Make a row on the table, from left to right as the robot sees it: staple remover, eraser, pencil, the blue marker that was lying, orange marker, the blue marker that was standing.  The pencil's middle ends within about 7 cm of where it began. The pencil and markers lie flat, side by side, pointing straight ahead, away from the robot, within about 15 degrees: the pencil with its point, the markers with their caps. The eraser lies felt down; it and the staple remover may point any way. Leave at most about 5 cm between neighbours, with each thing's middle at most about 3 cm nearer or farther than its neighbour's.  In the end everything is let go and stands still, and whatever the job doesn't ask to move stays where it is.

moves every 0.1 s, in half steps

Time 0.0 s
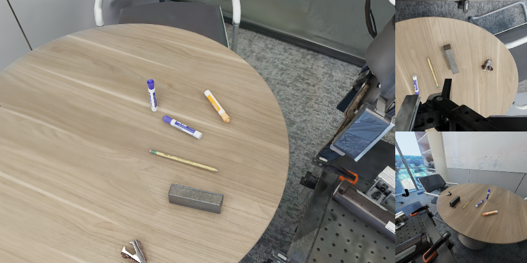C555 R541599321473596497454485413089e669529275

R485526508501498498467
R472550517500494494467
R472548517502494494471
R463562521502492494480
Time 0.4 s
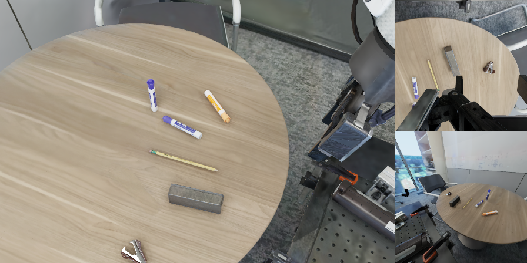C555 R539604322475597497454485412061e665527277

R456568525502492494490
R451576528502492492500
R458562524502492494500
R456564525502492494500
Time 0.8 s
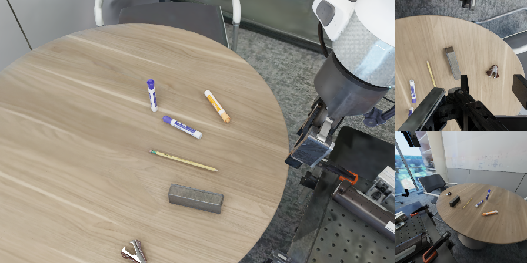C555 R534615325478597496456487411056e655522282

R451564526504492495500
R446570529504490495500
R454556524504492495500
R451558528502492492500
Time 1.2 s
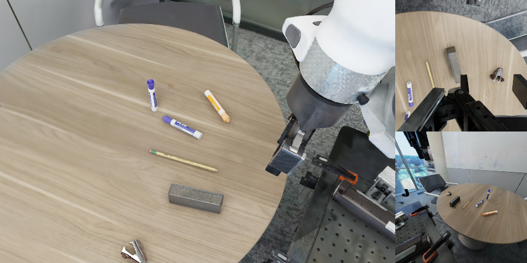C555 R529625328480598496458488410056e644519287

R446562531502492492500
R441568533504490493500
R448558529504492495500
R446562529504490495500
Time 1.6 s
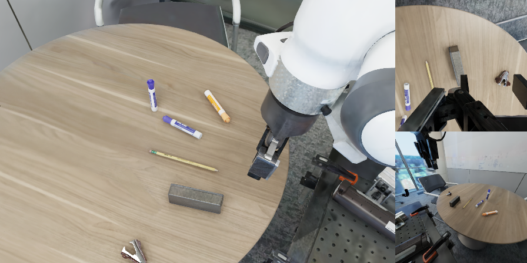C555 R523635331483599496460490409056e632518293

R444566530504490495500
R441572533504490493500
R450558530502492494500
R446562531502492494500
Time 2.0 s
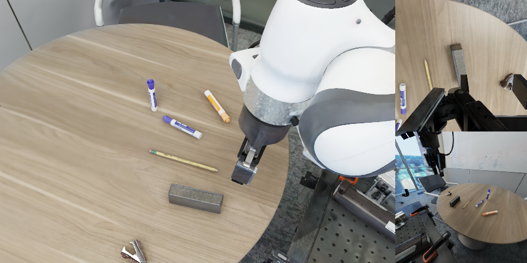C555 R518644334486599496462491408056e620518298

R443566534504492495500
R440574537504490495500
R449562534504492495500
R449566534502492494500
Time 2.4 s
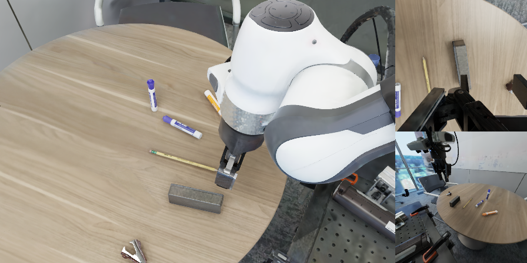C555 R512654337489599497465493407056e608521304

R446568537504492495500
R443574542504490495500
R450562538503492497500
R452568537504492495500
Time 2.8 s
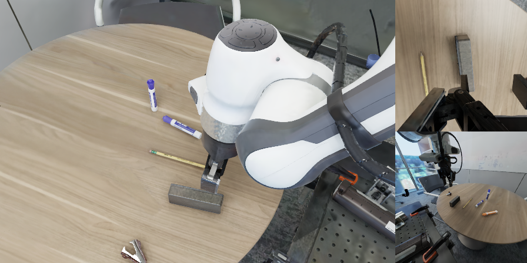C555 R506664340492600497467494406056e597526309

R454574537504492495500
R452580538504492495500
R459566534503492497500
R465564530504492495500
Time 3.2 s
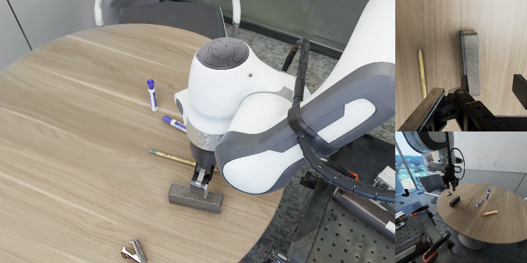C555 R502674343495600497470495405056e588532313

R470558527504492495500
R473552524505492497500
R476546520505492497500
R478536519505492497500
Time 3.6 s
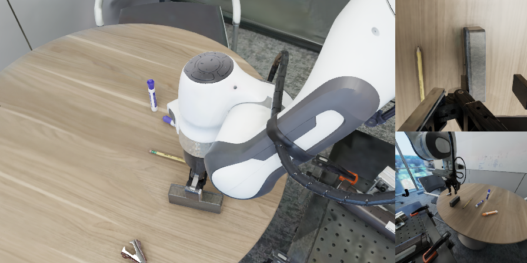C555 R500682345497600497472497404056e582537316

R481530515505492497500
R484524514505494497500
R486522515505494497500
R488522513505494497500
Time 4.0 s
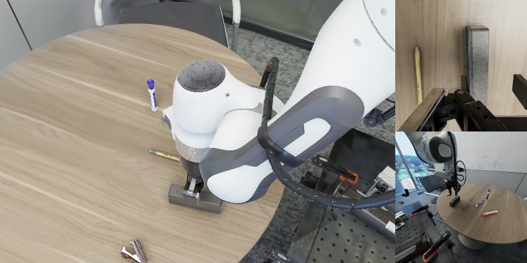C555 R499686345499600498474498404056e579540317

R490520514505494497500
R490522514505494497500
R490516514504494499500
R490510514
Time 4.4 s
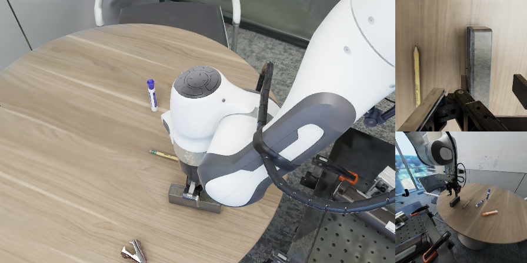C555 R499689345500600498475498403056e578542317

R490504514
R490500514
R490500514
R493500510
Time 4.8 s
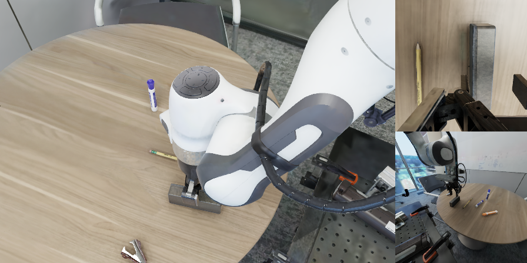C555 R498689346500600499476499403056e577542317

R495502505
hold
hold
hold
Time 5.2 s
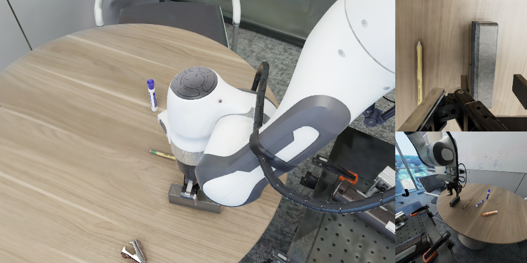C555 R497689347500600500477500403056e576543317

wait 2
R499524502
R497550503
R498566501
R498574501
R498554501
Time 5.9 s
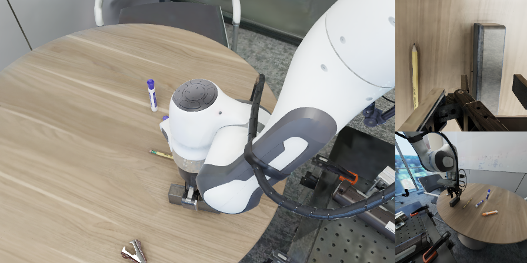C555 R498697347500600500477500403056e573547318

R495532503
R493510502
R493498502
R496494501
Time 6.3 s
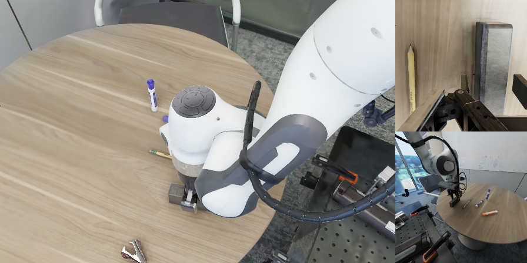C555 R497700347500600500477500403056e571550319

hold
R502500499501502498460
R503502497499502498460
R503502497499502498460
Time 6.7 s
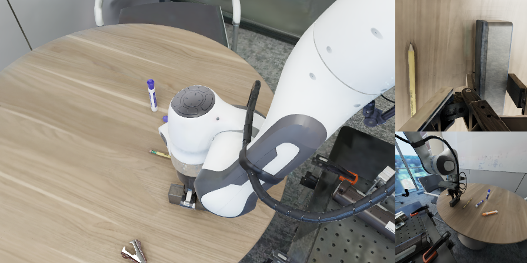C555 R497700347499600500477500403038e571550319

R502502499499502498460
R502502499499502498467
R502502499499502498476
R502484499492504500477
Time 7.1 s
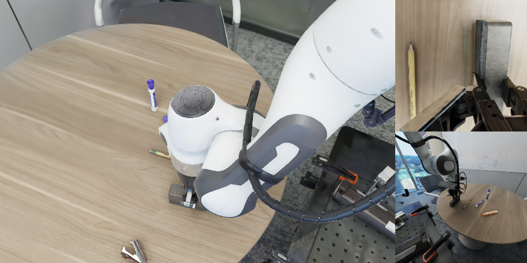C555 R497700347500600500477500403024e571550320

R502466499485506502477
R496452499473512507490
R492442498461514512490
R484442504454516514490
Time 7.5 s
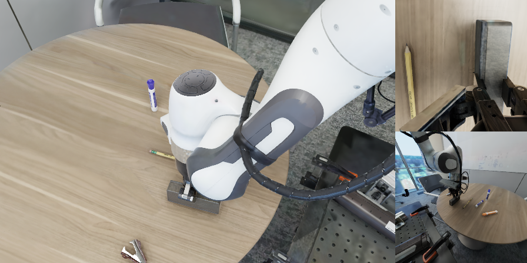C555 R496697347497599489471488405024e574549325

R479446509451516518490
R468458510451516520490
R460470508450516521490
R452488507450518521490
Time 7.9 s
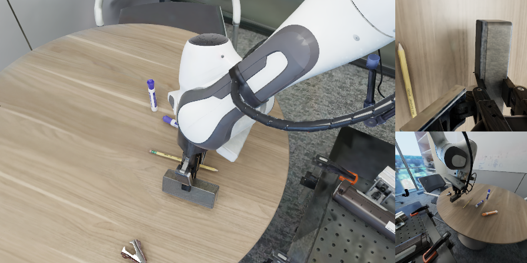C555 R493690350488594467465465413024e580550335

R446500508450518523490
R446514508451518526490
R448522508451518528490
R455528506453518528490
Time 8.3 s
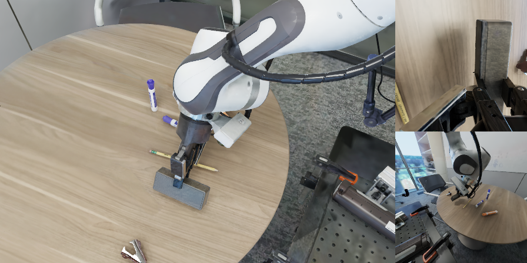C555 R488692351475582449462443427024e583558346

R461528506458516526490
R468522503464514523490
R472514503476512518490
R475508499486508515490
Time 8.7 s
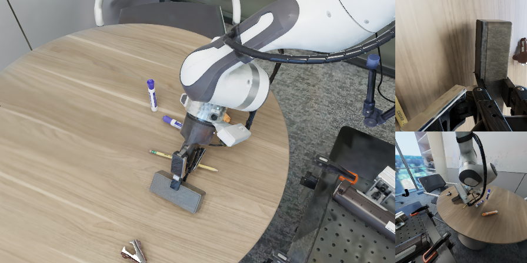C555 R486698352466571439463430439024e585568354

R478504498490506512490
R480502497493504509490
R482504499493504509490
R485500500494504507490
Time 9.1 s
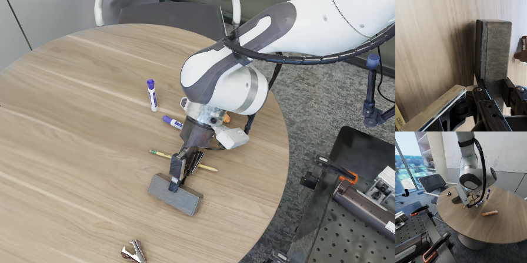C555 R485700351464569437464428441024e585571356

R487496501496504507490
R489494501496502507490
R489494501496502507490
R489494501496502505490
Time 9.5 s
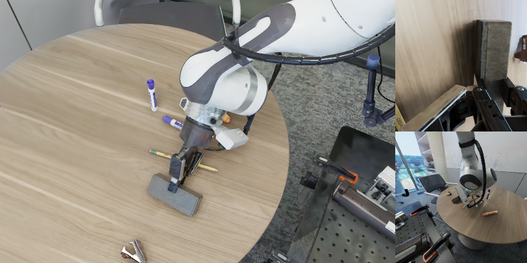C555 R485700351464569437464427442024e585572356

R489492501496504505490
R492494500496502505490
R496494501
R498496501
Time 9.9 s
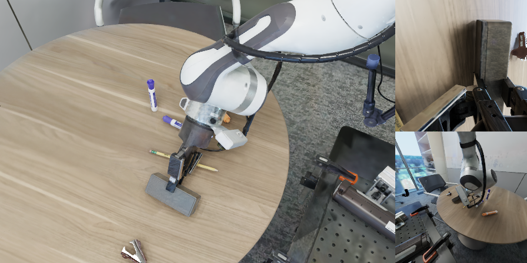C555 R484700352462567436465426443024e585572357

hold
hold
hold
hold
hold
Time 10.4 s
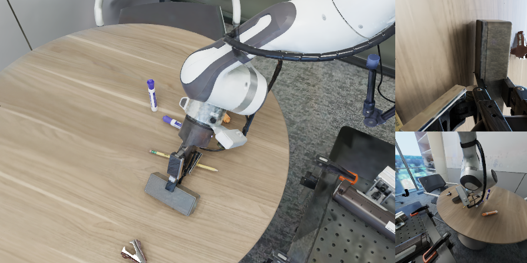C555 R483700352461566436466425443024e586573357

hold
R502498501501500498529
R502496501501500498529
R502496501501500498529
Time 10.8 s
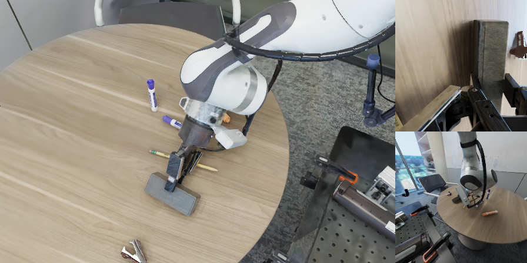C555 R483700351461566436466425443037e586573357

R502498501501500498520
R502498501501500498510
hold
R516488523505502497500
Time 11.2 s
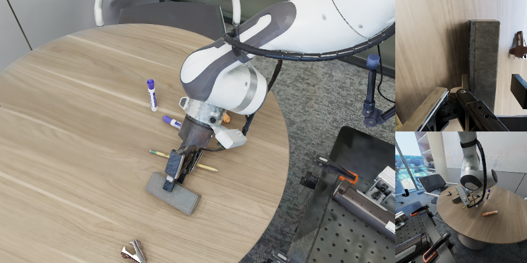C555 R483699352461566436466425443052e586572357

R529478545507502496500
R517472521520504487514
R501468488531506478514
R485476444539506471511
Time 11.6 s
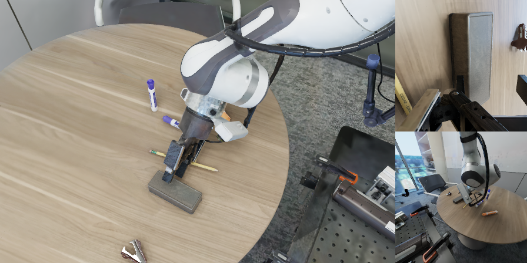C555 R482696355461571441462430440065e585568354

R476486416544504469500
R482492422541504472500
R486496430541504472500
R489498441541506472500
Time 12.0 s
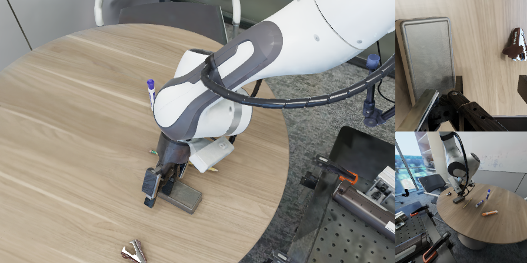C555 R475695341471584454453446430066e576561340

R495500457538508477500
R487498451538508477500
R484496446538508477500
R486496453535508479500
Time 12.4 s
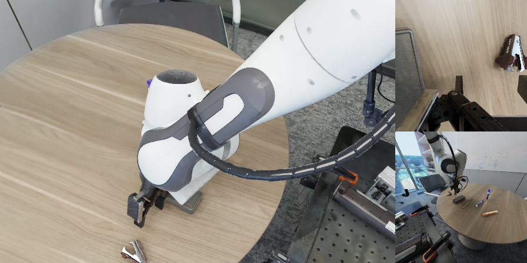C555 R471695331481593469446463424066e569557326

R481494455534506481500
R479494463531506484500
R480494474529506485500
R485496481525506486500
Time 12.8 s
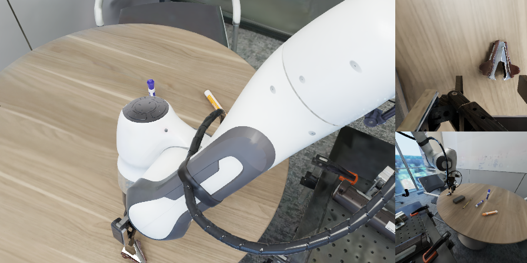C555 R468694323488598483441479422066e564556313

R491498489518504488500
R493500494518504488500
R494502498518504488500
R495504496518502486500
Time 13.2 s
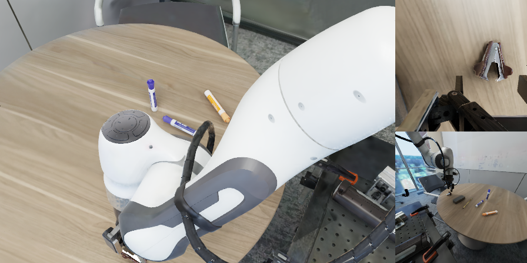C555 R466693320493599490439488422066e562556307

R492506492518502486500
R490510491518502486500
R490514493518502488500
R490516499513502491500
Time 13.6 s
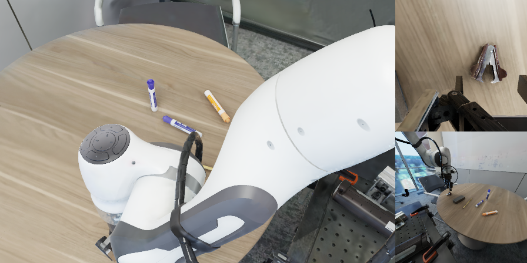C555 R466692317498600496438496422066e561557302

R493516504510502494500
R495514511507500496500
R499514512507500498500
R499512510
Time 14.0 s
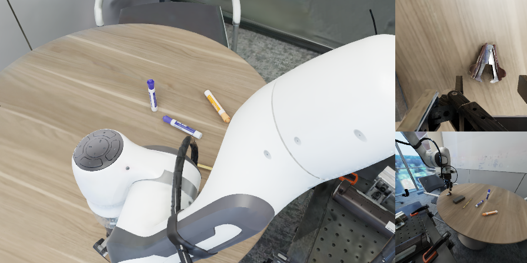C555 R465692318499600498437498422066e560558301

R500512508
R499512504
R498508501
R498504501
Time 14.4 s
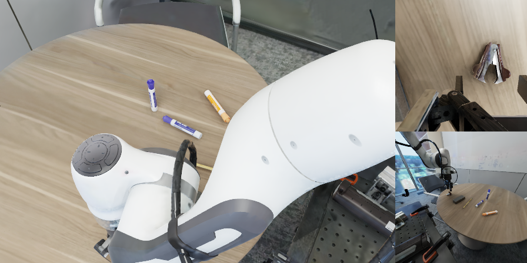C555 R465694318500600500437500422066e560559300

hold
hold
hold
hold
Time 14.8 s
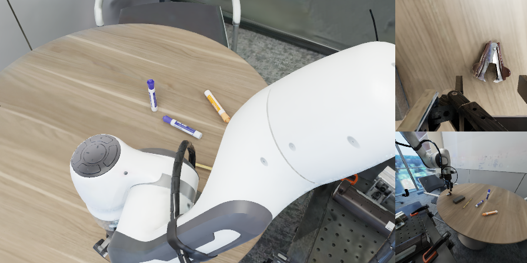C555 R465694319500600501437500422066e560560300

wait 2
R494506492498490499500
R485512486498482499500
R485534486498482499500
R487552486498486499500
R492566492498490499500
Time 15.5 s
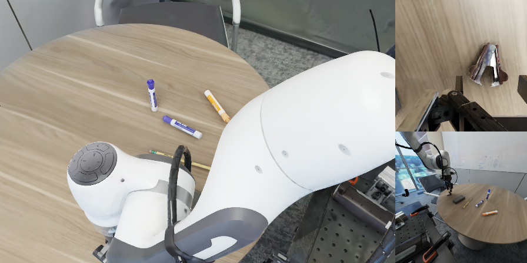C555 R464698317501600501442501419066e558563300

R491570495498494501500
R488552499497494503500
R486530498498494506500
R484512498496496505500
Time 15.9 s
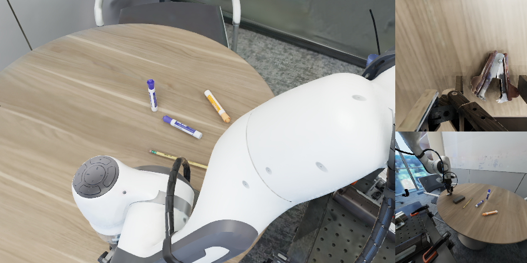C555 R465705317502600501443502418066e556568300

R487502496496496505500
R487502496496496505460
R490504497497496503460
R492506498497496503460
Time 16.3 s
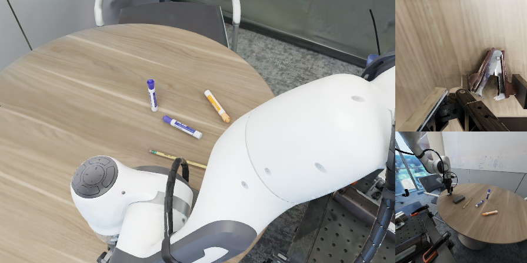C555 R463705317501600501443502418048e556568300

R494506498497498503460
R497506497497498503460
R499508498498498501466
R499508498498498501470
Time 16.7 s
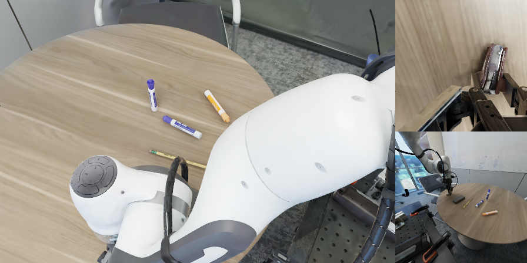C555 R463705317501600501443502418031e556568300

R499508498498498501470
R500484500498498501470
R501460502
R513448527
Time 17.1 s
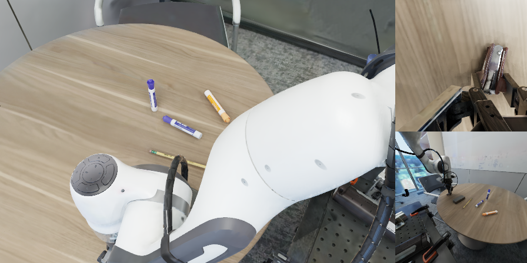C555 R463704318500600501444501417031e556567301

R527436551498496501490
R537434562
R554450573
R560466569499496498490
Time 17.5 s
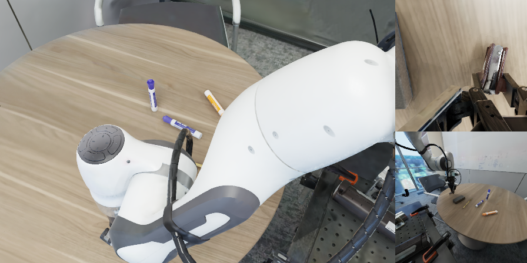C555 R464699328499600501445500416031e558564305

R561478558
R547482532
R536494518
R529502508498496499490
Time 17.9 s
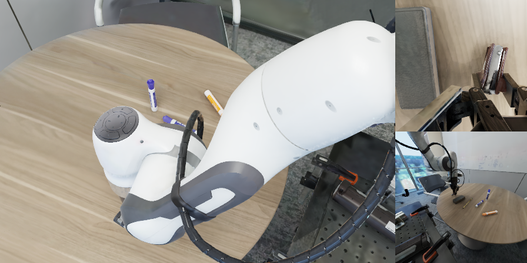C555 R469699336500600500446501416031e559563309

R527506508
R523508508
R518506509
R513508506
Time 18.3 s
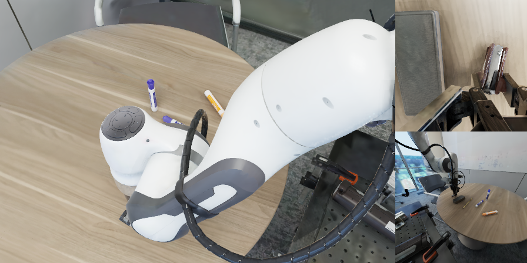C555 R471702337501600500447500415031e559563310

R510510501
R509512498
R507514498
R507512498
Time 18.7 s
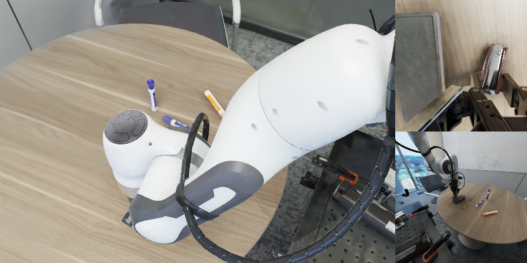C555 R472704337501600500448500415031e559564310

R504506499
hold
R504502499
hold
R504502499
R504502499
R504502499
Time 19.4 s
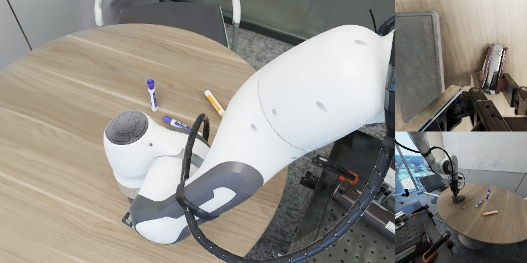C555 R472704337500600500448500415030e559564310

R504502499
R506502500
R506500500500500500526
R506498500500500500526
R506498500500500500526
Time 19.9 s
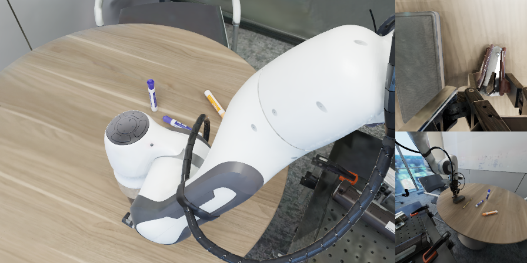C555 R472705337500600500448500415043e559564310

R504498499500500500518
R502494499500500500509
R502492499
R501460498
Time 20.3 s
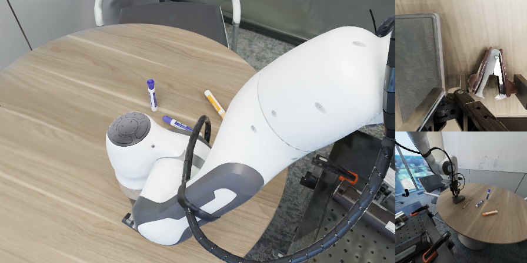C555 R472705337500600500448500415056e559564310

R501430498
R509388513500496500474
R522358525499494498474
R542376549499492496477
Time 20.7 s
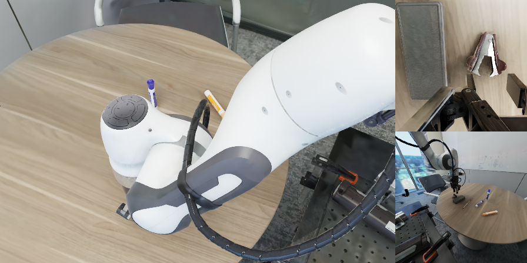C555 R470693339497600500449499414039e562559311

R555406569500492494487
R564442582500490494500
R557470564500492492500
R555484563500492494500
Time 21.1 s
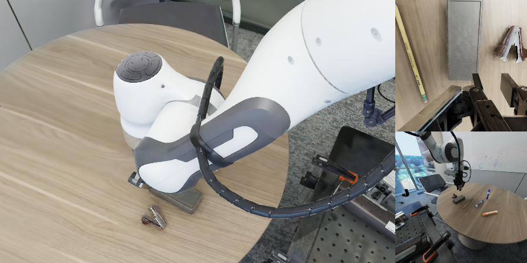C555 R476685351497600500453498412030e568552315

R551488564502492494500
R550488572502490494500
R542484559501492496500
R543494562501492496500
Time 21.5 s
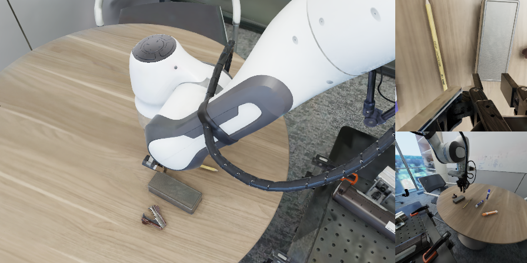C555 R481686362498600500456499410030e569552319

R542506564501492496500
R543516568501490496500
R532516555501492496500
R521530543501492498500
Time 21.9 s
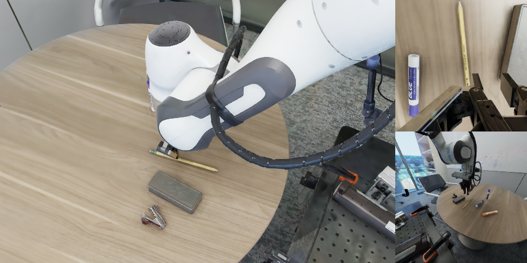C555 R487688371500600499459499409030e571553323

R510540530502492499500
R502546521502492499500
R499546518502492499500
R495536517502494501500
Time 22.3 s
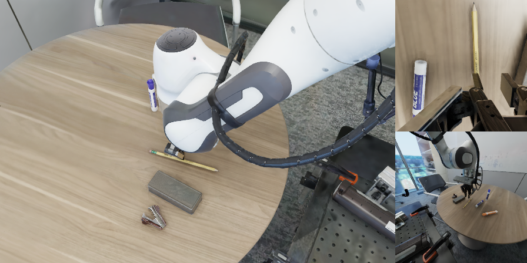C555 R490694373500600499463499407030e570555326

R491528516502494501500
R487522515
R486518513502494501500
R486518513502494501500
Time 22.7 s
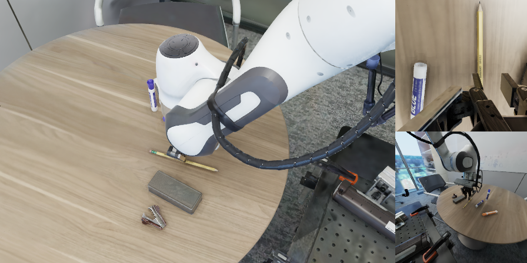C555 R491697374500600499465499406030e569558327

R486520513502494501500
R488520513
R488516513
R489510511
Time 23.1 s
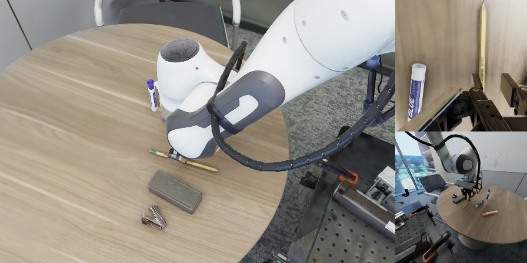C555 R491700374500600499466499406030e568559328

R487506511
R487502511
R487500511
R489500511
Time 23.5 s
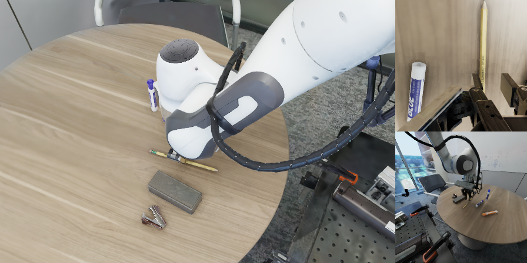C555 R490700375499600500467499406030e568560328

R492502508
R495502505
hold
hold
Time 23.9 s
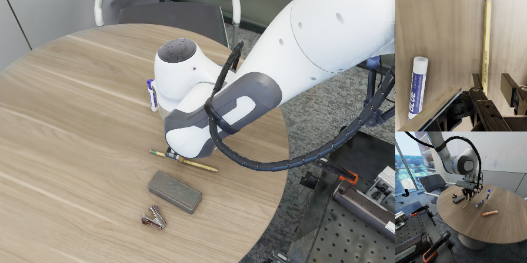C555 R489701376499600500467500405030e567561328

hold
R503498497
R503498497
R502498499
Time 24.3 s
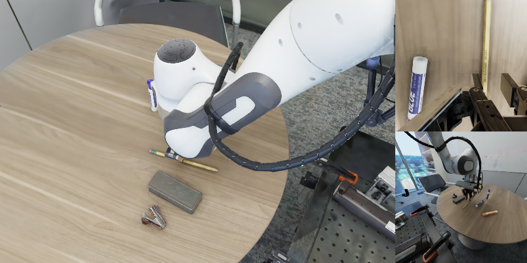C555 R489701376499600500467500405030e567561328

hold
hold
hold
hold
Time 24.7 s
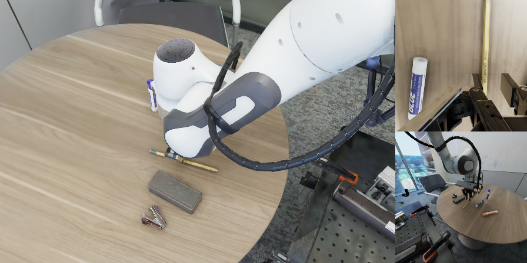C555 R489701376500600500467500406030e567561328

R504504499501498498500
R509508498
R511512497
R509518498
R509522498
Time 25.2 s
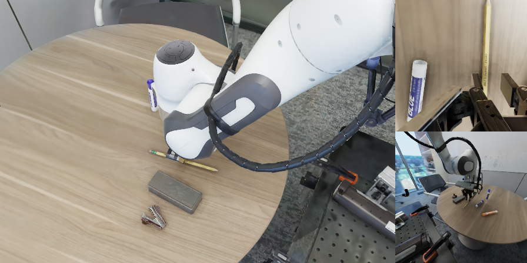C555 R490702376501600500467500405030e567561328

R506522500
R504522501
R499522502
R497520503
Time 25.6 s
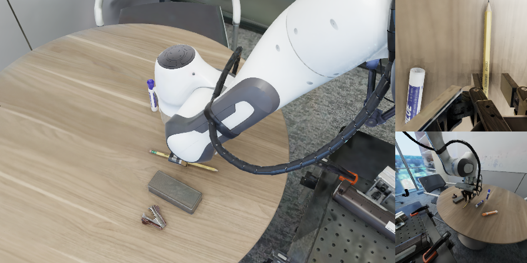C555 R491704375502600499467500405030e567563329

R495520505
R492522506
R492522508503498505500
R490520507503498505500
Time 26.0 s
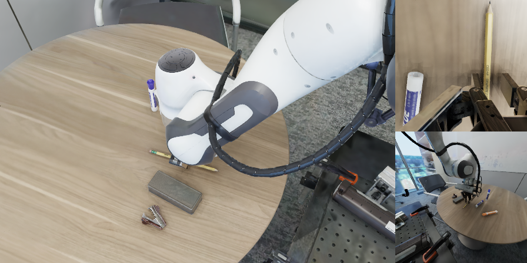C555 R492706375503600499467500405030e566564329

R490518507503498505500
R490516506503498505500
R490516506503498505500
R490516506503498505500
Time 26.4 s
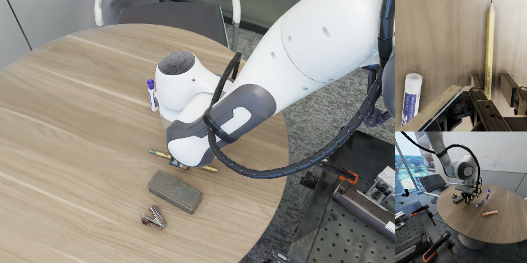C555 R491708375503600499467500405030e565565329

R490516506503498505500
R500500500500500500500
hold
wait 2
R500500500500500500470
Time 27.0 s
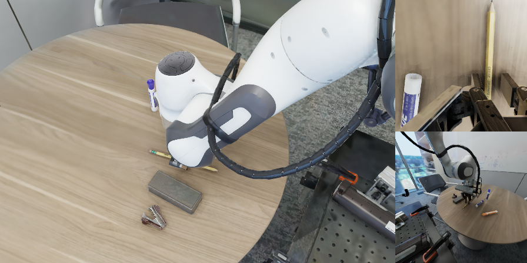C555 R491708375503600499467500405029e565565329

R500498500500500500470
R500498500500500500473
R501500498500500500483
R501500498500500500493
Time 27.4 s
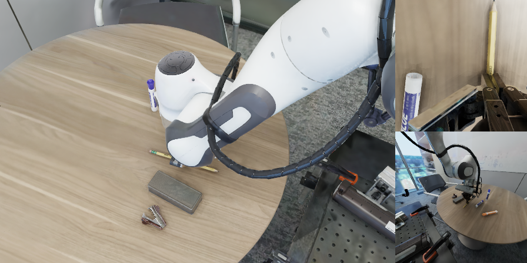C555 R491708375503600499467500405007e566565329

R501500498500500500494
R501478498500494500494
R501456498499490502494
R501434498501476504494
R502418499500464506494
R509432496499442504494
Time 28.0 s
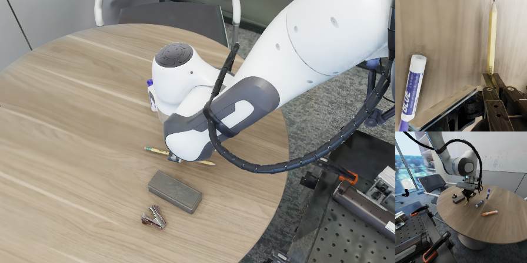C555 R489702376501600500478500402007e567562329

R519452493499424502494
R523474492498392499494
R521488491498368499494
R519492491498352499494
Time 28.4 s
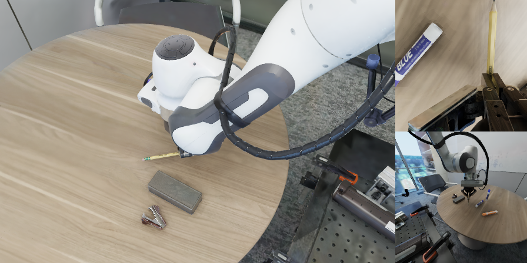C555 R489698376501600501530500405007e571559333

R517492492498346501494
R512492493498342501494
R510492493498340501494
R508494492498340501494
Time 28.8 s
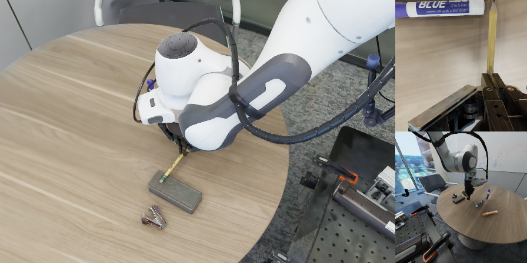C555 R490697376501600500589500455007e576559339

R507498491498340501494
R505502491498340501494
R503506490498340501494
R503506488498358501494
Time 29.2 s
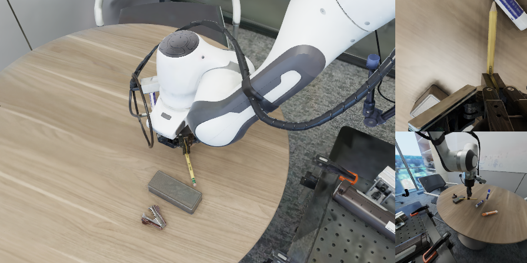C555 R491696376501600501595499532007e580559344

R501506488498376501494
R498512464498404501494
R495516443496428501494
R496516439496450501494
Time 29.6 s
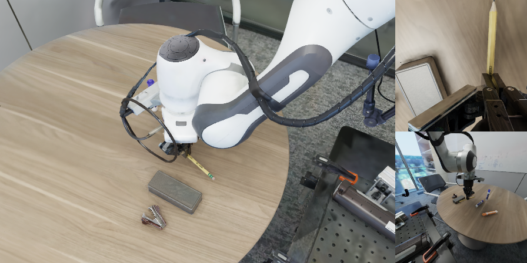C555 R491697373501600501570499571007e582561347

R497526445496460501494
R499532458498466501494
R500536469499470502494e501522517
R497536472499474504493e503526519
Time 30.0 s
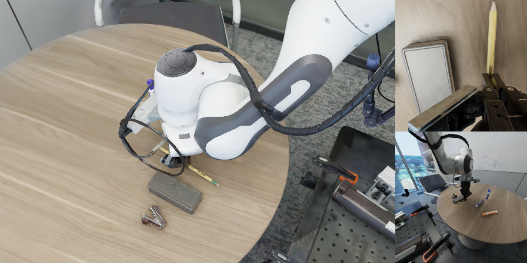C555 R491701369502600501559498581007e581562347

R497528474497478503494
R495526480495486505494
R494522486496490505494
R493522490496492505494
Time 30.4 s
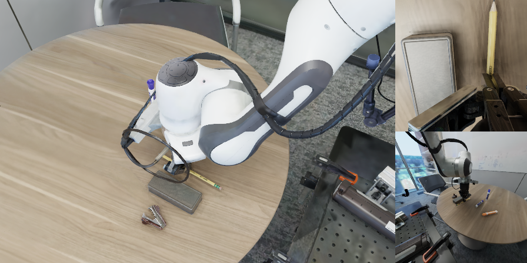C555 R492704367503600501555498584007e581565349

R488524490496492505494e503526518
R488524490496494505494e505528520
R486520492496496505494
R488514490496498505494
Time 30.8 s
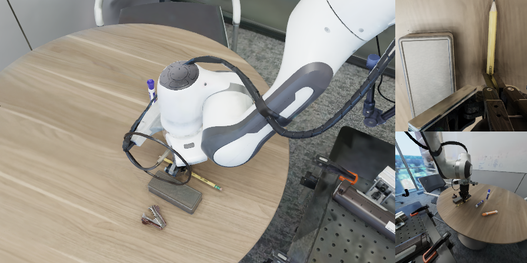C555 R492706367502600501553498585007e582567351

R488510490
R489506489
R489504489
R491504489
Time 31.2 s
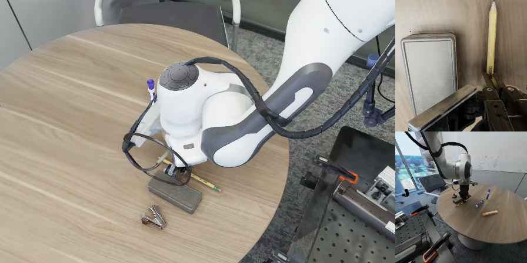C555 R491707366502600500552499585007e582568352

R491504493
R494504498
R498502499
R499502502
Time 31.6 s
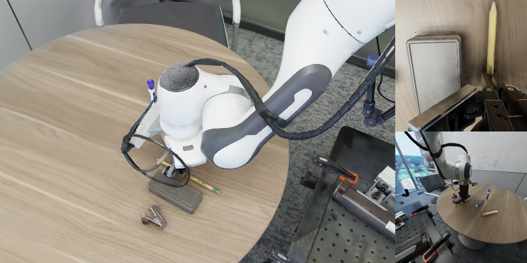C555 R490707366500600500552500585007e582568352

hold
hold
hold
hold
R500498500500498500516
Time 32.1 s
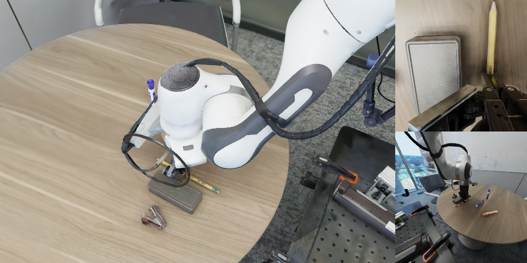C555 R490707366500600500552500585007e582568352

R500496500500498500516
R500496500500500500515
R502496501500500500506
R501468502
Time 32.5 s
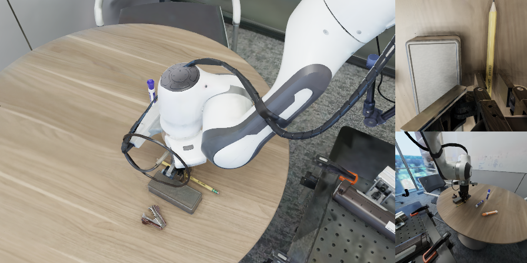C555 R490707366500600500552501585023e582568352

R503440505500504500500
R516432531501510498526
R534432557501516496526
R550440572500520494523e548462513
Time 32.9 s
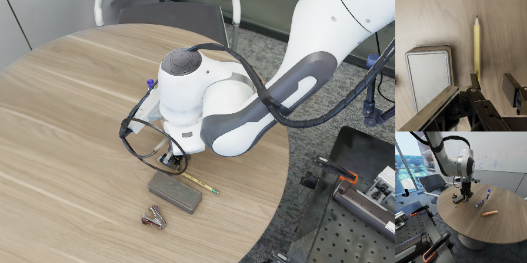C555 R489700372497600501556501583039e585566353

R558458576498522493514e548474520
R560472577498522493500
R555484578498522493500
R540488551498516493500
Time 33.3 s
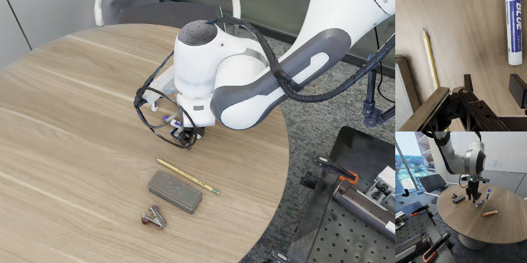C555 R497697386498600501564501577048e591564357

R535490551497518495500
R534492555497520495500
R539494569497522495500
R532496555497518495500e517510515
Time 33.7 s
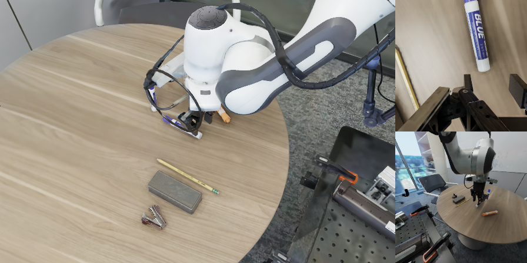C555 R501696395498600502570500571048e595564359

R531498559495518495500e518516517
R531502561495520495500
R531502567495520495500
R521502550495516496500
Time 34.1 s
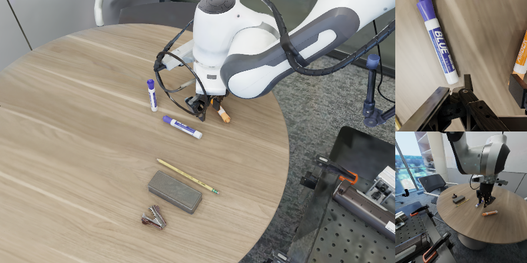C555 R506696406499600502576500565048e598566361

R521502545495518496500
R516502538495518496500
R518502534495518496500
R516502531495516496500e507520512
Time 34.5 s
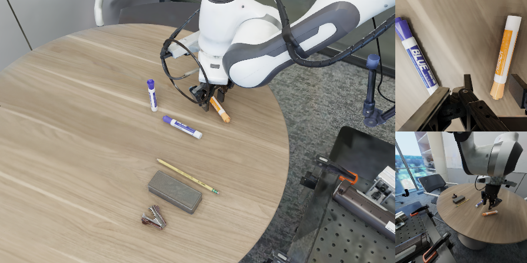C555 R509696413498600502580500559048e599568363

R514502523495514496500e507518510
R512502518495514496500
R509502513495512496500
R507500512495512496500
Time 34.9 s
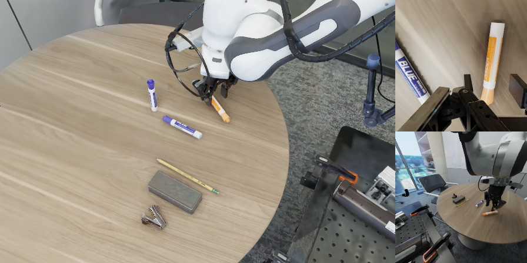C555 R511696417498600502584500554048e600570364

R506500510495512496500
R506498510495512496500
R508498508495512496500
R505498504495510496500
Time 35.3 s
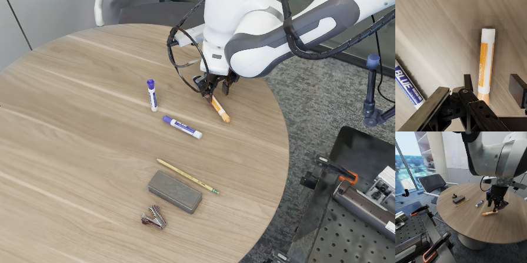C555 R512696420499600502586500551048e601571365

R504500499495508496500
R502500494495506496500
R500500492495504496500
R501500490495502496500
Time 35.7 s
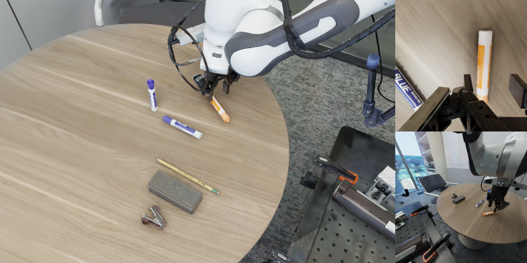C555 R512696421499600502587500549048e601571365

R501498490495502496500
R500498492
R498498493
R497498497
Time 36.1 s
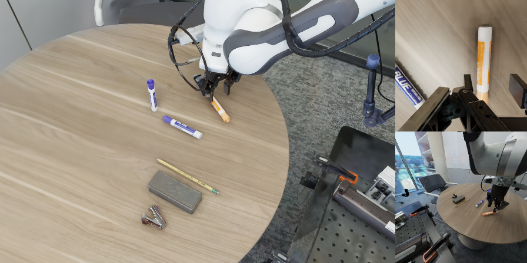C555 R512696420500600500588500548048e601571365

hold
hold
hold
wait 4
R504526501
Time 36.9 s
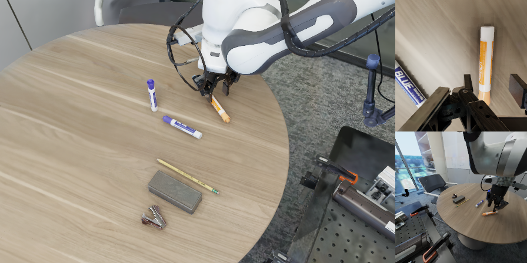C555 R512696419500600499588500548048e600572365

R506550500
R506566500
R499570504
R494550507
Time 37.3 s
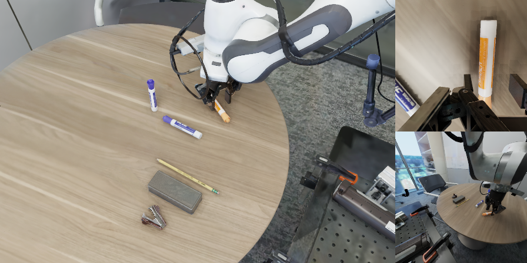C555 R514704418502600497588500548048e599576366

R490528512505498504500
R490510514507498504500
R492500514508498502500
R494498513508498502500
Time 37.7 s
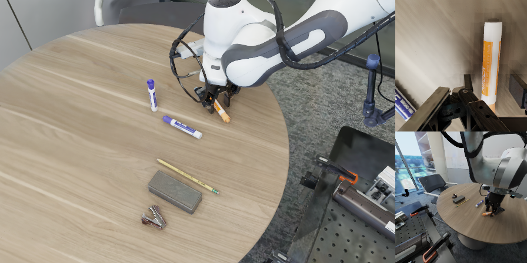C555 R513707418501600497588501548048e598578366

R495500511508498502500
R498504508506498502460
R499504504504500501460
R500504500502502501460
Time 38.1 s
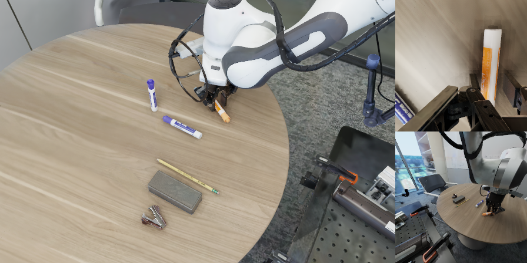C555 R512707420500600500587500549030e598578366

R501504498500502500465
R501502496500502500475
R501502496500502500484
R500476492500508500484
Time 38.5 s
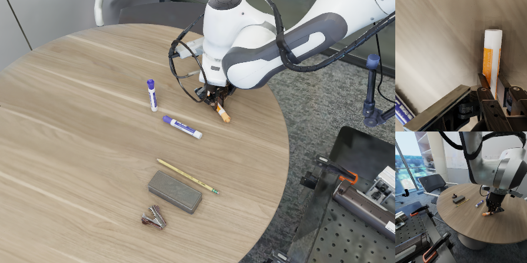C555 R512707420500600500588500548017e598578366

R499450487500514500484
R493440459500522500490
R490434433498528499490
R489438412499530498490
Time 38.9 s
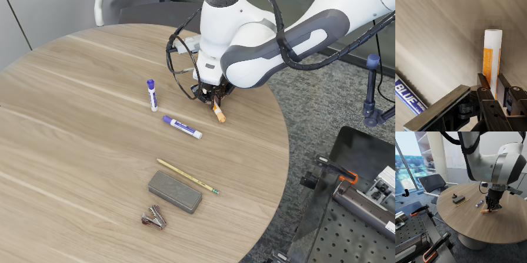C555 R509702416499600501592500538016e598574365

R491452398497532497490
R493462392497534497490
R495470393496534499490
R498476396498536499490
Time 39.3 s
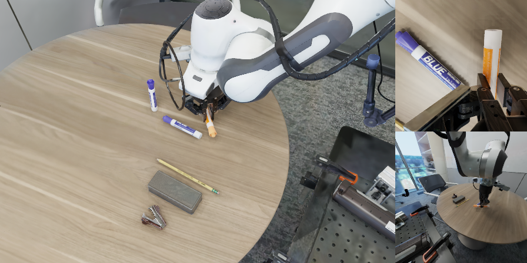C555 R504699402499600500597501523016e595568361

R499478398499538498490
R505478416499534498490
R505476422499538498490
R503476430499540498490
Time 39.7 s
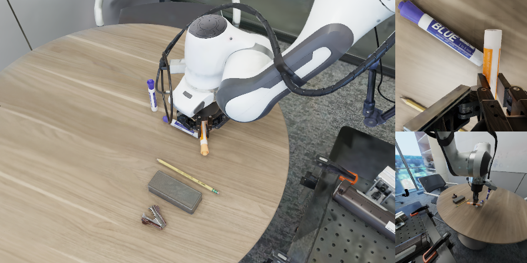C555 R502699389499600499600501504016e592564357

R508476448501532498490e485452458
R511478468501546498490e484456460
R515478483501562498490
R516478494501592498490
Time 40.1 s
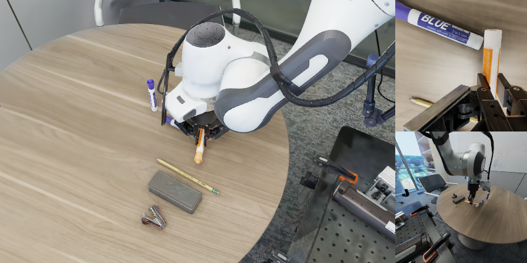C555 R501699384499600500598501478017e589561353

R518478497499614498490
R516478496499628498490
R514478494499636498490
R513478491501638498490
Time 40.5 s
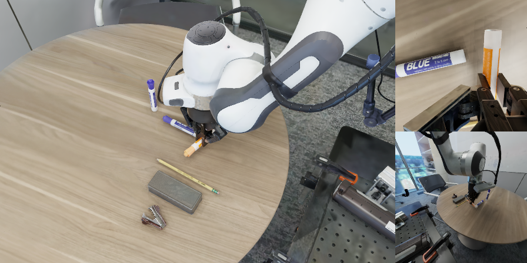C555 R502699385499600500565500424017e585559349

R511480489501640498490
R511480489499640498490
R513482489499640498490
R513482489498624499490
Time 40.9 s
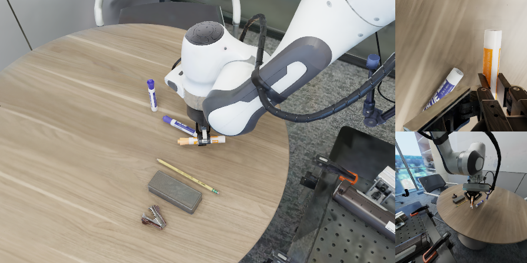C555 R501698385499600500499500400017e581557343

R515482490498608499490
R516500488498580499490
R516514488496556499490
R514522485496540499490
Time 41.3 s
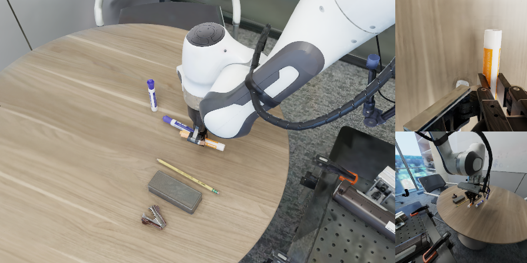C555 R502699385499600501459501409017e578556340

R512526487496530499490e484508489
R510524488496520499490
R508522488496512499490
R503522488496508499490
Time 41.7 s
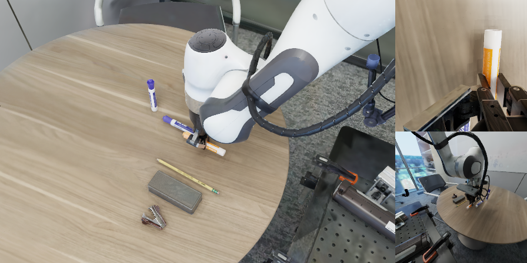C555 R503702385500600501451501413017e577558339

R503522490496506499490
R503522490496504499490
R502524492
R500518492
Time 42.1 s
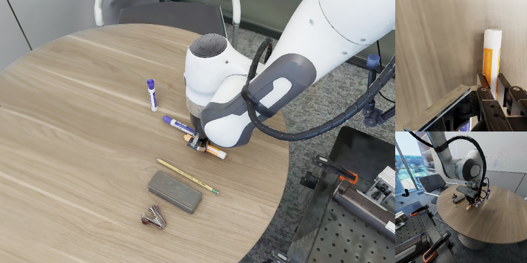C555 R503705384500600501449501414017e576559339

R498512493
R497508495
R497504495
R497504495
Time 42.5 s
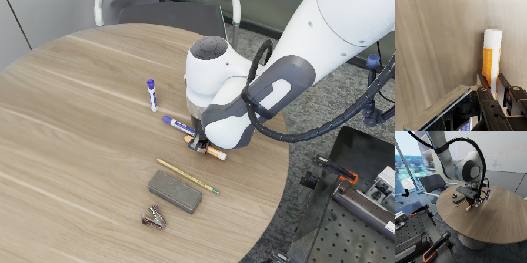C555 R504706384500600501449501414017e576560340

R497504495
R497504495
R499502498
hold
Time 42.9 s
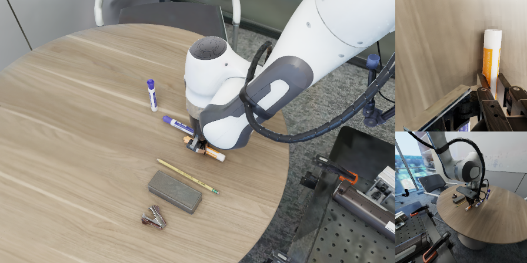C555 R503706384499600500448500415017e575560340

hold
hold
hold
hold
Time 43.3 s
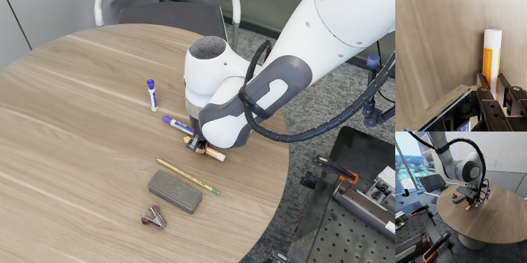C555 R503706384500600500448500414017e575560340

hold
R501498498500502500517
R501496498500502500517
R501496498500502500517
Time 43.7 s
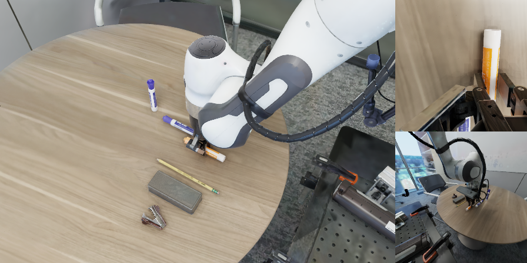C555 R503706384500600500448500414028e575560340

R501496498500502500509
R499468502
R497440503
R478434525500500500515
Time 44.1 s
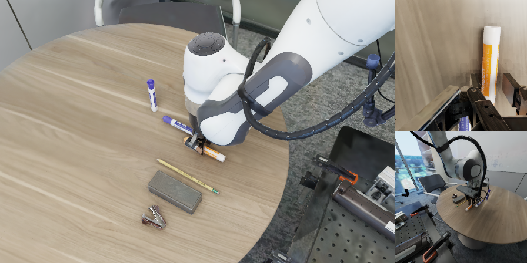C555 R502704385500600500448500415035e576559339

R463436544500500500515
R453450556500500500512
R465474542
R467494543
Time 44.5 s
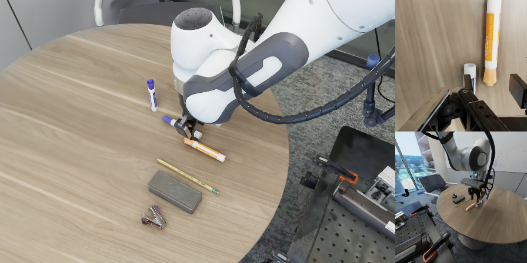C555 R497694391500600501448501415049e576559339

R467510543
R467516545
R467516543
R473514536
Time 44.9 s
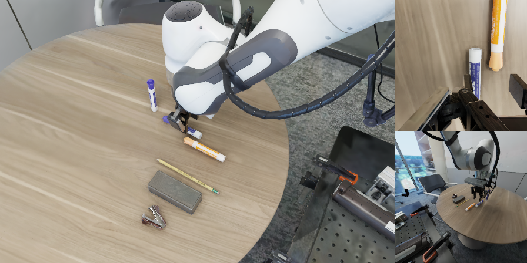C555 R493695395501600500448501415049e574563341

R479512531
R482512528
R482510526
R484510527
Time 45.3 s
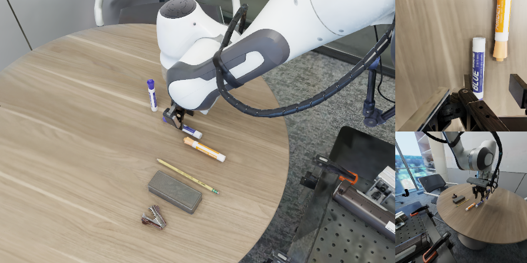C555 R490695398501600500448501415049e573566342

R485510525
R487510525
R490510520
R493510517
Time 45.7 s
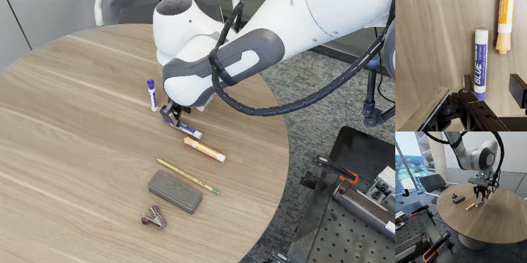C555 R488695400501600500448501415049e573568342

R497510512
R499508510
R499508510
R500508508
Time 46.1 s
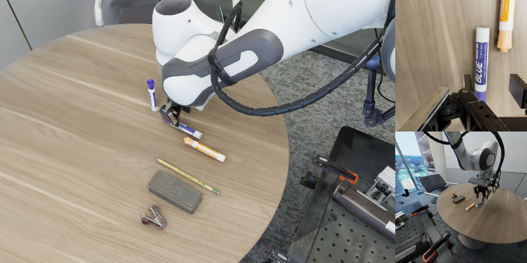C555 R488695401501600500448501415049e572569343

R500506508
R499506504
hold
R497500497
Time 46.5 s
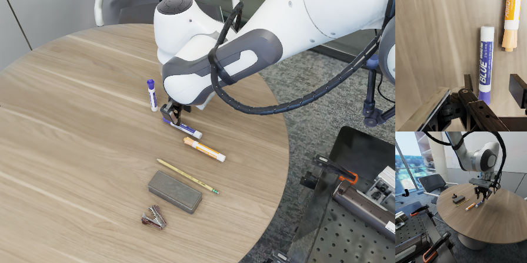C555 R488696402500600500448500415049e573570343

R497498497
hold
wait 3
R502524501
R502550501
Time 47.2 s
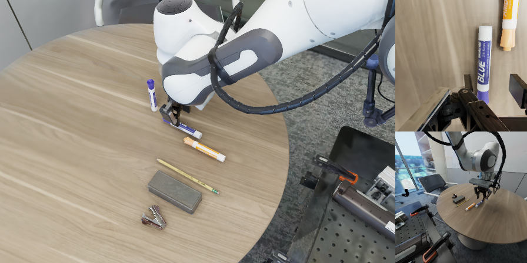C555 R488697402500600499448500415049e572571344

R500564500
R497570503
R492550508
R489530509505498504500
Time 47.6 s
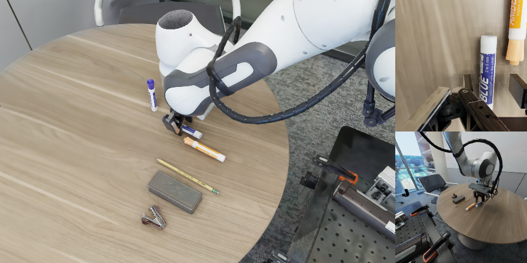C555 R489706400502600498448499415049e571576345

R489512511505498504500
R489502511505498504500
R489498509505498504500
R492500508
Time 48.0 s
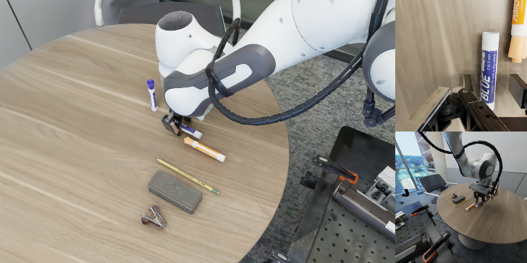C555 R488706401501600498448499415049e571577345

R494504507503500503460
R497508503504500501460
R499508502502500501460
R501504502502500499465
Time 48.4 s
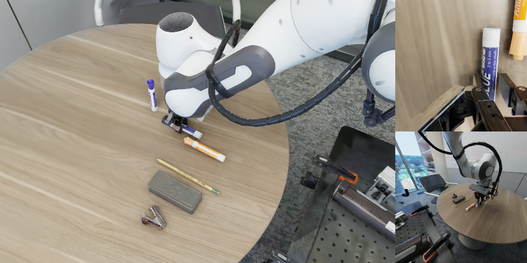C555 R488707401499600499448499415021e571577345

R501502502502500499475
R501500502502500499484
R501468502502500499484
R501438502502500499484
R511404476
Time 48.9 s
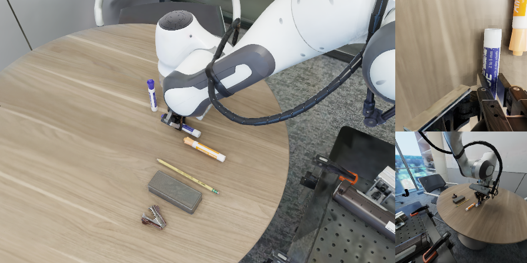C555 R486705402498600500448499414017e571576345

R525376449
R543396414
R560424390498502493490
R569454378496504493490
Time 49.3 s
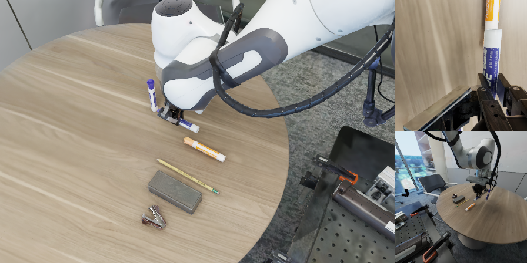C555 R486692395498600501450499414017e573565341

R563474399497504495490
R562494405
R561506409
R559514407
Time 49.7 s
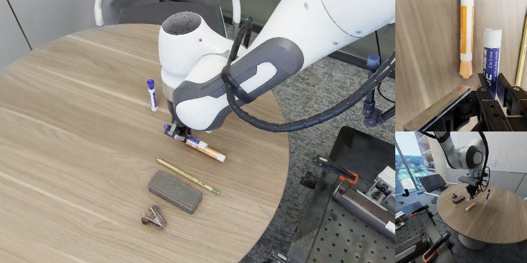C555 R491694382499600499450499414017e575558337

R550506425
R542514447
R533518470
R530524483
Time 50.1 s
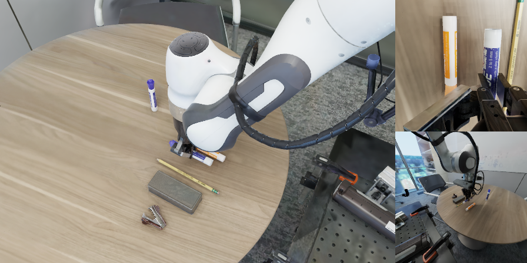C555 R494698375499600499450499414017e574556335

R524528488
R519526491
R516526494
R514522496
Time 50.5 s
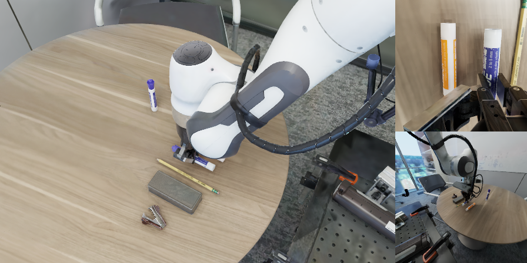C555 R496702374499600499450498414017e574558335

R513520497
R511518499
R509518498
R509516498
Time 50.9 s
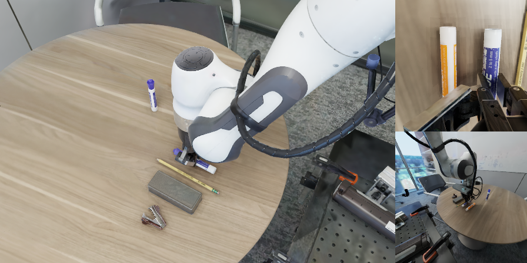C555 R497705374499600498449498414017e573559336

R506510500
R506504502
R504500501
R504498501
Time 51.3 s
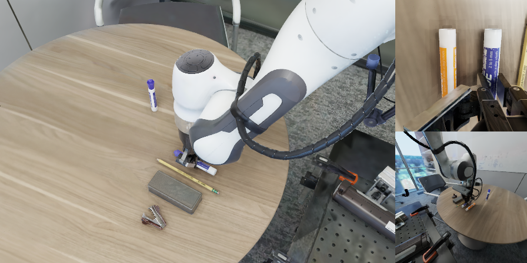C555 R497706374499600498449498414017e573560336

R504498501
R504498501
R504498501
R504498501
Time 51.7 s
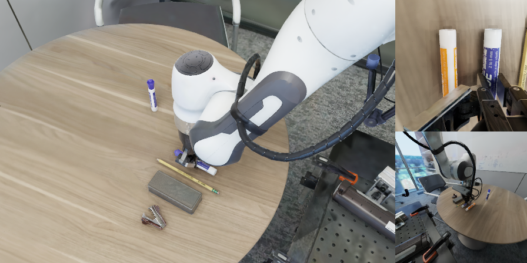C555 R497706374500600500448499414017e572560336

hold
hold
hold
hold
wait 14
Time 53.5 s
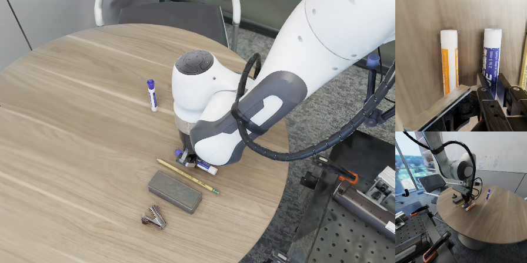C555 R497706374500600500448500415017e572560336

hold
R501498498500500500517
R498496499500500500517
R498498499500500500517
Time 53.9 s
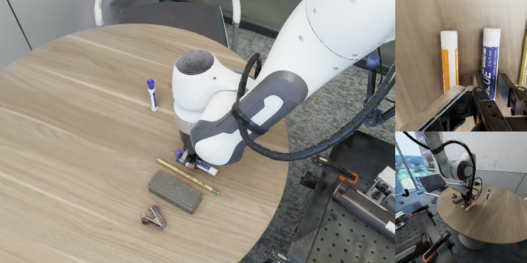C555 R497706374500600500448500415029e573559335

R498498499500500500509
R500476500501502502500
R498454499503504505500
R490442512510512515500
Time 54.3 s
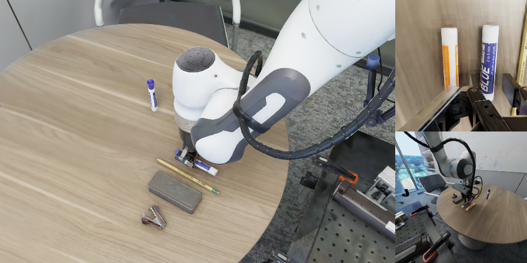C555 R496703375498600501447500415033e573558335

R483438522516518525500
R480450534522524531523
R478464542524526532523
R473478544527528530520
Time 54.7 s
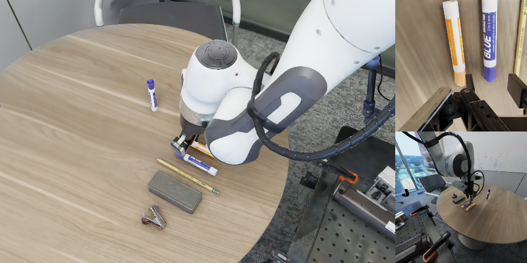C555 R492695380482598513438499421050e575553331

R469484545529528531511
R464488548529526531500
R459492551531526531500
R456500554531526529500
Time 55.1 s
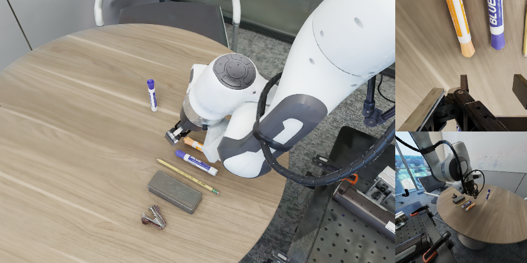C555 R488690387469590531428499430056e569554323

R454506560534526528500
R450510561536526527500
R445510562538526527500
R438508566541526526500
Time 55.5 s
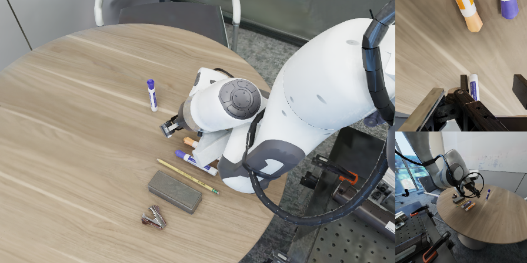C555 R484689395464579549419499442056e560563309

R434508567541524526500
R440510552532514519500
R441512548531512517500
R448512546529510514500
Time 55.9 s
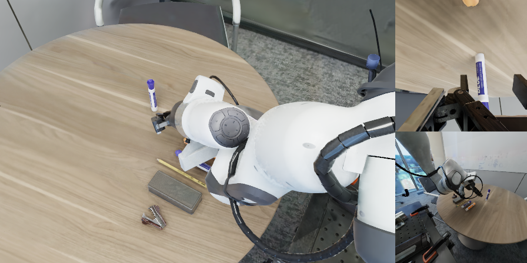C555 R480688401464567564413499451056e552577296

R450508546529510514500
R453512535524508511500
R456518525521506508500
R461520522519506505500
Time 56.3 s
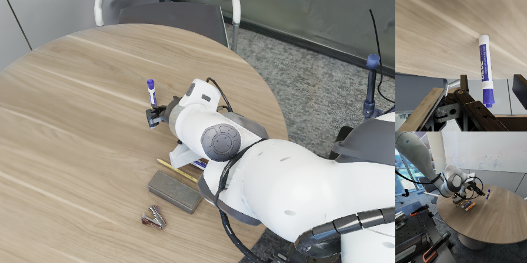C555 R477686406464558573410499456056e550590289

R463520521517506505500
R464520519517506505500
R464524517517506505500
R465526513515506504500
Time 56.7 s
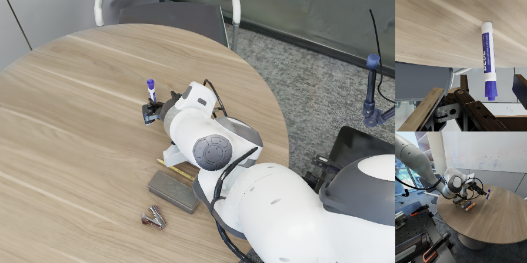C555 R475684410466550579408499461056e550601283

R469530506510502501500
R473532501506498500500
R478532498
R482528499
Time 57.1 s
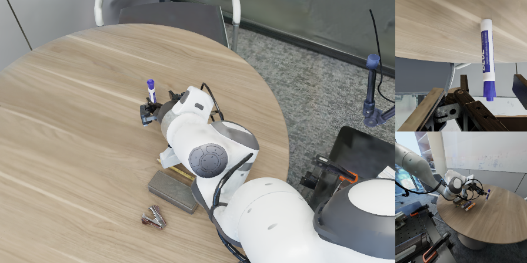C555 R474685410466547582408499462056e551608281

R482526497
R482526497
R482524497
R486518498
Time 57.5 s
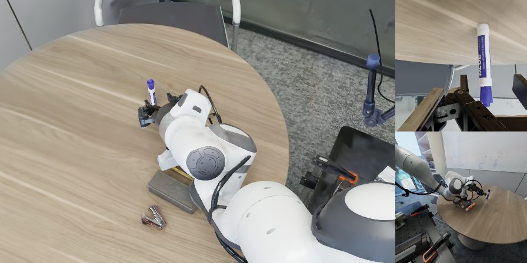C555 R472687410465547581408499461056e551610281

R491510502
R497502503
R501498504
R501496504
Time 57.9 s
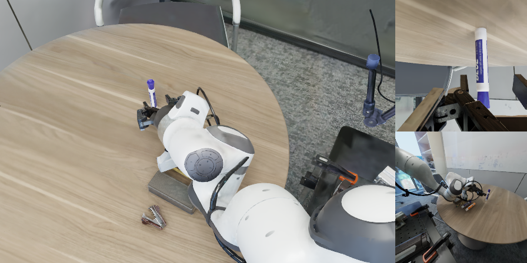C555 R471688410465547581408500461056e551611282

R502496501
hold
R501498496
R501498496
R501498496
R501498496
R501498496
R501500496
R501500496
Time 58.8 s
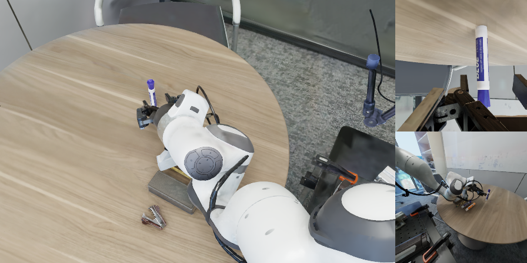C555 R471688411465547581408500461056e551611282

R503500497
R503502497
R503502497
R505502497
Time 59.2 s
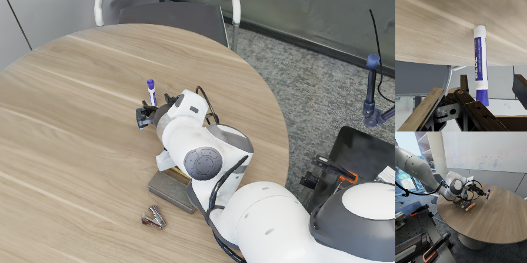C555 R471688410465547581408500460056e551611282

R504502499
R506500502
R504500501
hold
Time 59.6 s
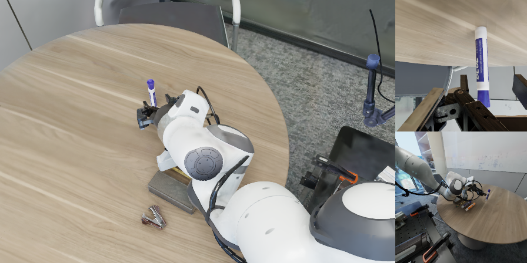C555 R471688410465547581408500461056e551611282

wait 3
R492514523
R485528548
R476536562
R466542569
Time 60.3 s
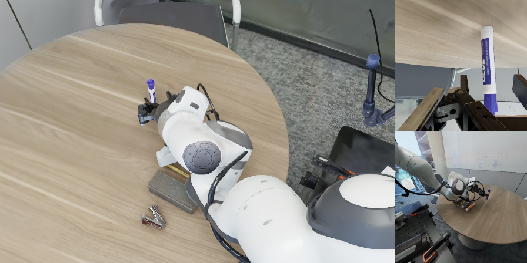C555 R471689415467548581407499463056e551611286

R468538553
R472530534
R475524514505496497500
R478520504505496497500
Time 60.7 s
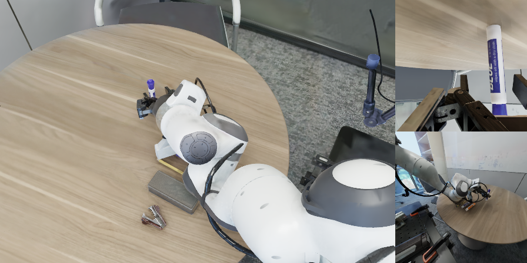C555 R470692420467549581407499463056e551614292

R481516501505496497500
R484514504
R490516506504498499460
R494516507504500501460
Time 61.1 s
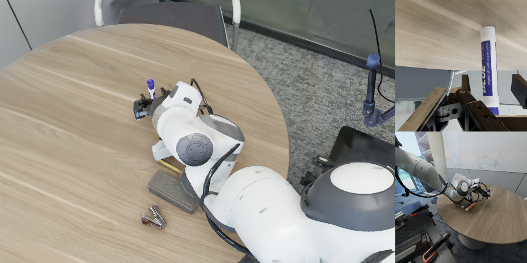C555 R468693420466548581408500461048e551617292

R498512506502500501460
R499506504500500500460
R499500502499500502466
R499496502499500502476
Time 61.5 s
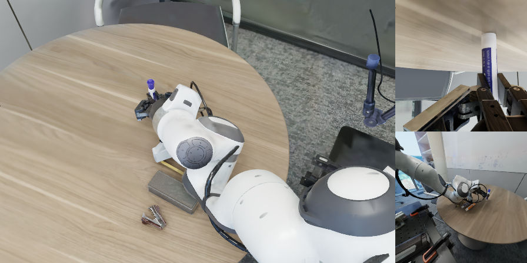C555 R467694420466547581408501461017e552619292

R499496502499502502484
R501496502499500502484
R504478501490498497484
R505460497483494493490
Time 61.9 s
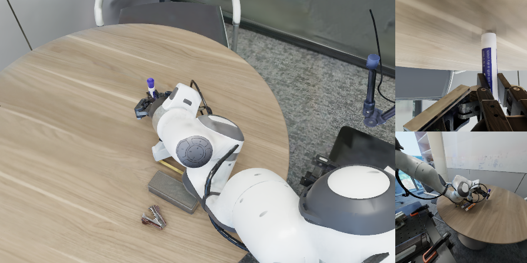C555 R467694421466548581408501461017e551616294

R518452486470488488490
R530448473459482482490
R542456454450478480490
R545464436446476477490
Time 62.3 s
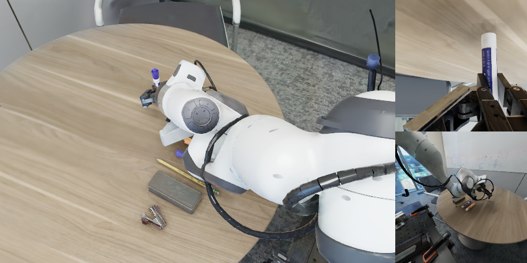C555 R472690424467562571410502456017e551595306

R548474418446474477490
R553488407447472473490
R558504402448472469490
R563512401449470467490
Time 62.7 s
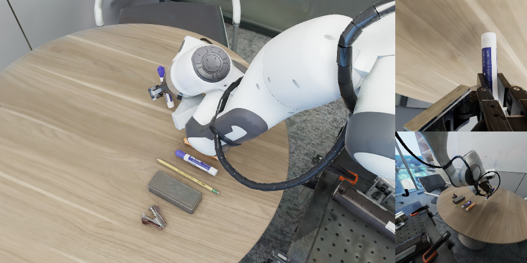C555 R478688419469581550415501448017e560572323

R566516404451470468490
R566518406451470466490
R567520409454470464490
R565520410454470464490
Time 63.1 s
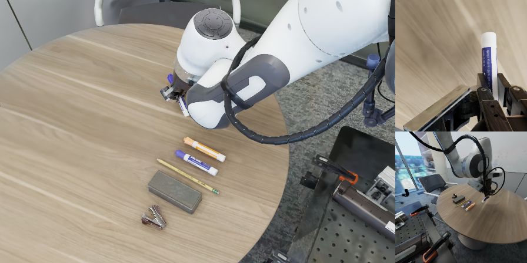C555 R487689413480594528421501439017e570562334

R560522411456472465490
R555522416456472463490
R551524421458472463490
R547526422459472462490
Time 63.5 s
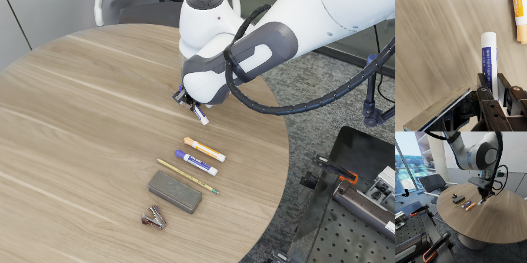C555 R497691406496600506428501430017e574560338

R544530425459472462490
R540538430461472462490
R537548435461472460490
R533556441463472461490
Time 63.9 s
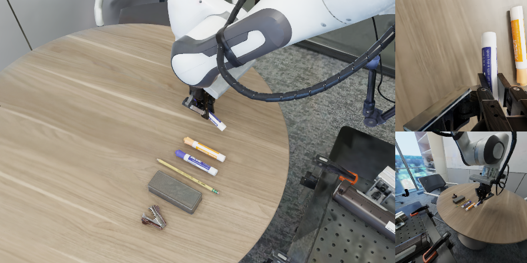C555 R506691400516598489436502423017e574564341

R515552452473478472490
R506556458476480475490
R501556461478482475490
R501554461478482475490
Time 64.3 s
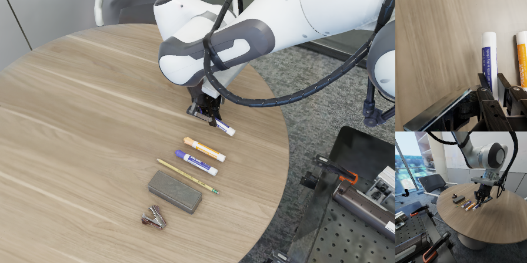C555 R511696397531593480442502418017e571574344

R493548465483484481490
R488546468487486488490
R484544469490490493490
R484542469491490493490
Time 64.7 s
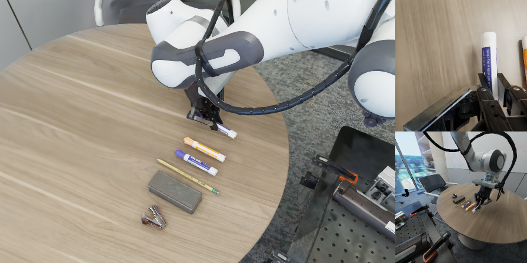C555 R512700397537590477444502417017e569583345

R484540467491490495490
R485540465493490496490
R487538465493492496490
R487530463493492496490
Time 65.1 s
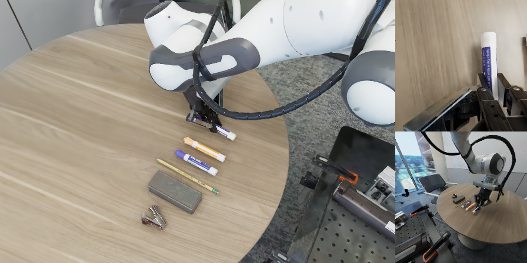C555 R511703398538589476445501417017e568587346

R487524463493492496490
R487520463495492496490
R487520463494492498490
R490520462494492498490
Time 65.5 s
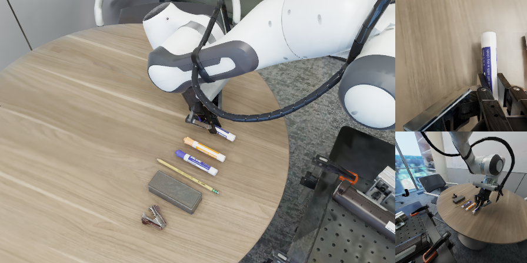C555 R511704396539589476446501416017e568589345

R491518466495492496490
R494512478497496497490
R496506491
hold
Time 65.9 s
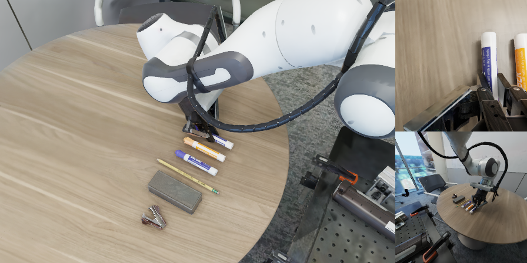C555 R509706392541588476448500414017e566591344

R502496507
R505496505
R505498505
R503498503
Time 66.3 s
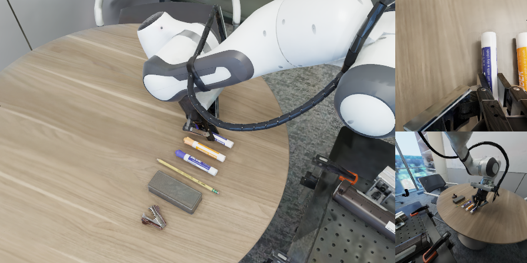C555 R509706393540588475448500415017e567591344

R502500501
hold
hold
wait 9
R501498498500500500517
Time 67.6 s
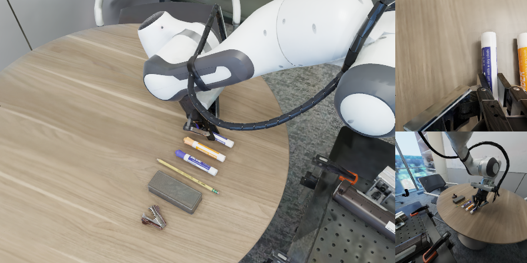C555 R510706393540588475448500415017e567591344

R501496498500500500517
R501496498500500500517
R501496498500500500509
R501474498
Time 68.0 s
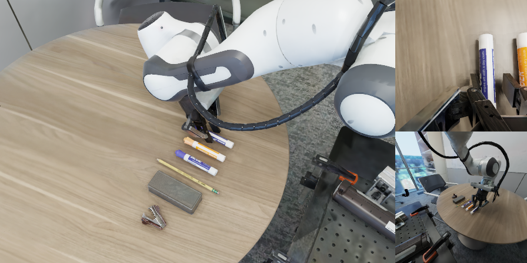C555 R509706393540588475448500415034e567590344

R502452499
R499418496504500507500
R498390491508500515500
R497380481512500522540
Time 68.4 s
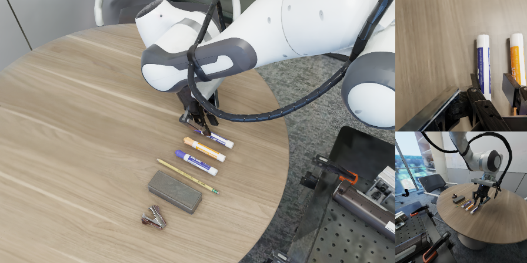C555 R507697395537590478448500415035e568583343

R500380469513500527540
R506396458515500527540
R511412453515502529540
R518444459511502522533
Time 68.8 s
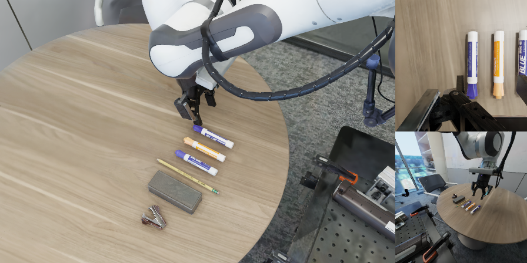C555 R504682393525596485450500414069e573564339

R522468465507504512524
R520486472504504507515
R514498481503504505506
R508500486503504505500
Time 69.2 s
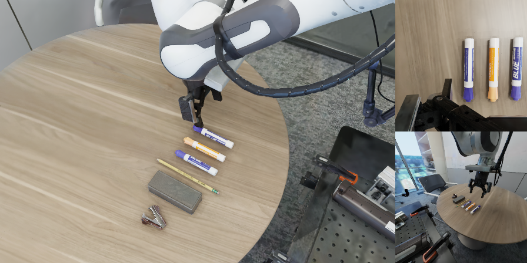C555 R506680390523597487450500413088e576556337

R503498488503506505500
R503494490501504504500
R502494492
R501494496
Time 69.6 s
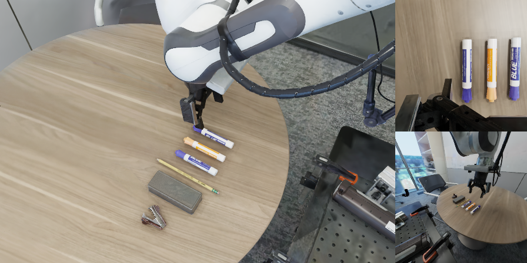C555 R507679389521597488449500414088e577554336

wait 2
R499504502
R497504503
R497504503
R497504503
R497504503
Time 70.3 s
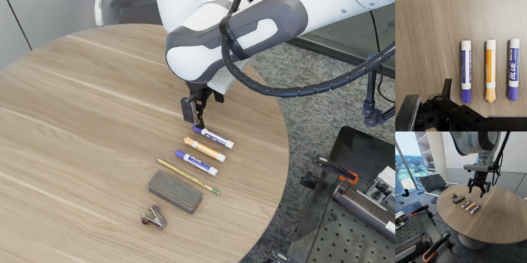C555 R507679389520597487448500414088e577554336

R497504503
R497504503
R497504503
R498504501
R498504501
R497504503
R497502503
R497502503
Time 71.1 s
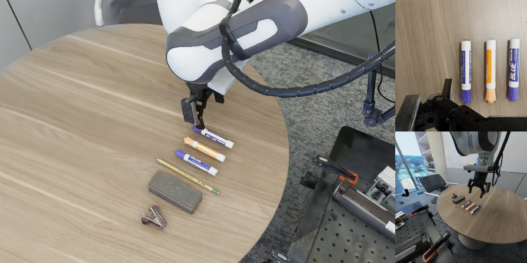C555 R507679389520597487448499415088e577554336

R497500503
R497500503
hold
hold
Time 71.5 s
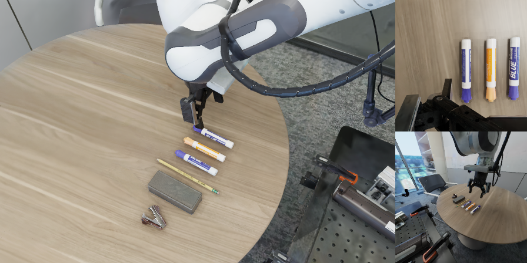C555 R506679389520597487448499415088e577554336

hold
hold
hold
hold
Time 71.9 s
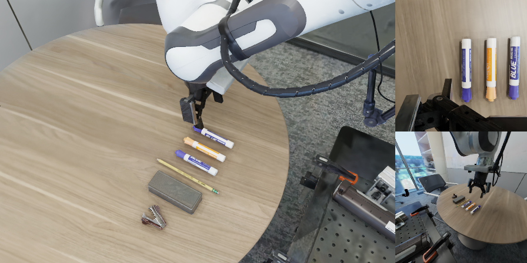C555 R506679389520597487448499415088e577554336

hold
hold
hold
hold
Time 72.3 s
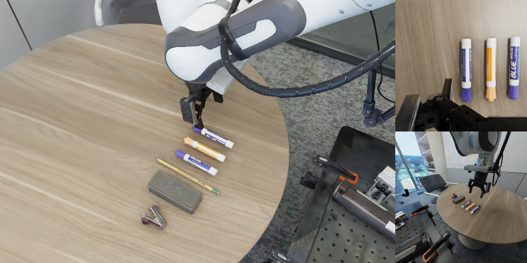C555 R506679389520597487448499415088e577554336

hold
hold
hold
hold
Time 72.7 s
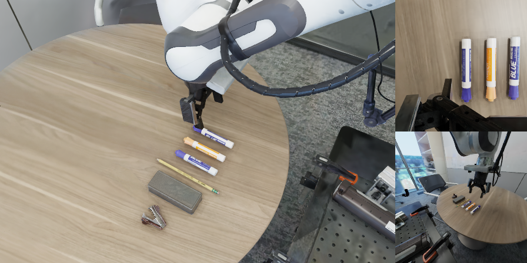C555 R506679389520597487448499414088e577554336

done
